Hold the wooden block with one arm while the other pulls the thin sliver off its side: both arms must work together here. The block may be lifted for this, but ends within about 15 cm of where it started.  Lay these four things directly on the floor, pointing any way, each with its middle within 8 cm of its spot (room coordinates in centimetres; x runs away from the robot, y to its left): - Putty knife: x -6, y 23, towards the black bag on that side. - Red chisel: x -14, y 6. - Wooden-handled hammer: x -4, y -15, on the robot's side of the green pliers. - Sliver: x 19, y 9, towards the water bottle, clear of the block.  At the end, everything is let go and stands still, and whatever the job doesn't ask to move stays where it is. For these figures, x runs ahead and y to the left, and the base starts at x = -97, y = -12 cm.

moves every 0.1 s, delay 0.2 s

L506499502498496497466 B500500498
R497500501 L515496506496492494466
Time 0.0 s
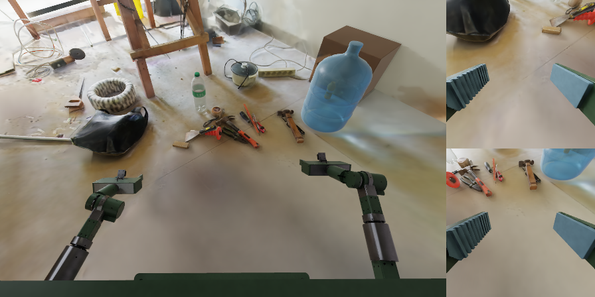C551 R597691385499569572600501501086e606654250 L400704370497569573600501503086e400655235 E500550

R497500501 L523492509492486489482
R498499500 L530491511490481486500
R498499500 L536488515489478484500
R498500501 L539488515487476482500
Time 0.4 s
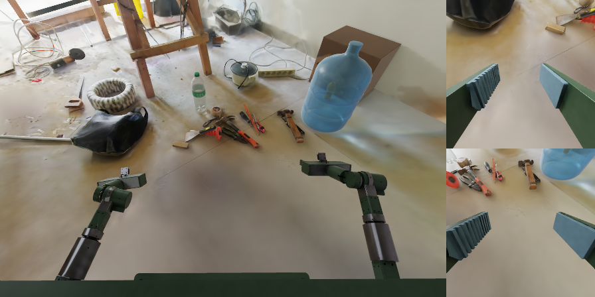C551 R598691385499569572600501501086e606654250 L405703371493576565598492520055e411655241 E500550

L540485516487475482500
L541485516487475482500e530478551
L538486515488478484500e514480545
L531487514490482487500
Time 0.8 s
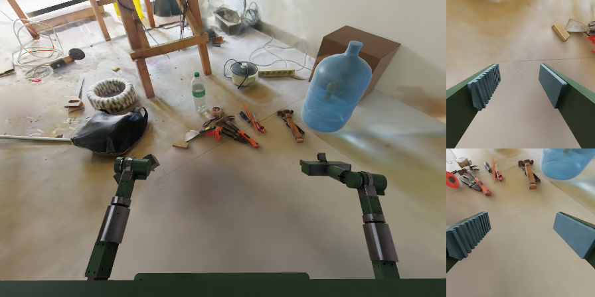C551 R598691385499569572600501501086e606654250 L419700375493589545578477558054e432649260 E500550

L524490511493486490500
L519492509495490492500e497491521
L511494506498495496500e491497512
L503496504
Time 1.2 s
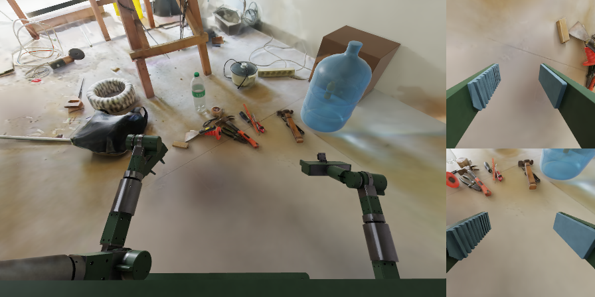C551 R598691385499569572600501501086e606654250 L430697379500595531556474579054e437641274 E500550

L503497503
L503498503
L503498503
L502498502
L501499501
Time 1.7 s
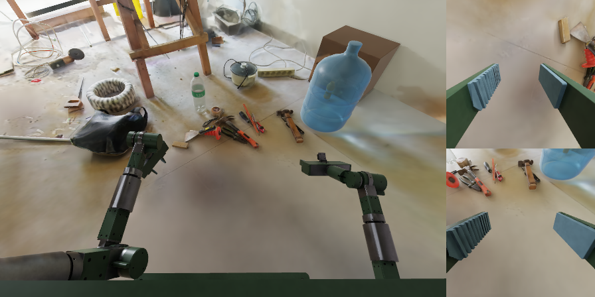C551 R598691385499569572600501501086e606654250 L430697379501595530553474581054e435641276 E500550

hold
B505501500
B510502500
B514504500
B518505500
B519505500
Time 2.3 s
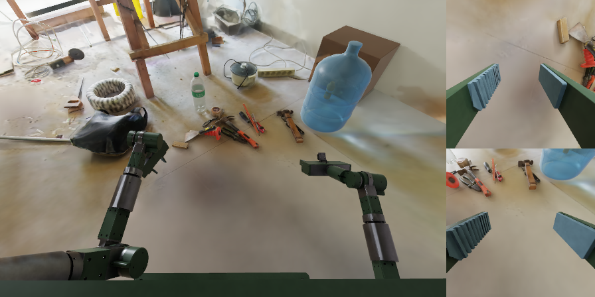C551 R597691386499569572600501501086e606654251 L431696380501595530553474581054e435641277 E500550

B519505500
B519505500
B519505500
B519506500
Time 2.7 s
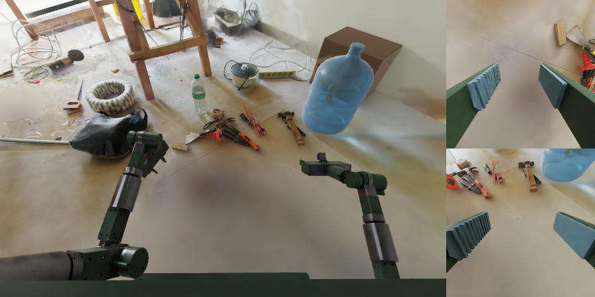C551 R602689389500569572600501500086e608653254 L435695386501595530555474580054e438640282 E500550

B519506500
B519506500
B519505500
B519505500
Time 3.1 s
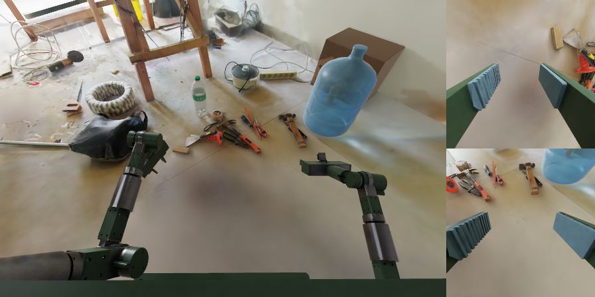C551 R598689386499569572600501500086e605652251 L431694383501595530554474580054e434639279 E500550

B519505500
B519505500
B519506500
B519506500
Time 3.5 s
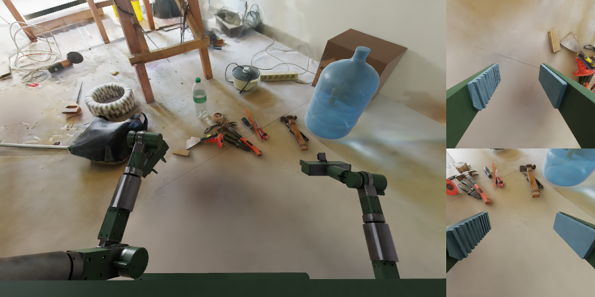C551 R599688383499569572600501500086e606651248 L432693380501595530554474580054e435638276 E500550

B519506500
B519505500
B520505500
B519505500
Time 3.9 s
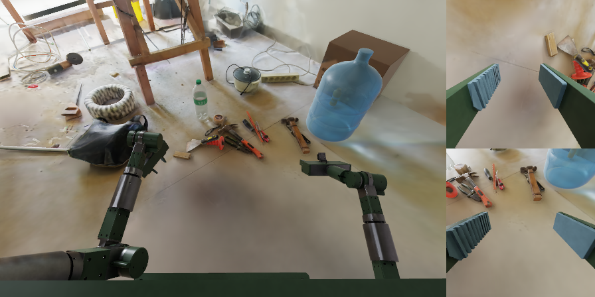C550 R597686387500569572600501500086e603649252 L430691384501595530555474580054e433636281 E500550

B519505500
B519505500
B519505500
B519506500
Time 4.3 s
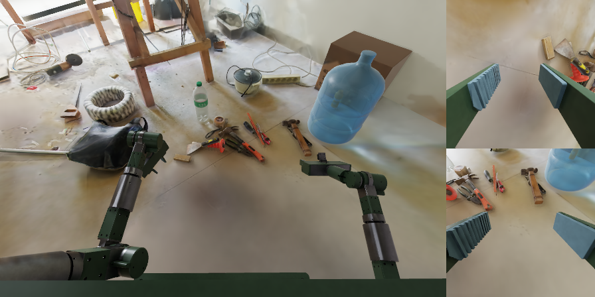C551 R600694391499569572600501501086e608657256 L433699387501595530554474580054e437644283 E500550

B519506500
B519506500
B520505500
B520505500
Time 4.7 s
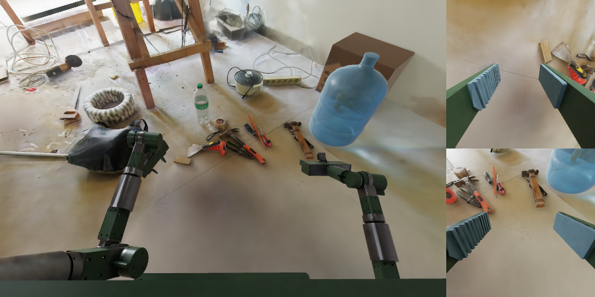C550 R596692389500569572600501500086e602655254 L429698387501595530555474580054e431642283 E500550

B520505500
B519505500
B519506500
B519506500
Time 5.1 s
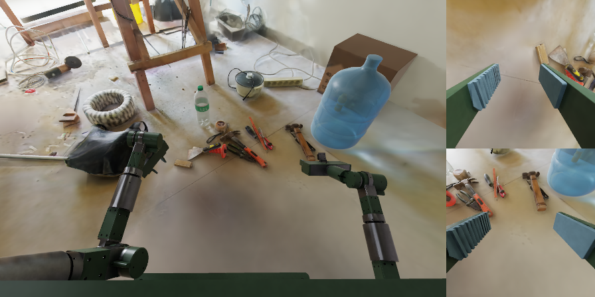C551 R596689387500569572600501500086e603652252 L429694384501595530554474580054e432639280 E500550

B519506500
B519505500
B519505500
B519505500
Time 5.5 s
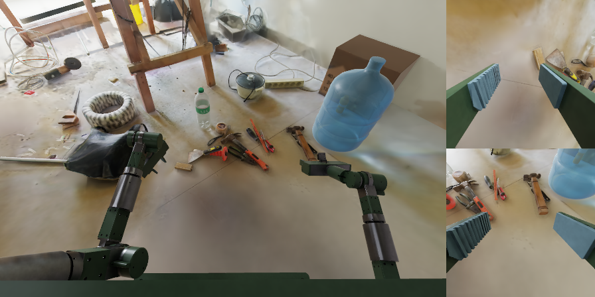C551 R597690387499569572600501500086e604654252 L430696383501595530554474580054e433641280 E500550

B519505500
B519506500
B519506500
B519506500
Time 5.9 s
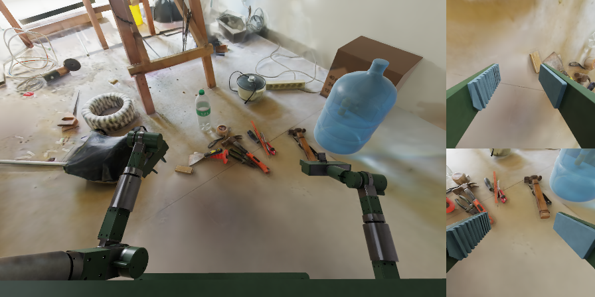C551 R597691387500569572600501499086e602654252 L430697385501595530555474580054e432642281 E500550

B519505500
B519505500
B519505500
B519505500
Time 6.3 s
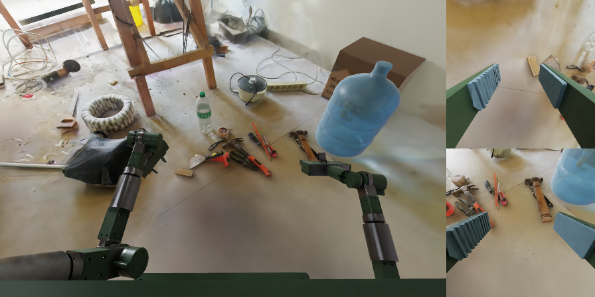C550 R600688387499569572600501500086e607651252 L433694383501595530554474580054e436639280 E500550

B519506500
B519506500
B520506500
B520505500
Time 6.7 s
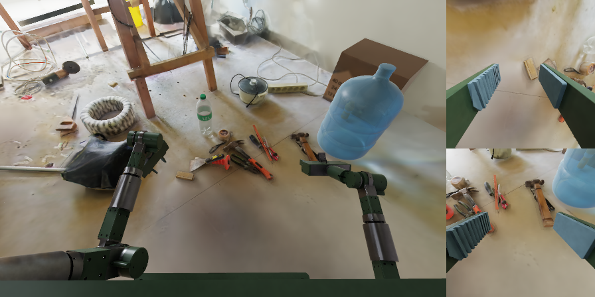C551 R597688386500569572600501500086e603651251 L430694383501595530554474580054e433639279 E500550

B520505500
B519505500
B519505500
B519505500
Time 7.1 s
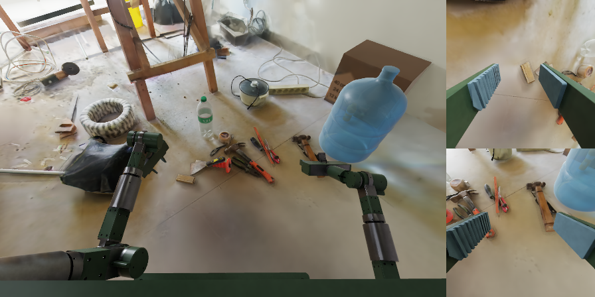C551 R599691387499569572600501501086e607654252 L432697382501595530553474580054e436642278 E500550

B519505500
B519506500
B519506500
B519506500
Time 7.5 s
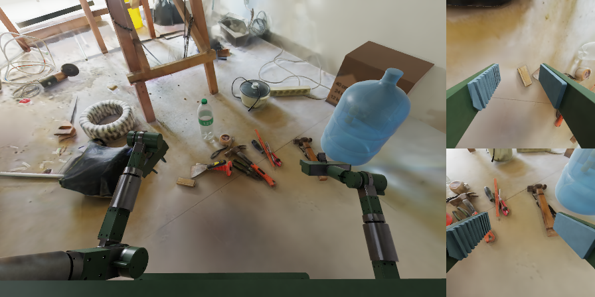C550 R594690388499569572600501500086e601653253 L427696384501595530554474580054e430640281 E500550

B519505500
B519505500
B519505500
B519505500
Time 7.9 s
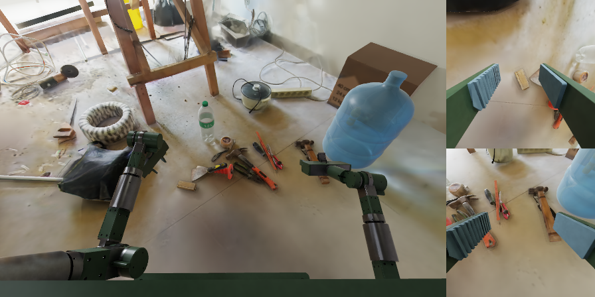C551 R598690388499569572600501500086e604653253 L431695384501595530554474580054e434640281 E500550

B519506500
B519506500
B519506500
B519505500
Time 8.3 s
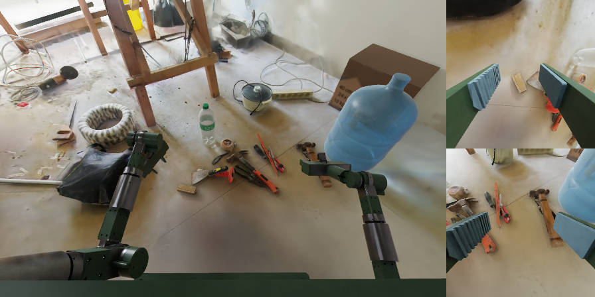C550 R598685391499569572600501501086e605648256 L431691387501595530554474580054e435636283 E500550

B519505500
B519505500
B519505500
B520506500
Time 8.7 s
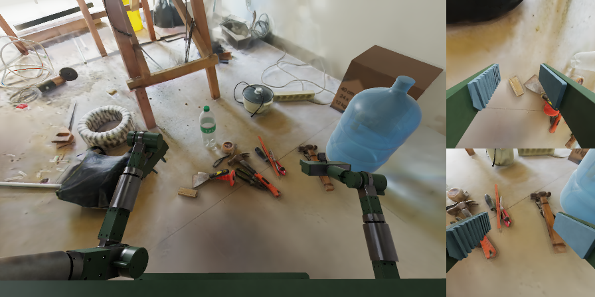C550 R596688392499569572600501500086e603651257 L430694389501595530554474580054e432639285 E500550

B520506500
B520506500
B519505500
B519505500
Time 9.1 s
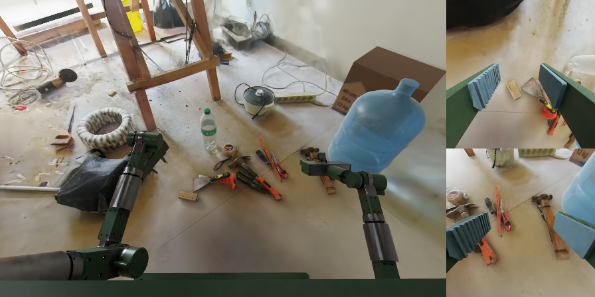C551 R594689389499569572600501501086e602653254 L427695384501595530553474580054e431640280 E500550

B519505500
B519505500
B519506500
B519506500
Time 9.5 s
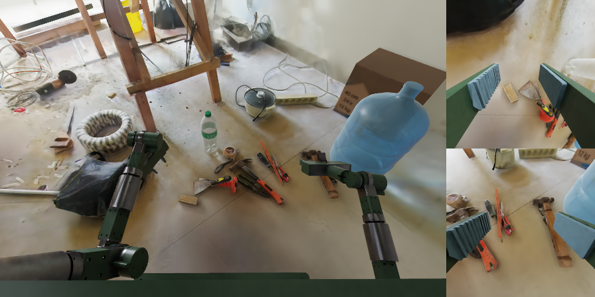C550 R603684393498569572600501502086e613647258 L436689386500595530552474581054e441634282 E500550

B519506500
B519505500
B519505500
B519505500
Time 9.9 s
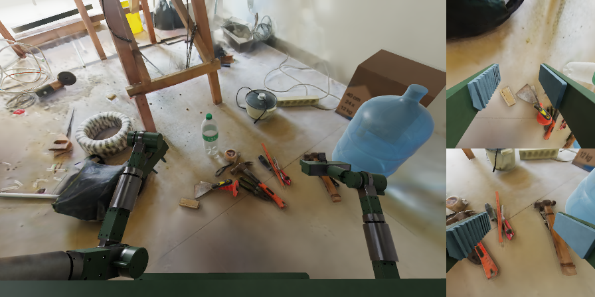C551 R597689387499569572600501500086e604653252 L430695383501595530554474580054e433640279 E500550

B519505500
B519505500
B519506500
B519506500
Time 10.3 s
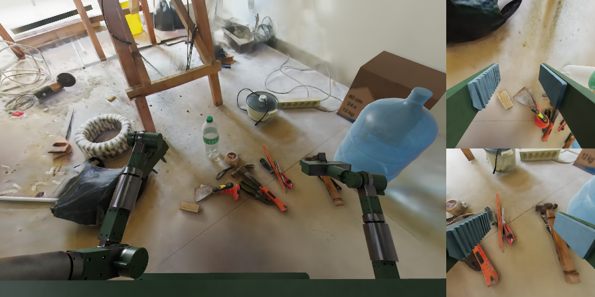C551 R594690388500569572600501500086e600653253 L427695386501595530555474580054e429640282 E500550

B519506500
B520505500
B520505500
B520505500
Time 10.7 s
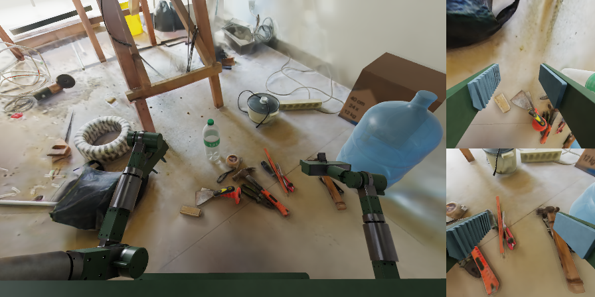C550 R598689388500569572600501500086e604652253 L431694385501595530554474580054e433639281 E500550

B519505500
B519506500
B519506500
B519506500
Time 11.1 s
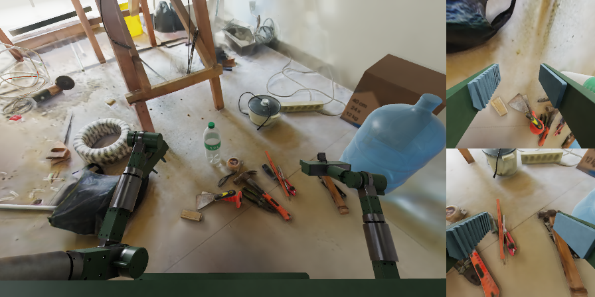C551 R598690385500569572600501500086e604653250 L431696382501595530555474580054e433641278 E500550

B519505500
B514504500
B509503500
B505502500
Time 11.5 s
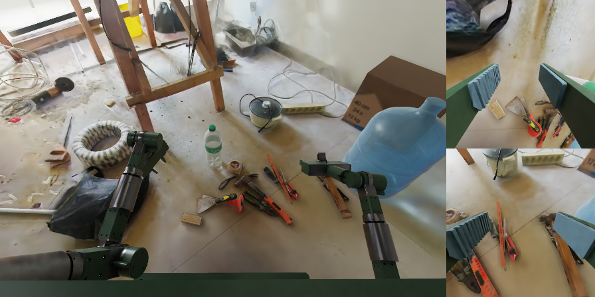C551 R596690388500569572600501500086e602653252 L429696385501595530555474580054e432640281 E500550

hold
hold
hold
hold
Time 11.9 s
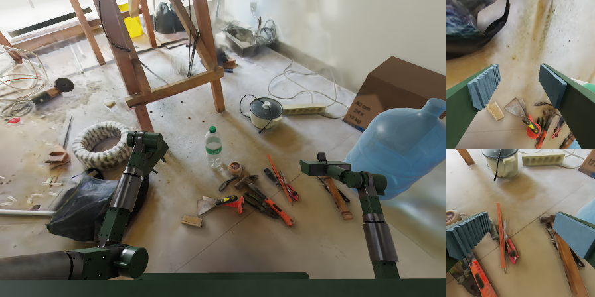C551 R605691385500569572600501499086e610655250 L438697383501595530555474579054e440642279 E500550

L509503496498497497500
L518507492496494495500
L531512487493490492500e504498502
L540515483491486490500e504498502
L547518479489484488500
L554519477488482486500
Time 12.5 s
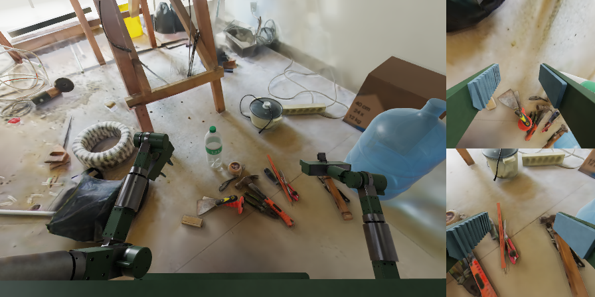C551 R605691385500569572600501499086e610655250 L448701379507597524542476587054e443641279 E500550

L556519477487482486500e514495500
L556519477487482486500e507498499
L553520477489483487500
L555519477489484488500
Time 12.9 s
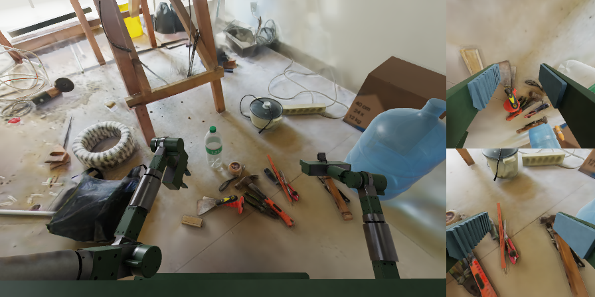C551 R605691385500569572600501499086e610655250 L470709369522597510512487598054e450638279 E500550

L550517478492489492500
L544514481496494495500e501505491
L533511486499498498500e492509493
L520510489
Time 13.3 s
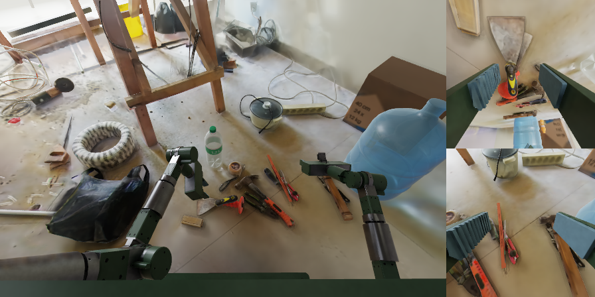C551 R605691385500569572600501499086e610655250 L492716361535594503491500600054e456636277 E500550

L510504495
L503501498e496502500
Le495502501
hold
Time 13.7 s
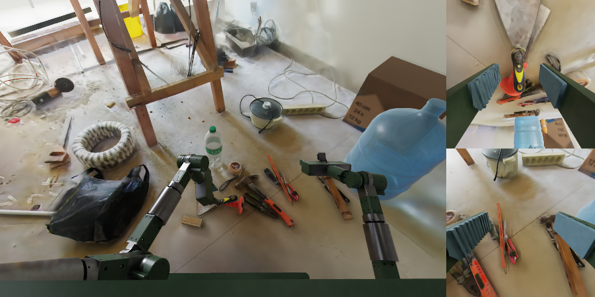C551 R605691385500569572600501499086e610655250 L500718357535593503490501600054e455638275 E500550

hold
hold
L504507500500499500500
L508513499499498501500
L512519498499498502500
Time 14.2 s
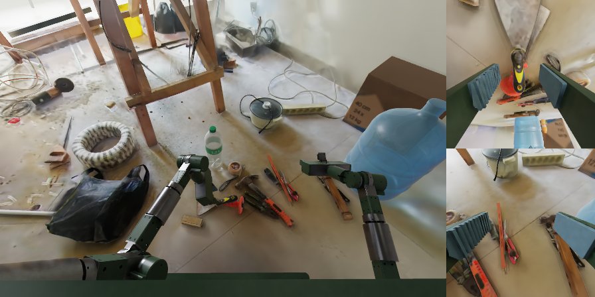C551 R605691385500569572600501499086e610655250 L500719357535593503490500600054e454638275 E500550

L514523500500498502500e488499514
L511523500e483500516
L505522501
L505516502
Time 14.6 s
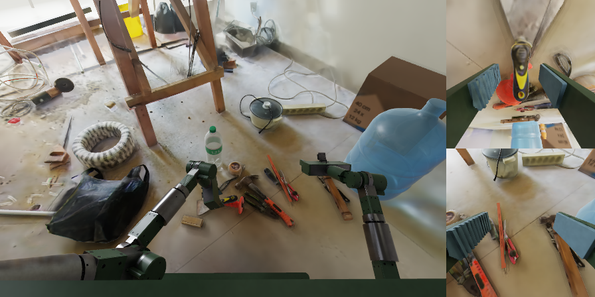C551 R605691385500569572600501499086e610655250 L506729356533594503487501599054e452637279 E500550

L504511502
L502505501e493499508
Le492501505
L498501500
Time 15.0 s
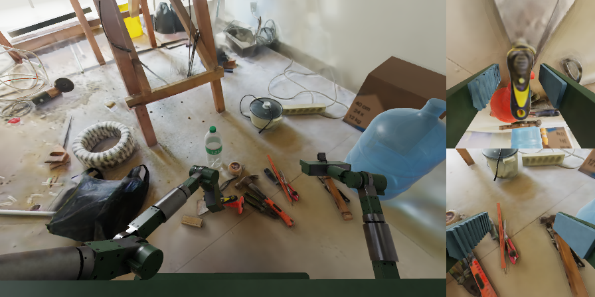C551 R605691385500569572600501499086e610655250 L507734356533594503487501599054e451636283 E500550

hold
hold
hold
L500501500500500501460
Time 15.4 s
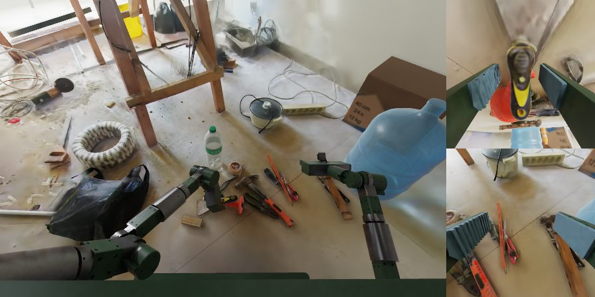C551 R605691385500569572600501499086e610655250 L507734356533594503487501599054e449636284 E500550

L500501501500500500460
L500500501500500500462
L500500500500500500470
L500501500500500500470e495501502
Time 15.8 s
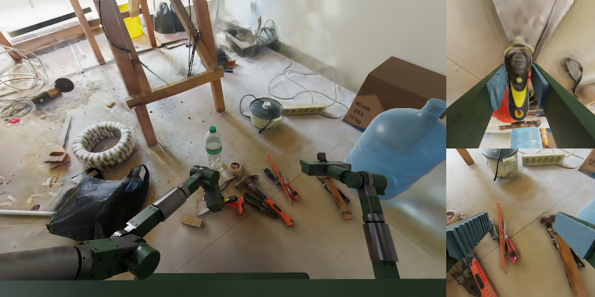C551 R605691385500569572600501499086e610655250 L507734357533594503487501599031e449636284 E500550

L500501500500500500470e495501503
hold
L500490500
L500480500
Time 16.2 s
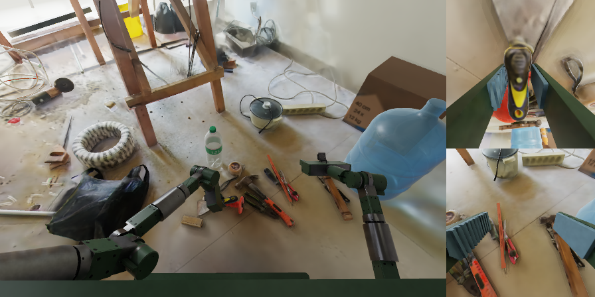C551 R605691385500569572600501499086e610655250 L507734357533594503487501599031e448636284 E500550

L493470495500502501490
L486463490500503503490e479516487
L468479478500507506490e465522484
L452498468501512508490
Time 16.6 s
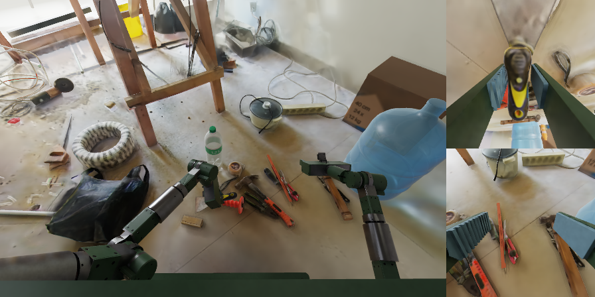C551 R605691385500569572600501499086e610655250 L505723356532595503488500599031e446639280 E500550

L445508464500513509490
L448508465500513508490
L448508465501512508490
L447508464501512509490
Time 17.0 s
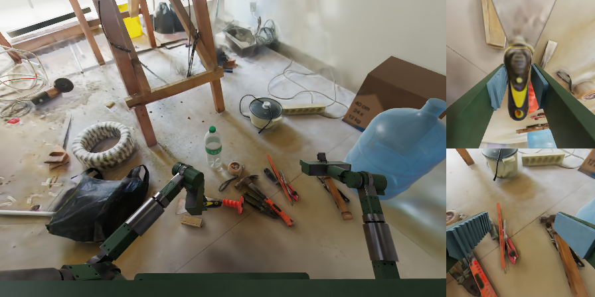C551 R605691385500569572600501499086e610655250 L485720345521598501504499600031e431648271 E500550

L447508463500513509490
L448508464500513508490
L450513465500512508490
L452517466500512508490
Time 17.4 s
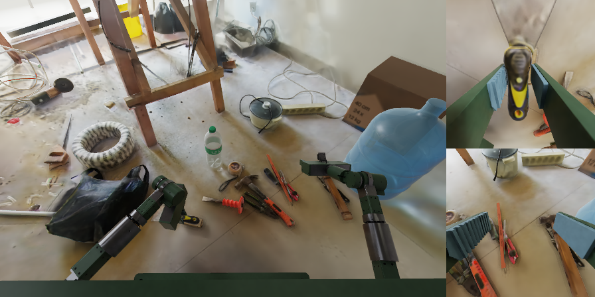C551 R605691385500569572600501499086e610655250 L462723332509600500522498597031e415653261 E500550

L470527477500508505490
L488536487500504502490e495502488
L499528493e503502494
L502519495
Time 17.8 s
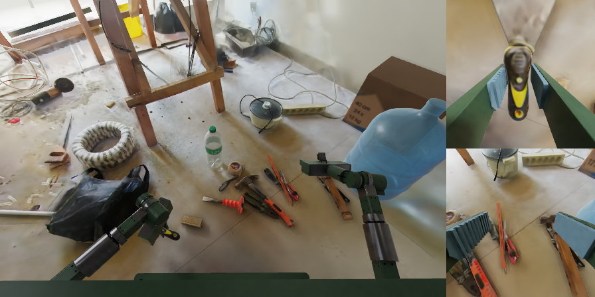C551 R605691385500569572600501499086e610655250 L445731322499600500535500594031e402655252 E500550

L503513497
L503511497
L504506497
L504502497
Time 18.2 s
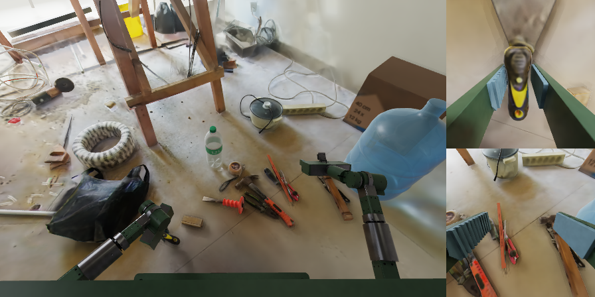C551 R605691385500569572600501499086e610655250 L445739321498600500536500593031e403655250 E500550

L503501497
L503501497
L502500498
hold
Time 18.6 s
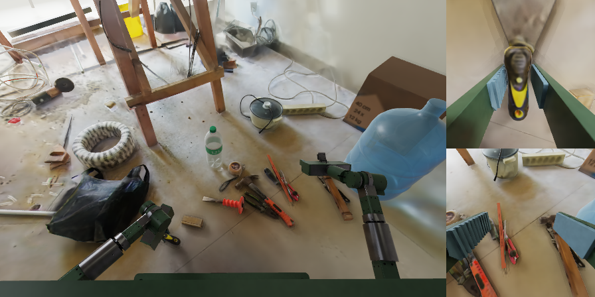C551 R605691385500569572600501499086e610655250 L445740321498600500536501593031e403655251 E500550

L501500499499500500520
L500500499499500500520
L500500500500500500515
hold
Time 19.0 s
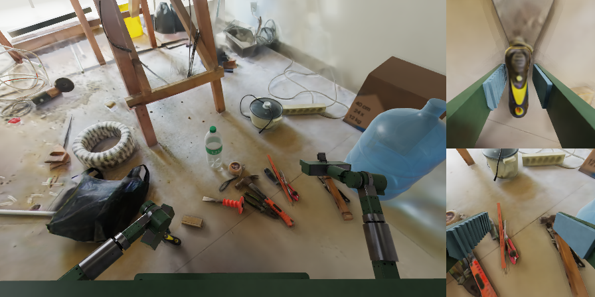C551 R605691385500569572600501499086e610655250 L445740321499600500536501593043e403655251 E500550

hold
hold
L500490500
L500480500
L504468503500499499500
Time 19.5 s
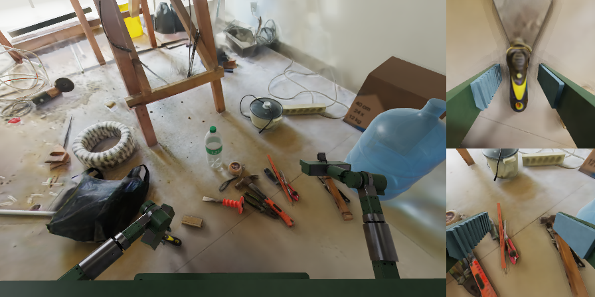C551 R605691385500569572600501499086e610655250 L445739321499600499536501593050e403655251 E500550

L508458505
L527466517502498496500
L544478528504497493500
L552487533504497492500
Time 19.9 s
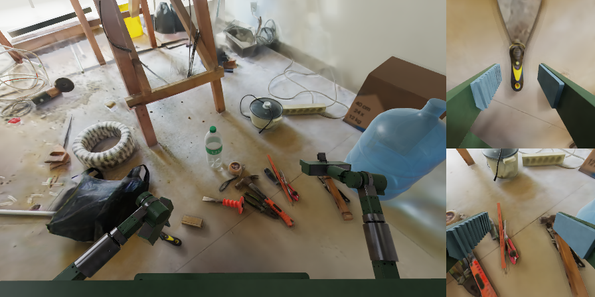C551 R605691385500569572600501499086e610655250 L448726323500600500535500594050e405655253 E500550

L554491534503497492500e541495521
L554492534503497492500e542493520
L554492534503497492500
L554494534503497493500
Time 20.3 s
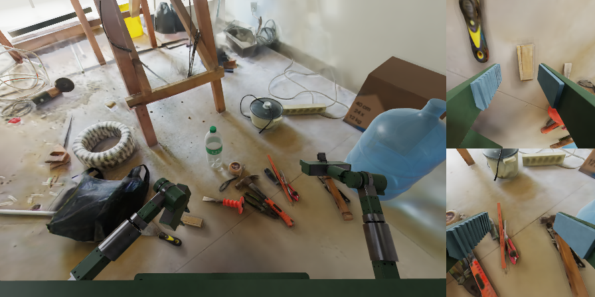C551 R605691385500569572600501499086e610655250 L470721336511599505530492595050e419653261 E500550

L554494535503497493500
L548499531503498495500
L542504527502499497500
L531506519
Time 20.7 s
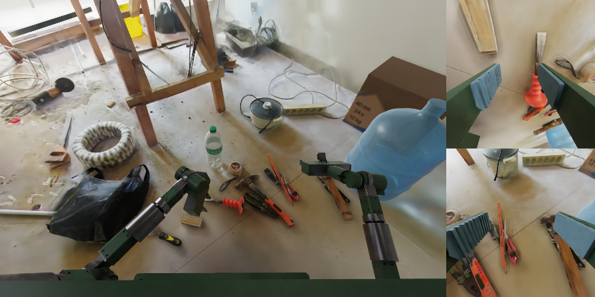C551 R605691385500569572600501499086e610655250 L492719349521597510525485596050e433648272 E500550

L522504515e507485524
L510502507e499492516
L501500503
hold
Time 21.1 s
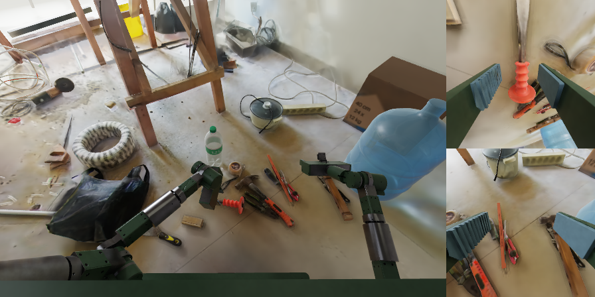C551 R605691385500569572600501499086e610655250 L504721357523597511524484596050e440642281 E500550

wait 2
L505507500
L510514501
L514521501
L516526502
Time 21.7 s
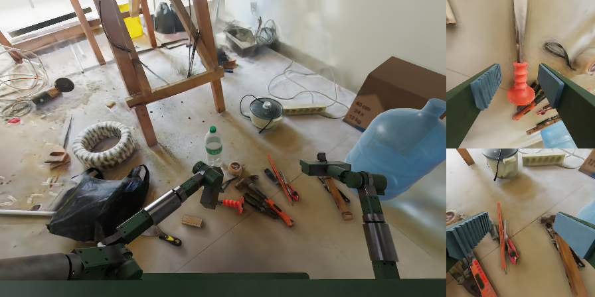C551 R605691385500569572600501499086e610655250 L505724357523597511524484596050e441640283 E500550

L512527503e510483520
L509525504e510481522
L504519504
L505512503
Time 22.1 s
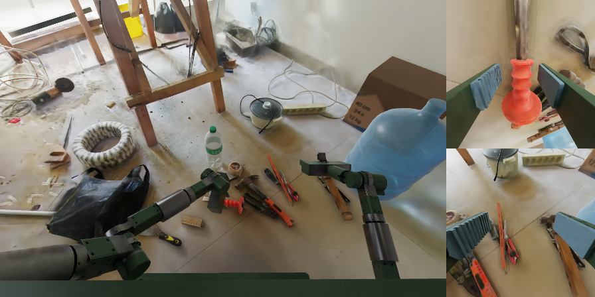C551 R605691385500569572600501499086e610655250 L511735357523597511524484596050e446635288 E500550

L503506502
L501501501
hold
hold
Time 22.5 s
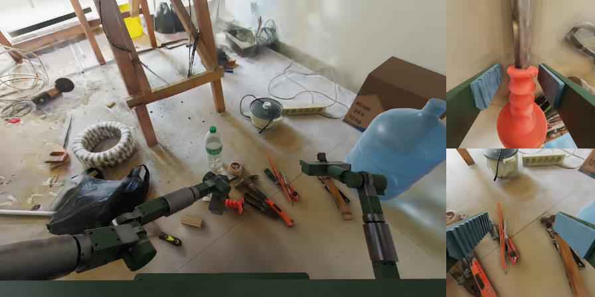C551 R605691385500569572600501499086e610655250 L512740358523597511524484596050e450630292 E500550

hold
L501500501500500500460
L501500500500500500460
L500500500500500500465
L500501500500500500469
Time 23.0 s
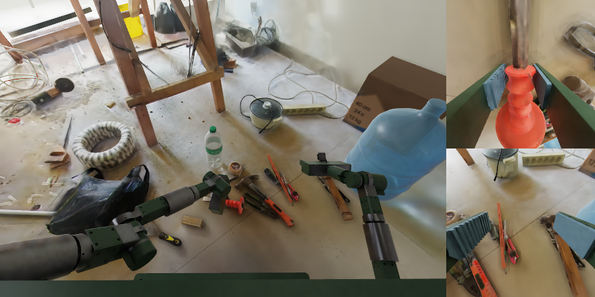C551 R605691385500569572600501499086e610655250 L512739359523597511524483596033e450630292 E500550

L500500500500500500469
L500500500500500500469
L500490500
L500478501
L497467491500498500490
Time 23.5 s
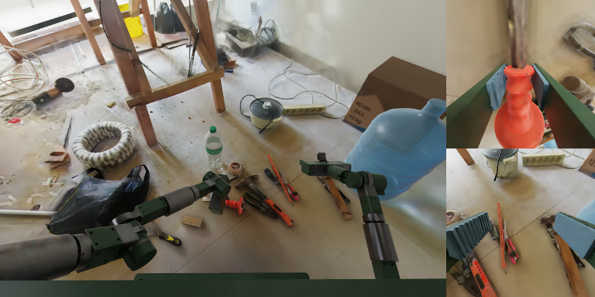C551 R605691385500569572600501499086e610655250 L512739358523597511524484596032e449631291 E500550

L494458484500497500490
L486476461499494500490e465534463
L479494444500490500490e462538449
L475506433499490501490
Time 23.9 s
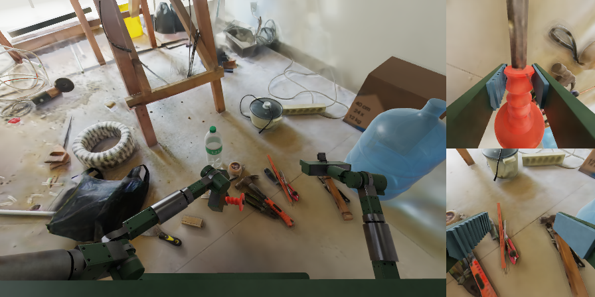C551 R605691385500569572600501499086e610655250 L511724354523597512520483597032e441640282 E500550

L477505435499490500490
L477504436500490500490
L477504435500490500490
L480514442499491500490
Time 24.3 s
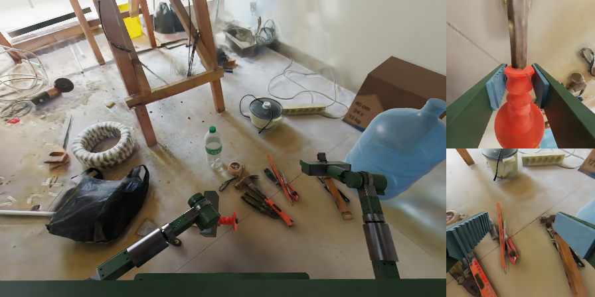C551 R605691385500569572600501499086e610655250 L501724328520597515505483598032e428653259 E500550

L483523450499492500490e497505438
L490528471500496500490e506501457
L498531488
L500522499
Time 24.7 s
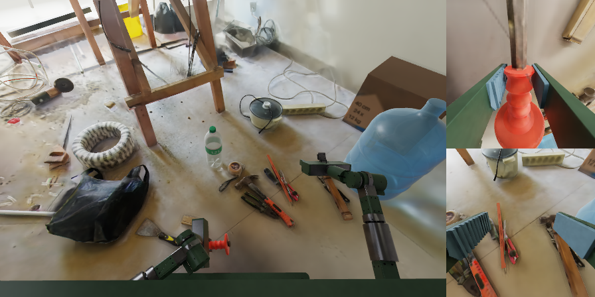C551 R605691385500569572600501499086e610655250 L493731306518597517493484598032e422657235 E500550

L500513499
L500506501e505500497
Le505499496
hold
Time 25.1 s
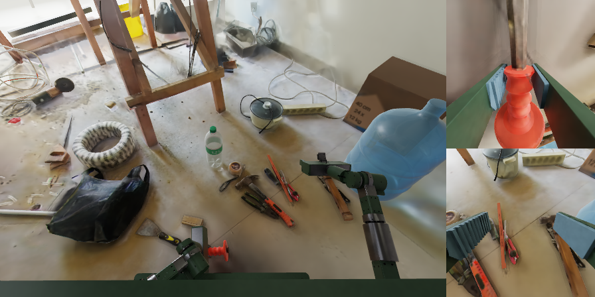C551 R605691385500569572600501499086e610655250 L492739305518597517493484598032e423657232 E500550

hold
L500499500500499500529
L500499500500499500529
L500500500500500500522
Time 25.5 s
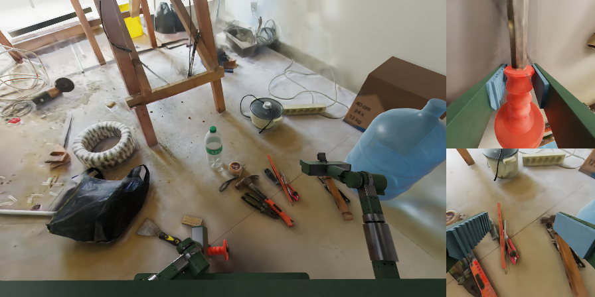C551 R605691385500569572600501499086e610655250 L492739305518597518493484598035e424657231 E500550

hold
hold
hold
L500489500
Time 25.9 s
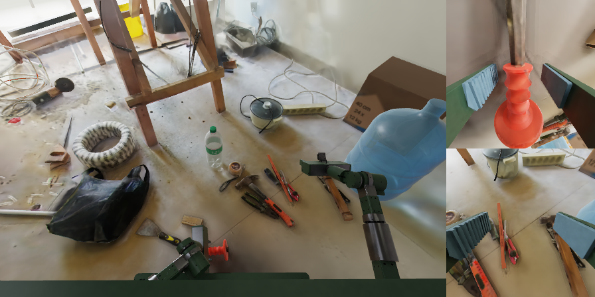C551 R605691385500569572600501499086e610655250 L493738305518597518492483598060e425657231 E500550

L500479500
L499464501
L497453503499501501500
L483465521497505504500
L469480539495509507500e499499545
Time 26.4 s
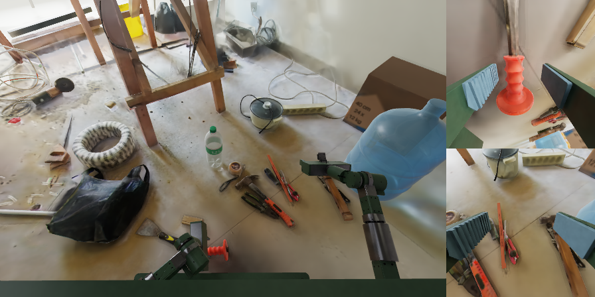C551 R605691385500569572600501499086e610655250 L492727306517597517492484598060e425657232 E500550

L460494550494510509500e496496555
L460502551494510508500
L463504547494509508500
L466504543495508508500
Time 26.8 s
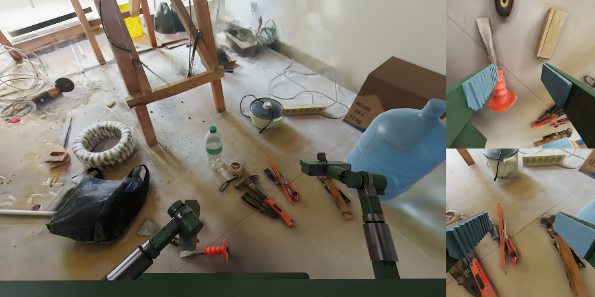C551 R605691385500569572600501499086e610655250 L480720321509599508507492599060e424656248 E500550

L475502532497506505500
L482501523498504503500
L491501511499502502500
L498499504
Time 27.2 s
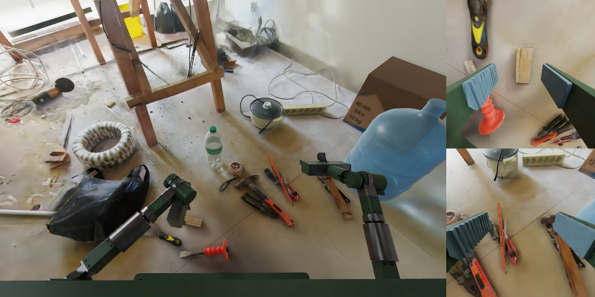C551 R605691385500569572600501499086e610655250 L467722336501600500518499598060e421652266 E500550

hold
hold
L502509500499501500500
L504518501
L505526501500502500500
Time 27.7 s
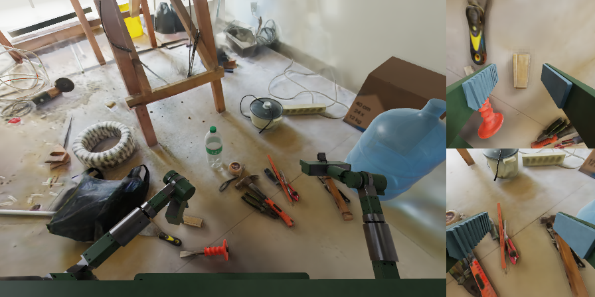C551 R605691385500569572600501499086e610655250 L465723338499600500519501598060e421651269 E500550

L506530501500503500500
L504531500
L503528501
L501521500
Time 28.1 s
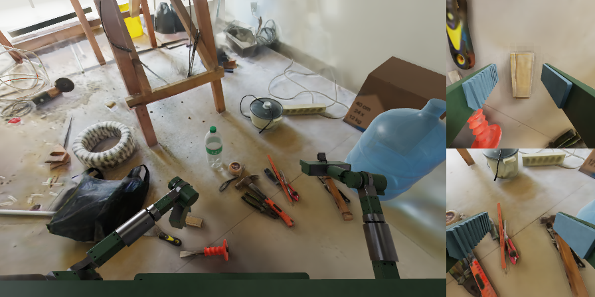C551 R605691385500569572600501499086e610655250 L467734338499600499522501598060e422650270 E500550

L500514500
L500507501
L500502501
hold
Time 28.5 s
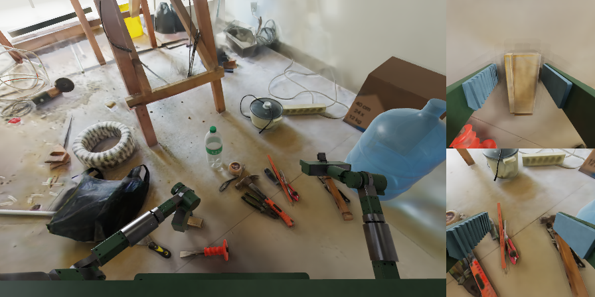C551 R605691385500569572600501499086e610655250 L468742338499600499522502597060e424649271 E500550

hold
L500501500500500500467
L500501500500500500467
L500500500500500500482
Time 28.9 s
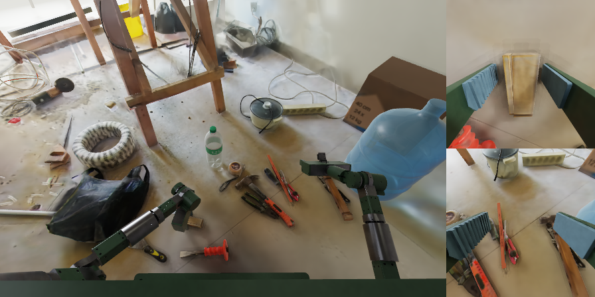C551 R605691385500569572600501499086e610655250 L468742338499600499522502597053e424649272 E500550

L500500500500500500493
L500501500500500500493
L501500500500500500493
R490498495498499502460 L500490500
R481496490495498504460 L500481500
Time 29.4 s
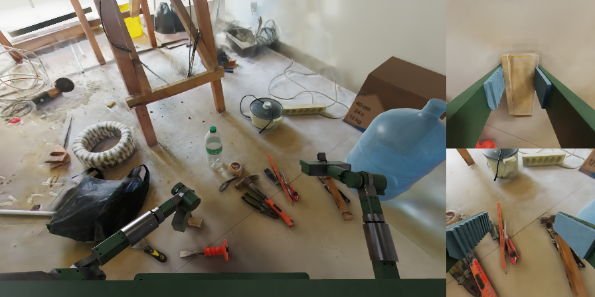C551 R605691385500569572600501499086e610655250 L468742338499600499522502597035e424649272 E500550

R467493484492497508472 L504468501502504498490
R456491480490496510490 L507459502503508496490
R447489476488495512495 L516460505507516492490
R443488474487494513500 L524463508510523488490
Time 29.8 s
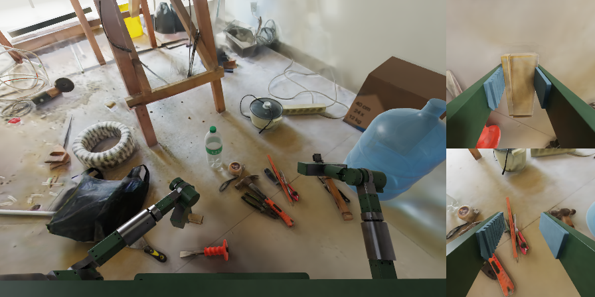C551 R595690379492575565600509502046e607655251 L469731339501600501526499596035e421650270 E500550

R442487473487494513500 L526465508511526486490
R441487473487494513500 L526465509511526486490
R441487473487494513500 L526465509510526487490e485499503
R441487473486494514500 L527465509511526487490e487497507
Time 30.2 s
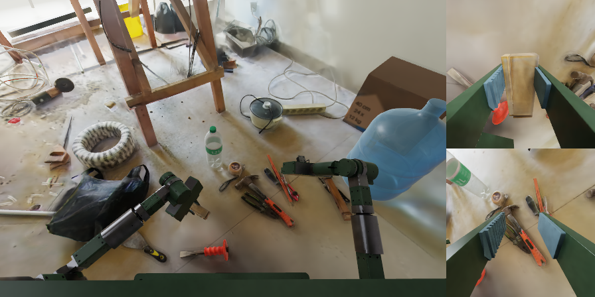C551 R571685368472583548596528506044e599654255 L479715342521597511555479580034e413651269 E500550

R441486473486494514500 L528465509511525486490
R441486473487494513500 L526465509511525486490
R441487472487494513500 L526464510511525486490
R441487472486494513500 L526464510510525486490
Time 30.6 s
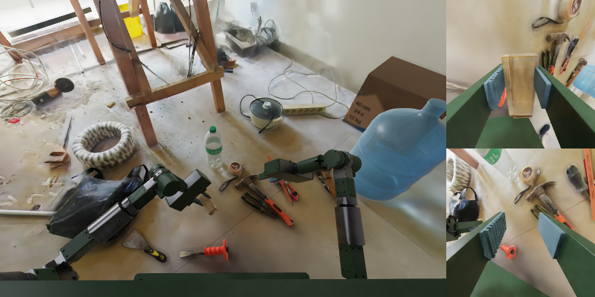C551 R546680356452583528587548507044e588652260 L491701346545588513575455548034e407649273 E500550

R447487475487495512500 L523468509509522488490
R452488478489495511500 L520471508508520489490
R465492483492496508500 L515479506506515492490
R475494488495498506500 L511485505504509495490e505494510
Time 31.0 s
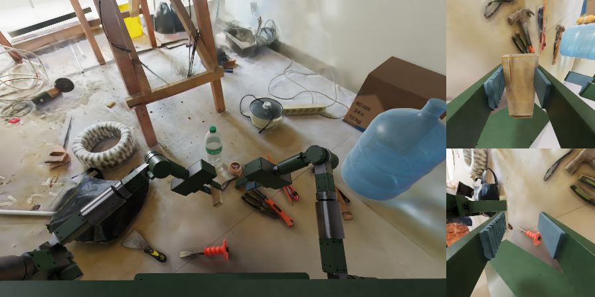C551 R520674344434575506575566502044e576649262 L503685349567574503574433508034e402644283 E500550

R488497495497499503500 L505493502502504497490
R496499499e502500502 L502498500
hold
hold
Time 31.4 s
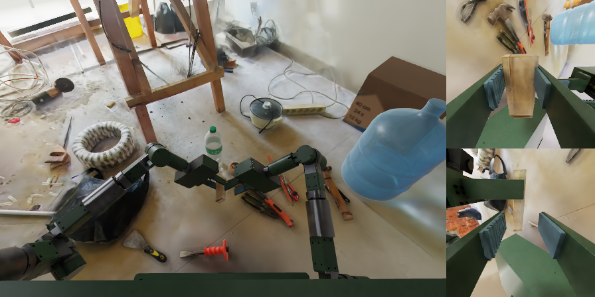C551 R514673341430572501572570500044e572648263 L506681351570571500571430500034e403642287 E500550

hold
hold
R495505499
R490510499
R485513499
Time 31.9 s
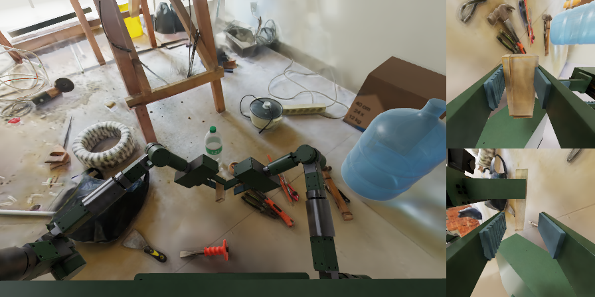C551 R513673342430571501571570499044e572648263 L506681351570571500571430500034e403642287 E500550

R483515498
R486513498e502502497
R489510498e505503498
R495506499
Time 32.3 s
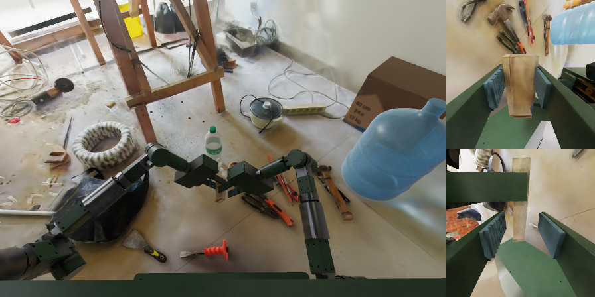C551 R507678341430571501571570499044e571648261 L506681351570571500571430500034e403642287 E500550

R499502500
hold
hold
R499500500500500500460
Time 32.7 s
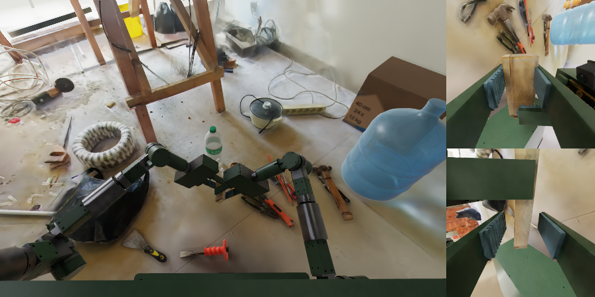C551 R505680341430571501571570500044e571648261 L506681351570571500571430500034e403642287 E500550

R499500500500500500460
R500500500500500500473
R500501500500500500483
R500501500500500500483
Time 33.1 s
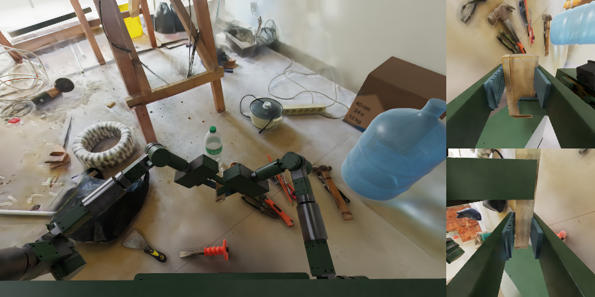C551 R505680341430571501571570500018e571648261 L506681351570571500571430500034e403642287 E500550

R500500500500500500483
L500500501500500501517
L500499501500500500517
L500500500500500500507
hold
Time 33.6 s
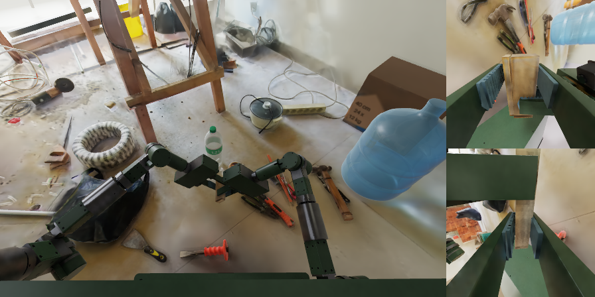C551 R505680341430571501571570499018e571648261 L506682351570571500571430500047e403642287 E500550

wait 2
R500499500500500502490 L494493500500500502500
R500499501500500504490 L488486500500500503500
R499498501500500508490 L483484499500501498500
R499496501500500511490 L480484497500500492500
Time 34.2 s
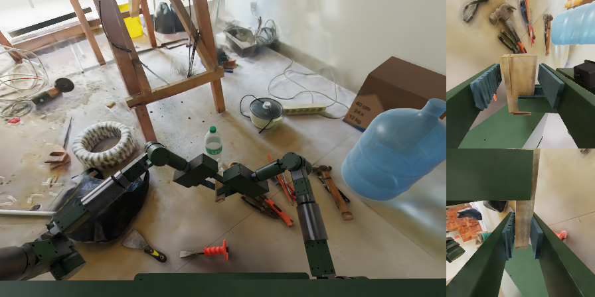C551 R505679341429570500570571499018e571649261 L504680351569572500572431500051e402641287 E500550

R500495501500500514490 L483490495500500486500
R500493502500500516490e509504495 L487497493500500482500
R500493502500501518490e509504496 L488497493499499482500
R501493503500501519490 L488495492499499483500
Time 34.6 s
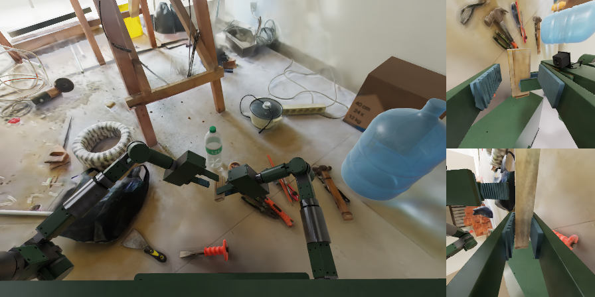C551 R504678341418557500557582500018e573649259 L498673349579561500561421498051e394642282 E500550

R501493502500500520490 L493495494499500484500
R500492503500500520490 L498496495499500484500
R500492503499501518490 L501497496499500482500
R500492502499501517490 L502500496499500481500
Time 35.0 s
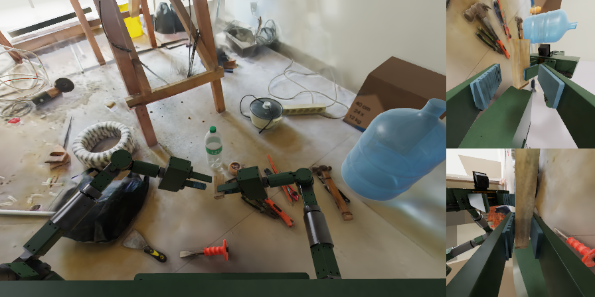C551 R504675342405532500532595500018e575650259 L494671347592539499539408499051e391646273 E500550

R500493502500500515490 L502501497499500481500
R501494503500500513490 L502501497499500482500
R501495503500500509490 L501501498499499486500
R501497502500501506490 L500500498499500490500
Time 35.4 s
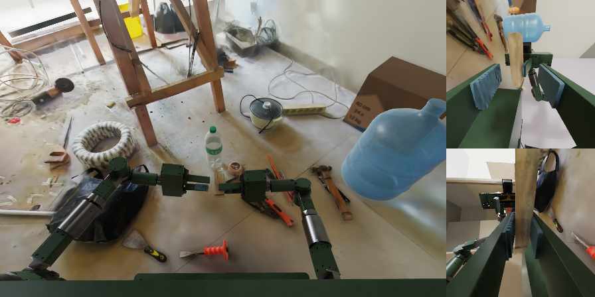C551 R504672342400509500509600500018e575649261 L495671346599513499513401499051e396649268 E500550

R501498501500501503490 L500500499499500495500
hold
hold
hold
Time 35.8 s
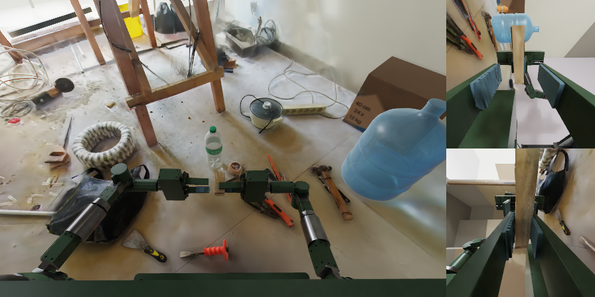C551 R505671343400502501502600499018e575649262 L495672345600501499501400500051e400650268 E500550

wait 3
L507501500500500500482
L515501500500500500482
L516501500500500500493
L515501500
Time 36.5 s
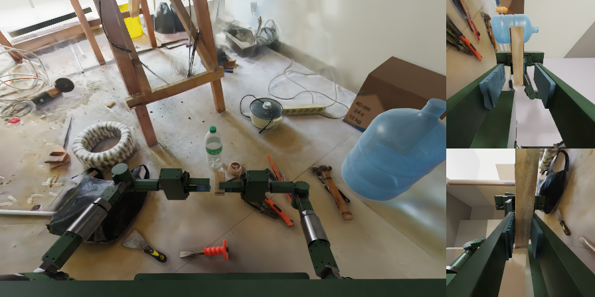C551 R505671343400502501502600499018e575649262 L496671345600500500500400500037e402650268 E500550

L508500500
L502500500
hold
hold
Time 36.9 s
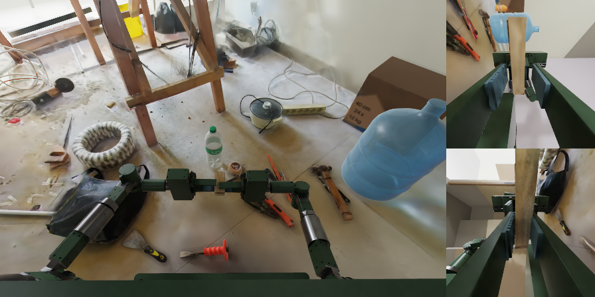C551 R505671343400502501502600499018e575649262 L501671345600500500500400501034e405651268 E500550

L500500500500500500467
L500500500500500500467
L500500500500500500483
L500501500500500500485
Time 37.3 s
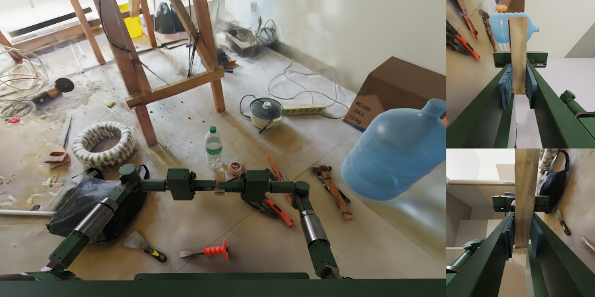C551 R505671343400502501502600499018e575649262 L501672345600500500500400501017e405650268 E500550

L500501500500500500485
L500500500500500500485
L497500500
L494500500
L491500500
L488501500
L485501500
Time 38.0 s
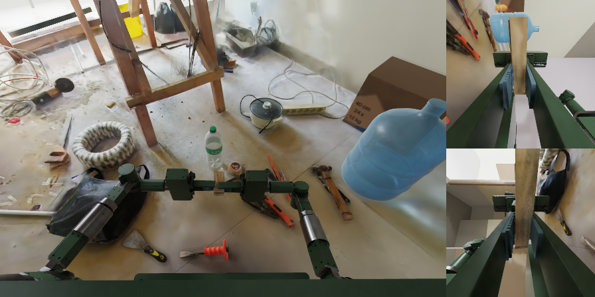C551 R504671343400502501502600499018e574649262 L500671345600500499500400501016e404650268 E500550

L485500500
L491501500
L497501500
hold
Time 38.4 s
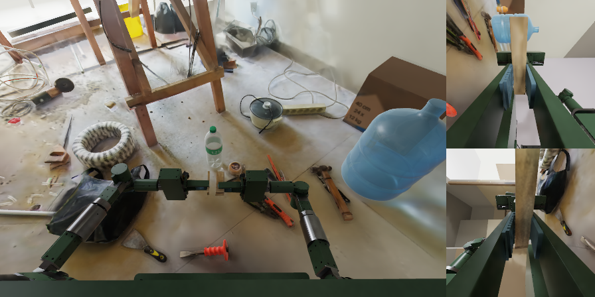C551 R504671343400502501502600499018e574649262 L494672345600501500501400501016e401650268 E500550

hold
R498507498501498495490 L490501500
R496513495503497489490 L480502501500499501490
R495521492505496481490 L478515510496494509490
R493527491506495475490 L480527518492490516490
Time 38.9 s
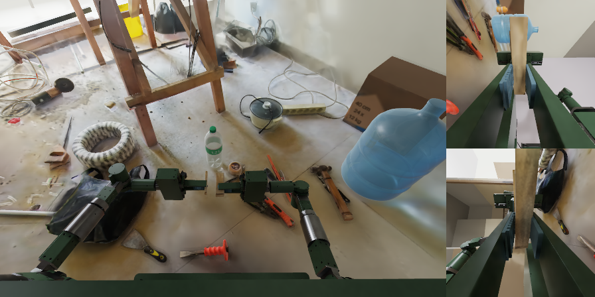C551 R504672342400507499507600501018e575649262 L491672345600501500501400500016e399650267 E500550

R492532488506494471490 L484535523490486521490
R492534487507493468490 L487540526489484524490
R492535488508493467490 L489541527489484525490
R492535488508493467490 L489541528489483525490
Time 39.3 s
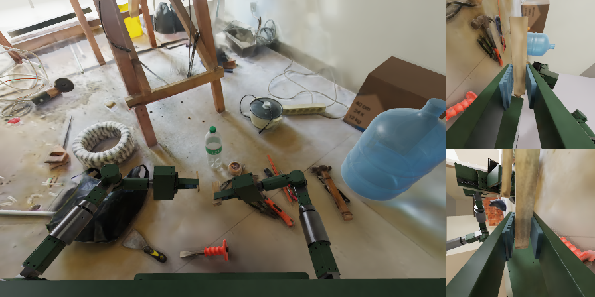C551 R501685338410544494543589511018e575650261 L483684354595527515524404516016e392650264 E500550

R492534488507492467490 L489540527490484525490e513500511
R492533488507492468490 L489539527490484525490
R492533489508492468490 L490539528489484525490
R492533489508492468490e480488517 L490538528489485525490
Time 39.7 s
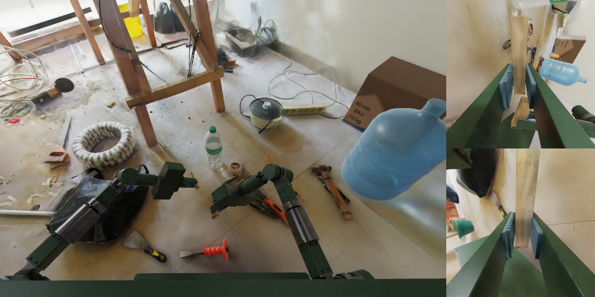C551 R498700333443582492579557525018e572648262 L478702365572563529550424542016e394649268 E500550

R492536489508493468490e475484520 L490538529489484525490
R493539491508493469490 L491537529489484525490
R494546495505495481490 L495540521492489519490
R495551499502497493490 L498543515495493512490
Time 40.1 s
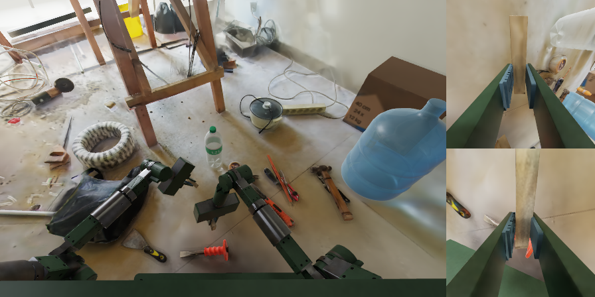C551 R496716327489599498592511538018e563643269 L472720376536589528559455567016e411646280 E500550

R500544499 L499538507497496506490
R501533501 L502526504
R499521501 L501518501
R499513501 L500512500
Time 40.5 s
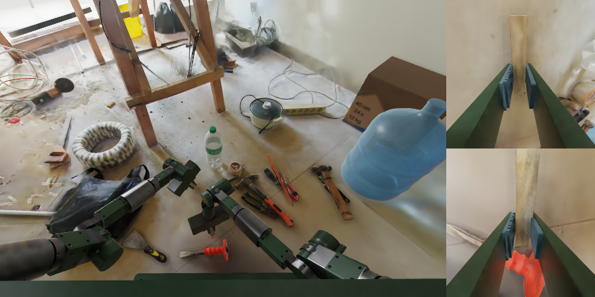C551 R495736326501600500591499541018e554637273 L471736380519595524559470575016e425638291 E500550

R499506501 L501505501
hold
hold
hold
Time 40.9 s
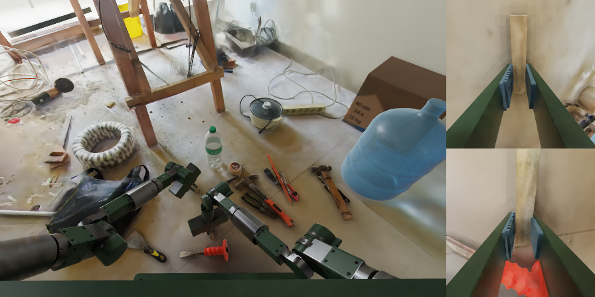C551 R494740327500600501591499542018e552634275 L471740380518595524559470575016e427636294 E500550

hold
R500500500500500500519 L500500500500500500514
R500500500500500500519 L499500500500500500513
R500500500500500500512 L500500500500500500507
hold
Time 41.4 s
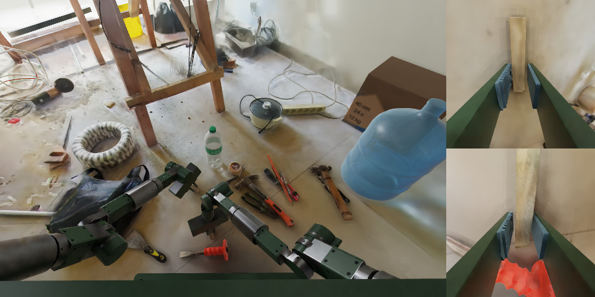C551 R494740327500600501591499542030e552634275 L472740380518595524559470575025e427636294 E500550

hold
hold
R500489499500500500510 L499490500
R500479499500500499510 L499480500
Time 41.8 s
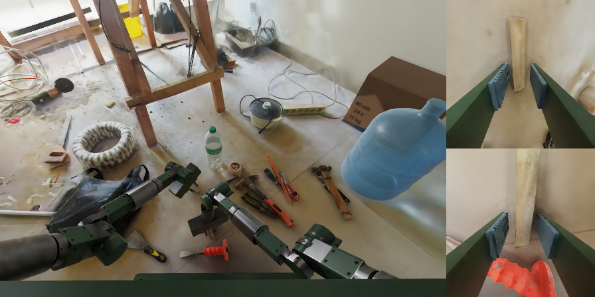C551 R494740327500600501591499542036e552635275 L472740380518595524559470575029e427636293 E500550

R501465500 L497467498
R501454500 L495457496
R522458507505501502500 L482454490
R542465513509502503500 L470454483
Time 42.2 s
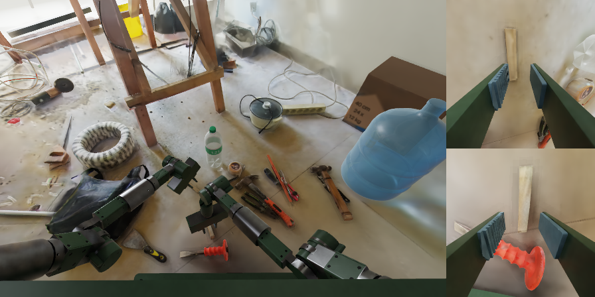C551 R493728327501600501591499542046e556638272 L471729381519595524559469575029e422639290 E500550

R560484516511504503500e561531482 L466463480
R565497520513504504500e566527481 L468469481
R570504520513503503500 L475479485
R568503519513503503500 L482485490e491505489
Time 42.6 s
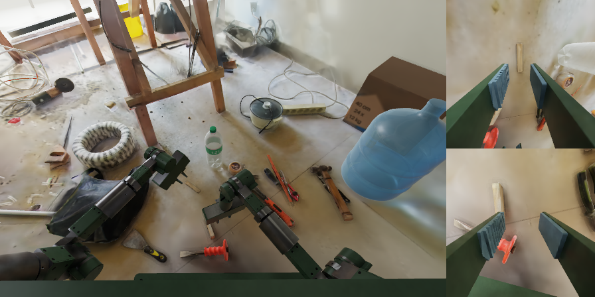C551 R511716333496599515592498538046e574648264 L460710375519595525559469574029e411644282 E500550

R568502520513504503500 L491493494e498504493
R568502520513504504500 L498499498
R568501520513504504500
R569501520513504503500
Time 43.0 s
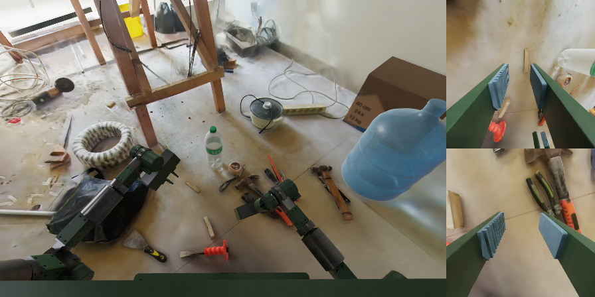C551 R539716342492593535594496533046e600655254 L454705371519595525558469575029e406646278 E500550

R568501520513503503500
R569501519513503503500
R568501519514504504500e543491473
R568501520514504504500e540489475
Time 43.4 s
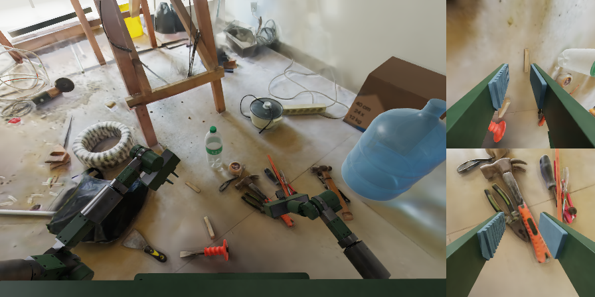C551 R567716351489584553596496527046e622654243 L454705371518595525558469575029e406646278 E500550

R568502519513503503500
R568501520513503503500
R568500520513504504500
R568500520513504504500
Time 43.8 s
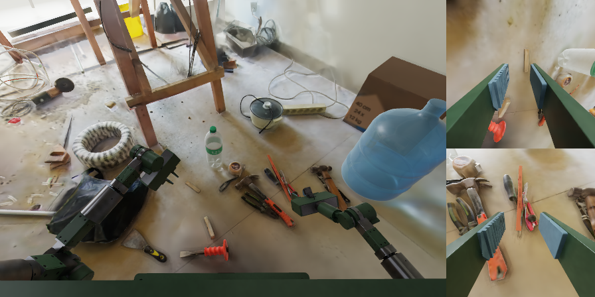C551 R594715360487570570598496522046e640648235 L454705371518595525558469575029e406646278 E500550

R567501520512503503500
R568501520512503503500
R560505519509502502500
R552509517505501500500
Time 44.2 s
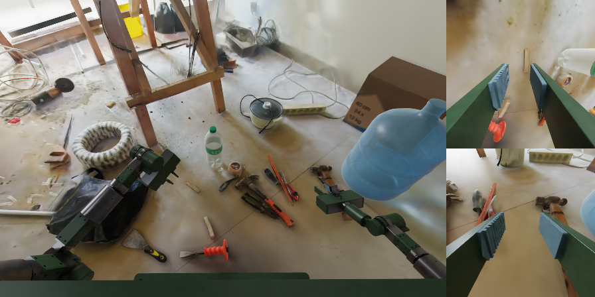C551 R625716369487553584599499516046e658638239 L454705371519595525558469575029e406646278 E500550

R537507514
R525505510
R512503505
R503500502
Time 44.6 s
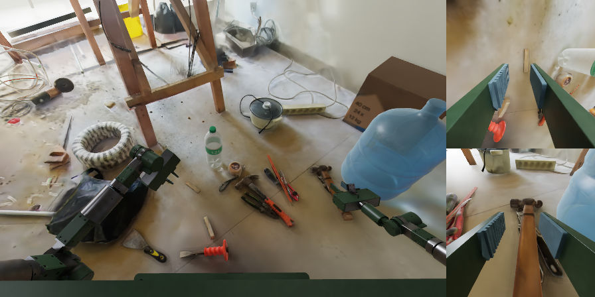C551 R641720373488550586599499515046e667629249 L454705371519595525558469575029e406646278 E500550

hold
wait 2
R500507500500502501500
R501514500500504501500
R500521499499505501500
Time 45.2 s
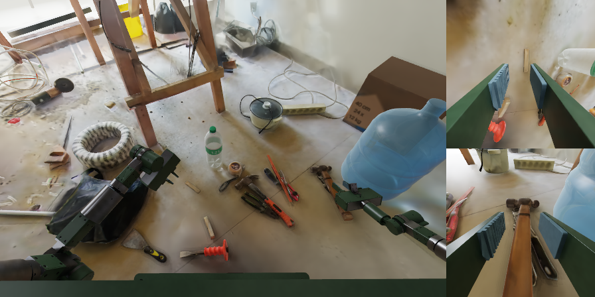C551 R644721374489550586599499514046e667629251 L454705371519595525558469575029e406646278 E500550

R500526499499505500500
R498525500500503500500
R498521500
R499516500
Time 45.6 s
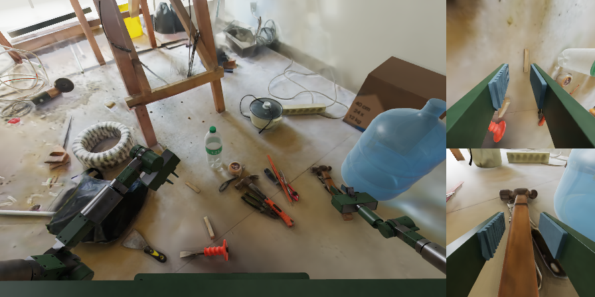C551 R644729374494550586600499508046e661634252 L454705371519595525558469575029e406646278 E500550

R499511501e488508502
R499506500e492506498
R499502499
hold
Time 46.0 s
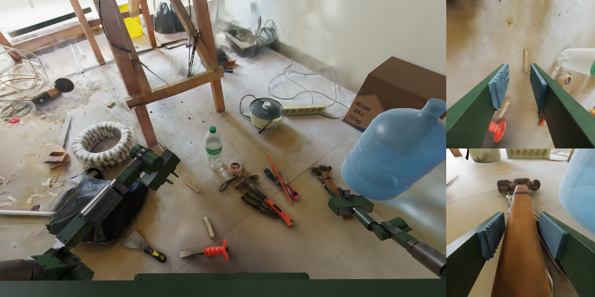C551 R644735374494550587600500508046e656637255 L454705371519595525558469575029e406646278 E500550

hold
R500501500500501500460
R500501500500501500460
R500500500500500500468
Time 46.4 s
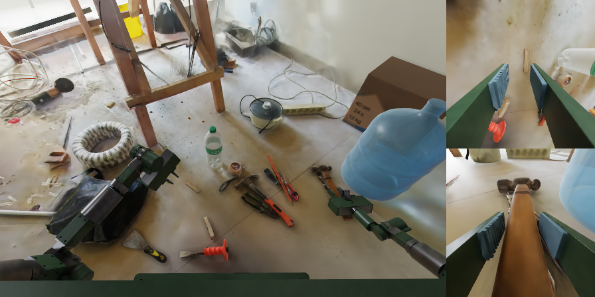C551 R644735374494550587600500507039e655638254 L454705371519595525558469575029e406646278 E500550

R500500500500500500468
R500500500500500500468
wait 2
R500495502497500500490
R500489503494500500490
R501481506489500499490
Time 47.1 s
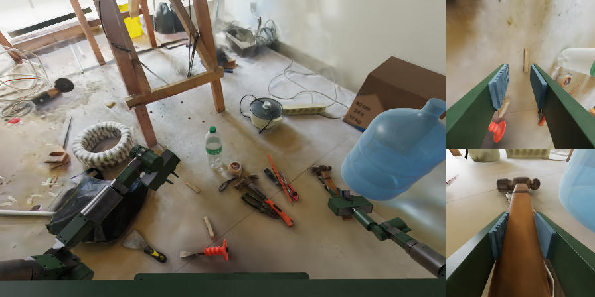C551 R643735374494551586600500507033e656637254 L454705371519595525558469575029e406646278 E500550

R501475508486500498490
R501468513483500498490
R501464516480500498490
R500453520488500498490
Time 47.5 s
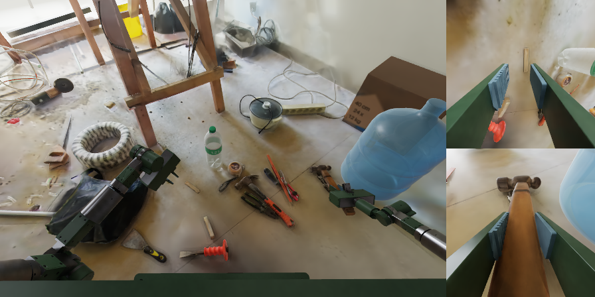C551 R642728375495566575600500507033e665629258 L454705371519595525558469575029e406646278 E500550

R496445521496500500490e509488503
R488444515e505499492
R482444509501500501490
R467459498501495500490
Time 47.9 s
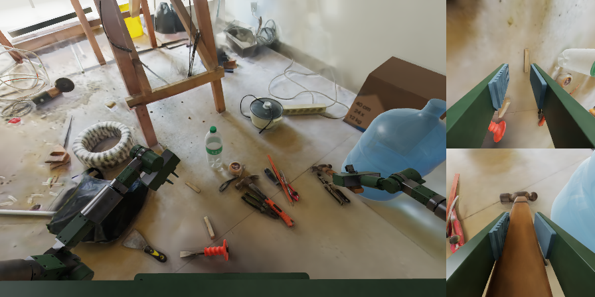C551 R641710382496578563600498508033e672617266 L454705371519595525558469575029e406646278 E500550

R454474489500491500490e496508494
R448489483499489500490e490516493
R444499480499489500490
R444503478499488500490
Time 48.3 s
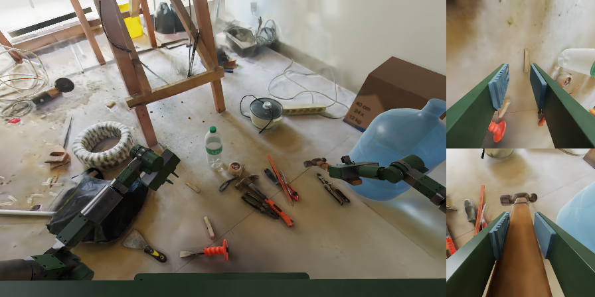C551 R626695380491578562599499516032e673618264 L454705371519595525558469575029e406646278 E500550

R444502479500488500490
R444501479500488500490e484517499
R443501479500488500490e481519500
R443502479499489500490
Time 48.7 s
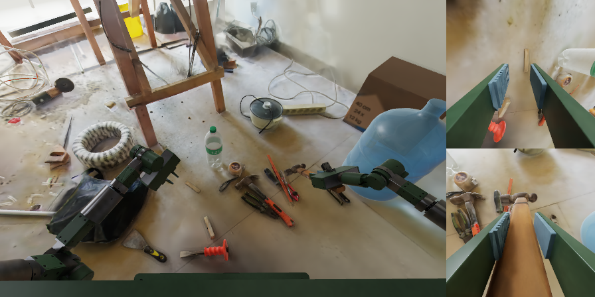C551 R603696371481579558594498533032e669623264 L454705371519595525558469575029e406646278 E500550

R444502479499488500490
R443501479500488500490
R443501479500488500490e475519504
R443501479499488500490e472520503
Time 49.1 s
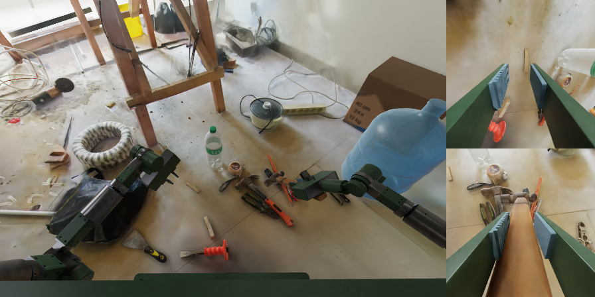C551 R580698361472580553587498549032e661629266 L454705371519595525558469575029e406646278 E500550

R443501478499489501490
R442501479500488501490
R442501479500488500490
R444502479499489500490e465518504
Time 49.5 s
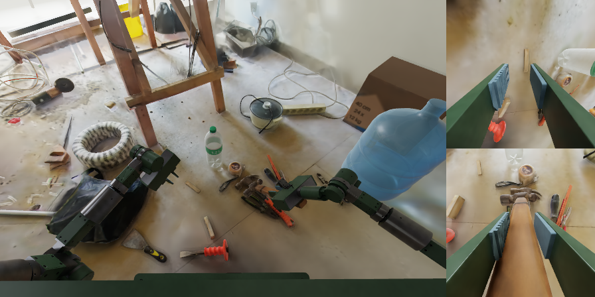C551 R557699352464581546577498564032e650636268 L454705371519595525558469575029e406646278 E500550

R446502479499489500490e463519501
R457513481499491501490
R469522484500493501490
R487526489500496500490
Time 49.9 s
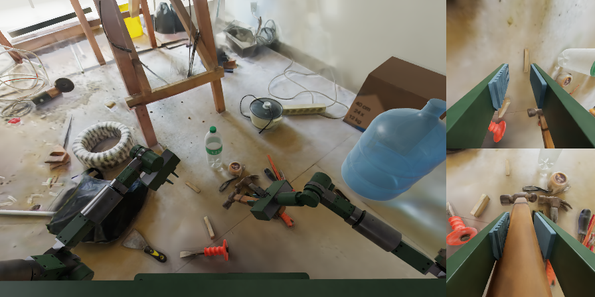C551 R534701344457582539565499576032e637642271 L454705371519595525558469575029e406646278 E500550

R499527493e491512480
R505525495e492512476
R505524494
R506524493
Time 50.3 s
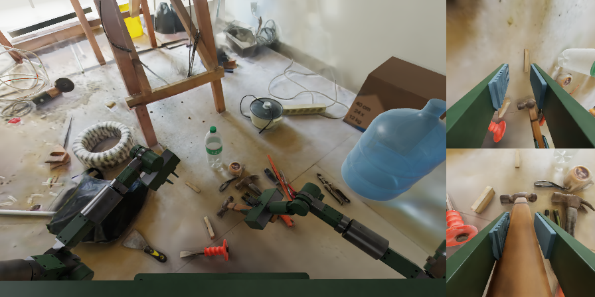C551 R530711340455581537562499579032e633646267 L454705371519595525558469575029e406646278 E500550

R509525493500500501490
R510524492502500503490e503506478
R510523491503500504490e504506474
R510524491504501506490
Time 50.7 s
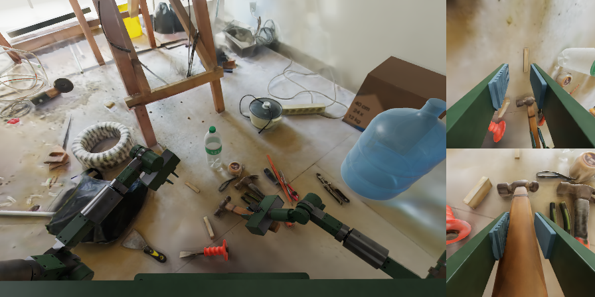C551 R532720338453579538562499579032e633648261 L454705371519595525558469575029e406646278 E500550

R509525492505500506490
R509526492504500506490
R508525494504500506490e503501492
R506521495504500504490e500502493
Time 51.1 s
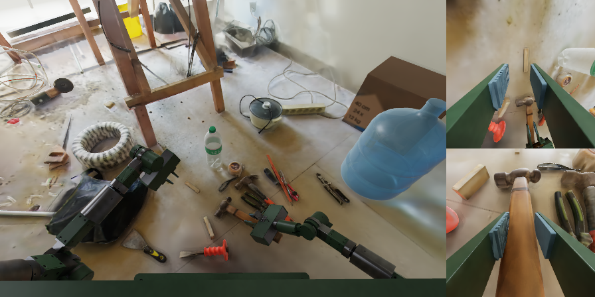C551 R535730335446572543562500578032e635649253 L454705371519595525558469575029e406646278 E500550

R505519495502501503490
R503510498
R501503500
hold
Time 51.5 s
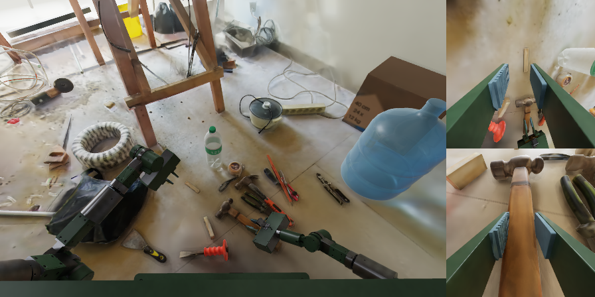C551 R537737333442567547563501577032e637648253 L454705371519595525558469575029e406646278 E500550

hold
R501500500501499500523
R501500499501499500523
R501501500500500500517e497503493
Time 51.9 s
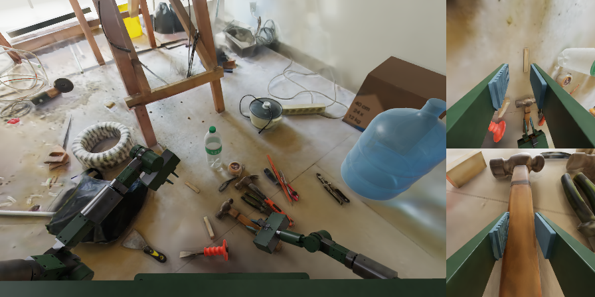C551 R538738333442567546563500578035e637648253 L454705371519595525558469575029e406646278 E500550

Re496503493
hold
hold
R502490499
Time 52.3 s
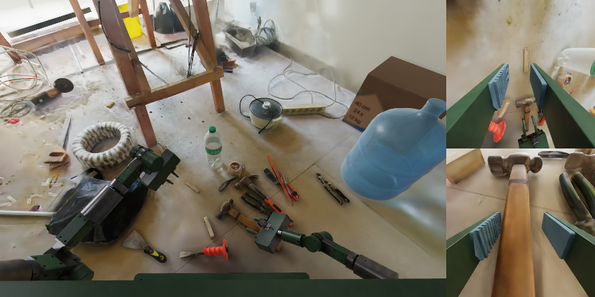C551 R539739333442567547562499578055e637648252 L454705371519595525558469575029e406646278 E500550

R503481498
R505470495e504503471
R507461494e507501469
R508458493
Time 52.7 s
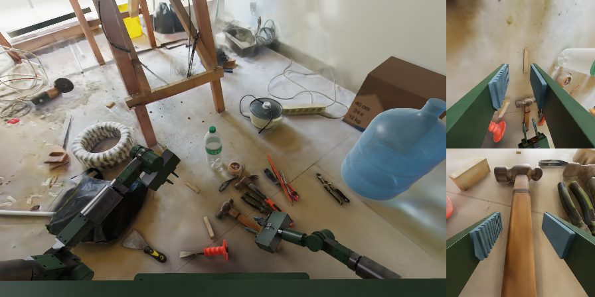C551 R538732332442567546562499579055e638649248 L454705371519595525558469575029e406646278 E500550

R509459494
R507469495
R506478497
R503489498
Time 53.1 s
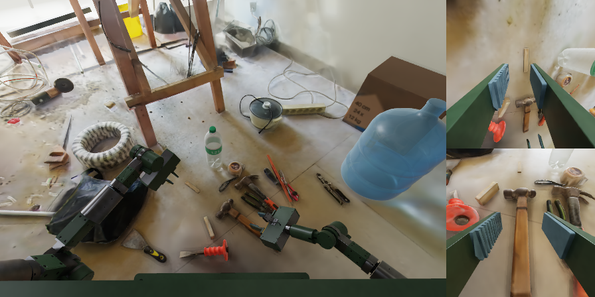C551 R541713330442566547562499579055e642648239 L454705371519595525558469575029e406646278 E500550

R501497500
hold
hold
hold
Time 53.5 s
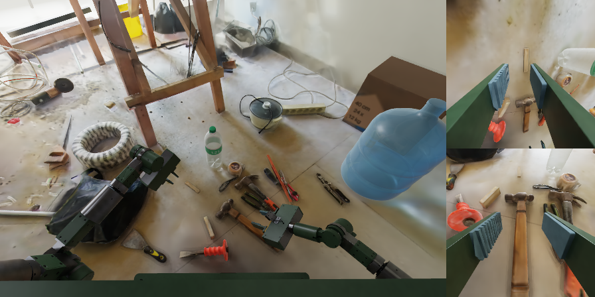C551 R542711329442567547562499579055e643647238 L454705371519595525558469575029e406647278 E500550

L497504490499499501523
L494507481497498501523
L489512467495497503509
L485515458494495504500
L483520448492495505500
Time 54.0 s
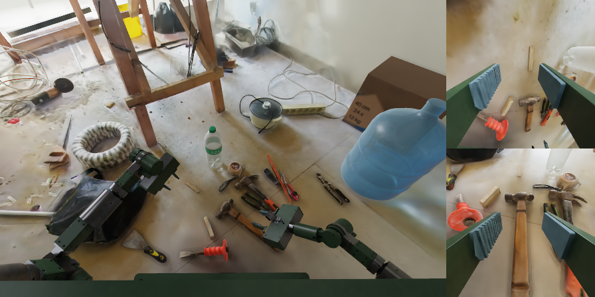C551 R542711329442567546562499578055e643647237 L452707366517596522558472577052e406648274 E500550

L482521443491494505500
L481522442491494505500
L481522442492494505500e501511458
L481521441492494505500e502510456
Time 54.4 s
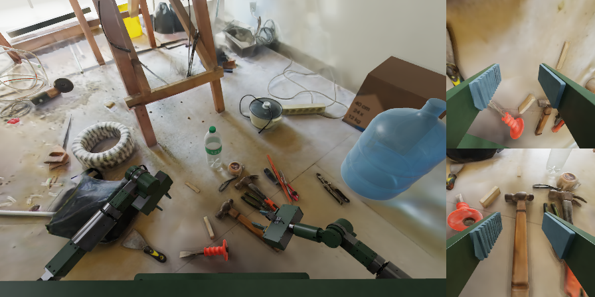C551 R542711329442567546562499579055e643647237 L445714344508599512552485584052e403653261 E500550

L482521440492494505500
L483519447495497503500
L484516453497498502500
L488511465
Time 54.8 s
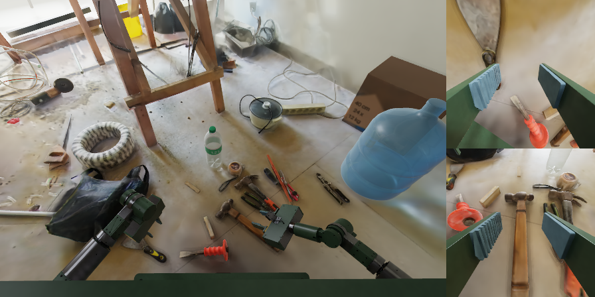C551 R542711329442567546562499579055e643647237 L437722320501600502546498589052e402656244 E500550

L492508475
L496504488
L498502495
hold
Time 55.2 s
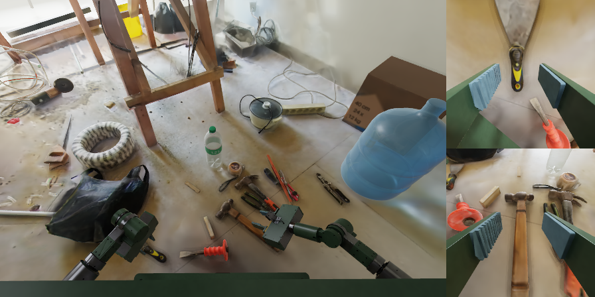C551 R542711329442567546562499579055e643647237 L433726307499600500545501589052e399656233 E500550

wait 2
L500507500
L501514500
L500520499
L500524499
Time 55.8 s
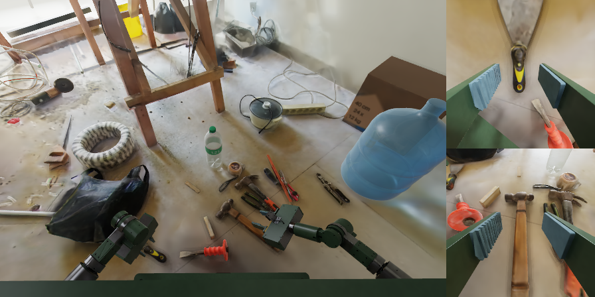C551 R542711329442567546562499579055e643647237 L433728307499600500545500589052e398656232 E500550

L500524499
L500521499500499500500
L500515500
L500511500
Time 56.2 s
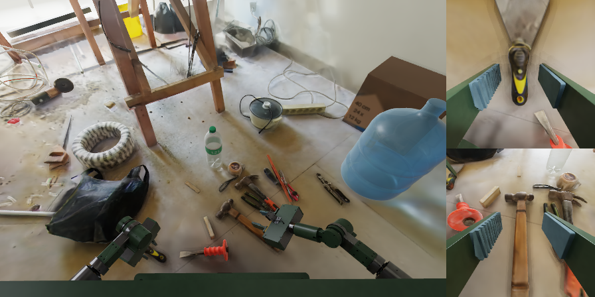C551 R542711329442567546562499579055e643647237 L433738306499600500545501589052e399656231 E500550

L500506500
hold
hold
hold
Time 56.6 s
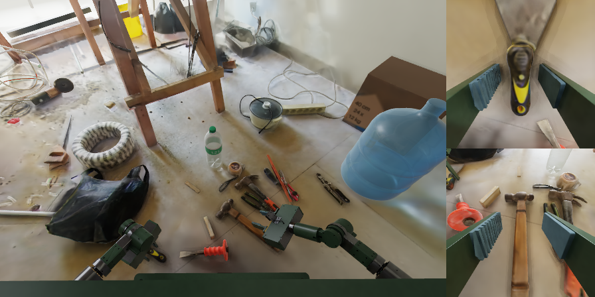C551 R542711329442567546562499579055e643647237 L433742306499600500544501590052e399656231 E500550

L500500500500500500460
L500500500500500500460
L500500500500500500464
L500500500500500500470
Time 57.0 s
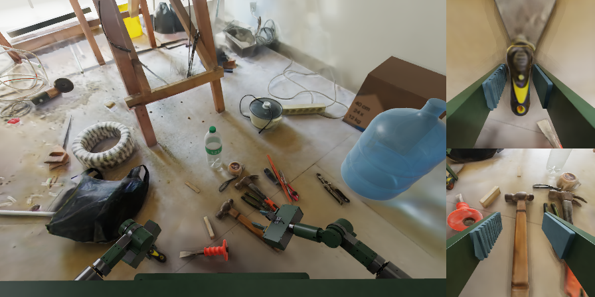C551 R542711329442567546562499579055e643647237 L433742306499600500544501590034e399656231 E500550

L500500500500500500470
L500500500500500500470
L502494502
L504487504
L510484511
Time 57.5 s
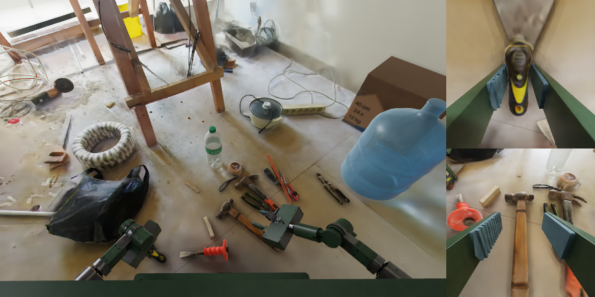C551 R542711329442567546562499579055e643647237 L433741306499600500544501590031e399656232 E500550

L515485517
L519491522
L520497524500501500490
L519502523
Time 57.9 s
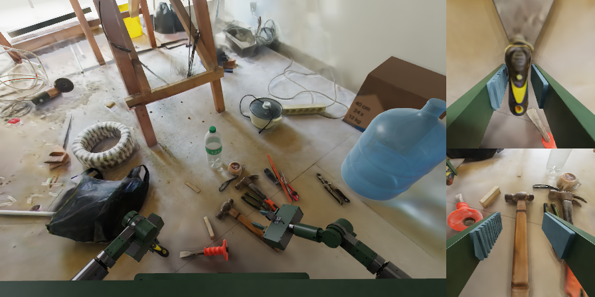C551 R542711329442567546562499579055e643647237 L437736311499600500544501590031e403656237 E500550

L518505521
L512509513
L506511507
L501511502
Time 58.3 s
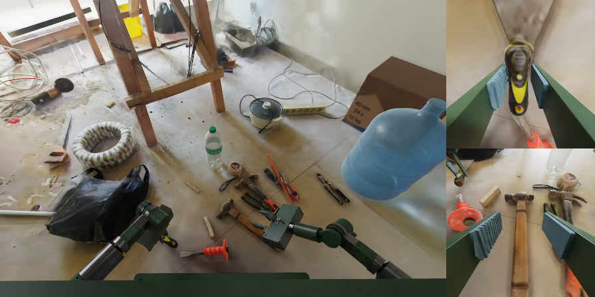C551 R542711329442567546562499579055e643647237 L445737319499600499545501590031e409656245 E500550

L500509501
L500505501
hold
hold
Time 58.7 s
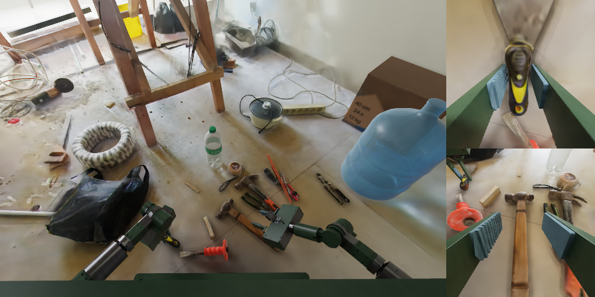C551 R542711329442567546562499579055e643647237 L445741320499600499545501589031e410656247 E500550

hold
L500500500500500500520
L500499500500500500520
L500499500500500500514
hold
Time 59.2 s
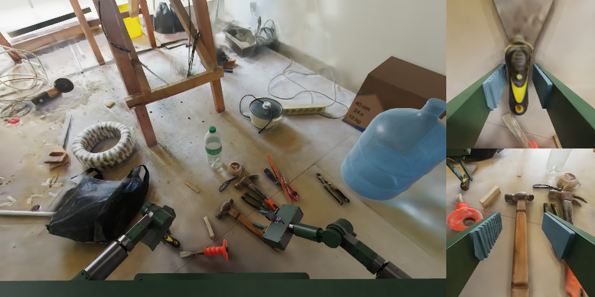C551 R542711329442567546562499579055e643647237 L445742320499600499545501589043e410656247 E500550

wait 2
L500492500
L500483500
L500471500
L500463500
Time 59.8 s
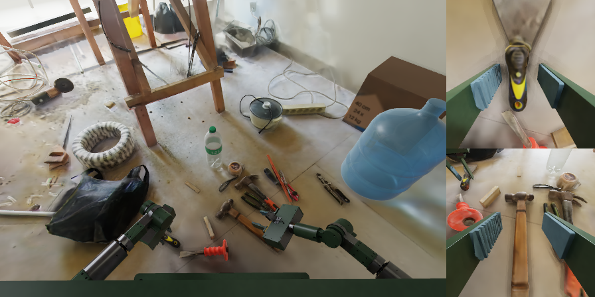C551 R542711329442567546562499579055e643647237 L445739321499600499545501590050e410656247 E500550

L500462500
L501462500
L501470500
L500479501
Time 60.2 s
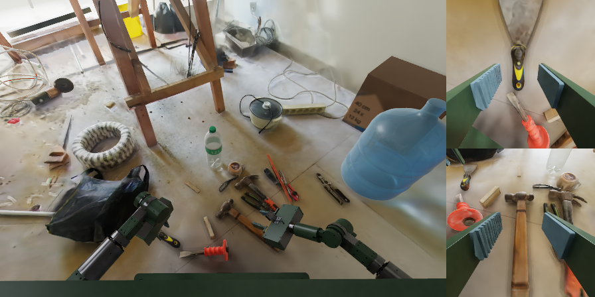C551 R542711329442567546562499579055e643647237 L445724321499600499544501590050e410656247 E500550

L500490500
L500497500e505501498
hold
hold
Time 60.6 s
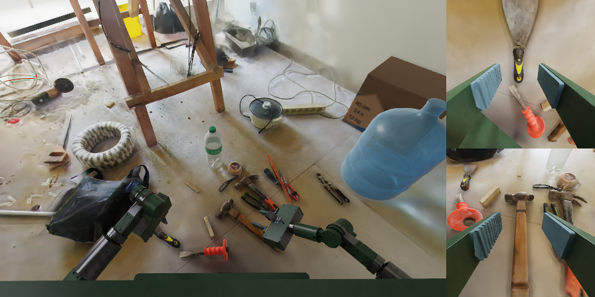C551 R542711329442567546562499579055e643647237 L446716321499600500545500589050e410656248 E500550

hold
hold
hold
hold
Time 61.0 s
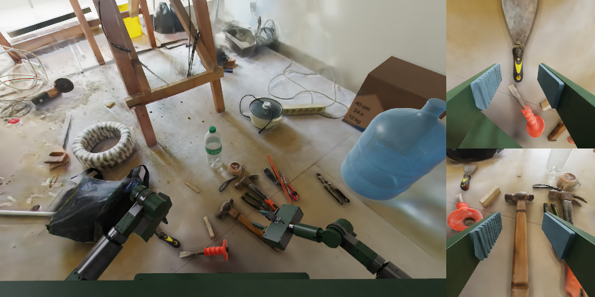C551 R542711329442567546562499579055e643647237 L446716321499600500545501590050e411656248 E500550

hold
hold
hold
hold
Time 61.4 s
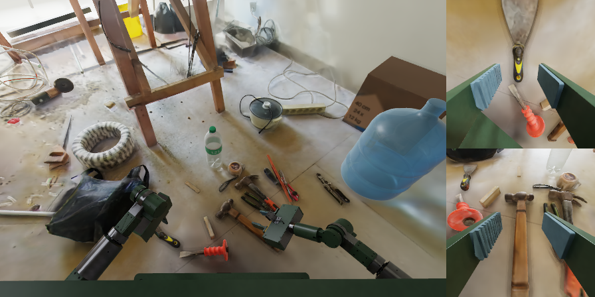C551 R542711329442567546562499579055e643647237 L446716321499600500545501589050e411656248 E500550

hold
hold
hold
hold
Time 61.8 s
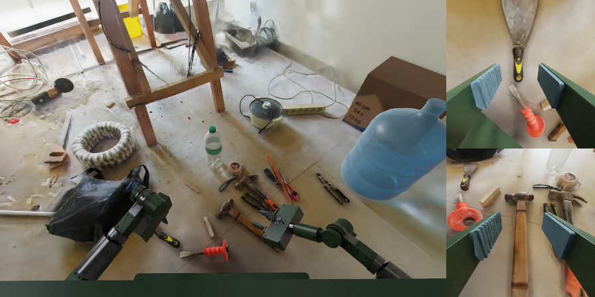C551 R542711329442567546562499579055e643647237 L446716321499600500545501589050e411656248 E500550

done
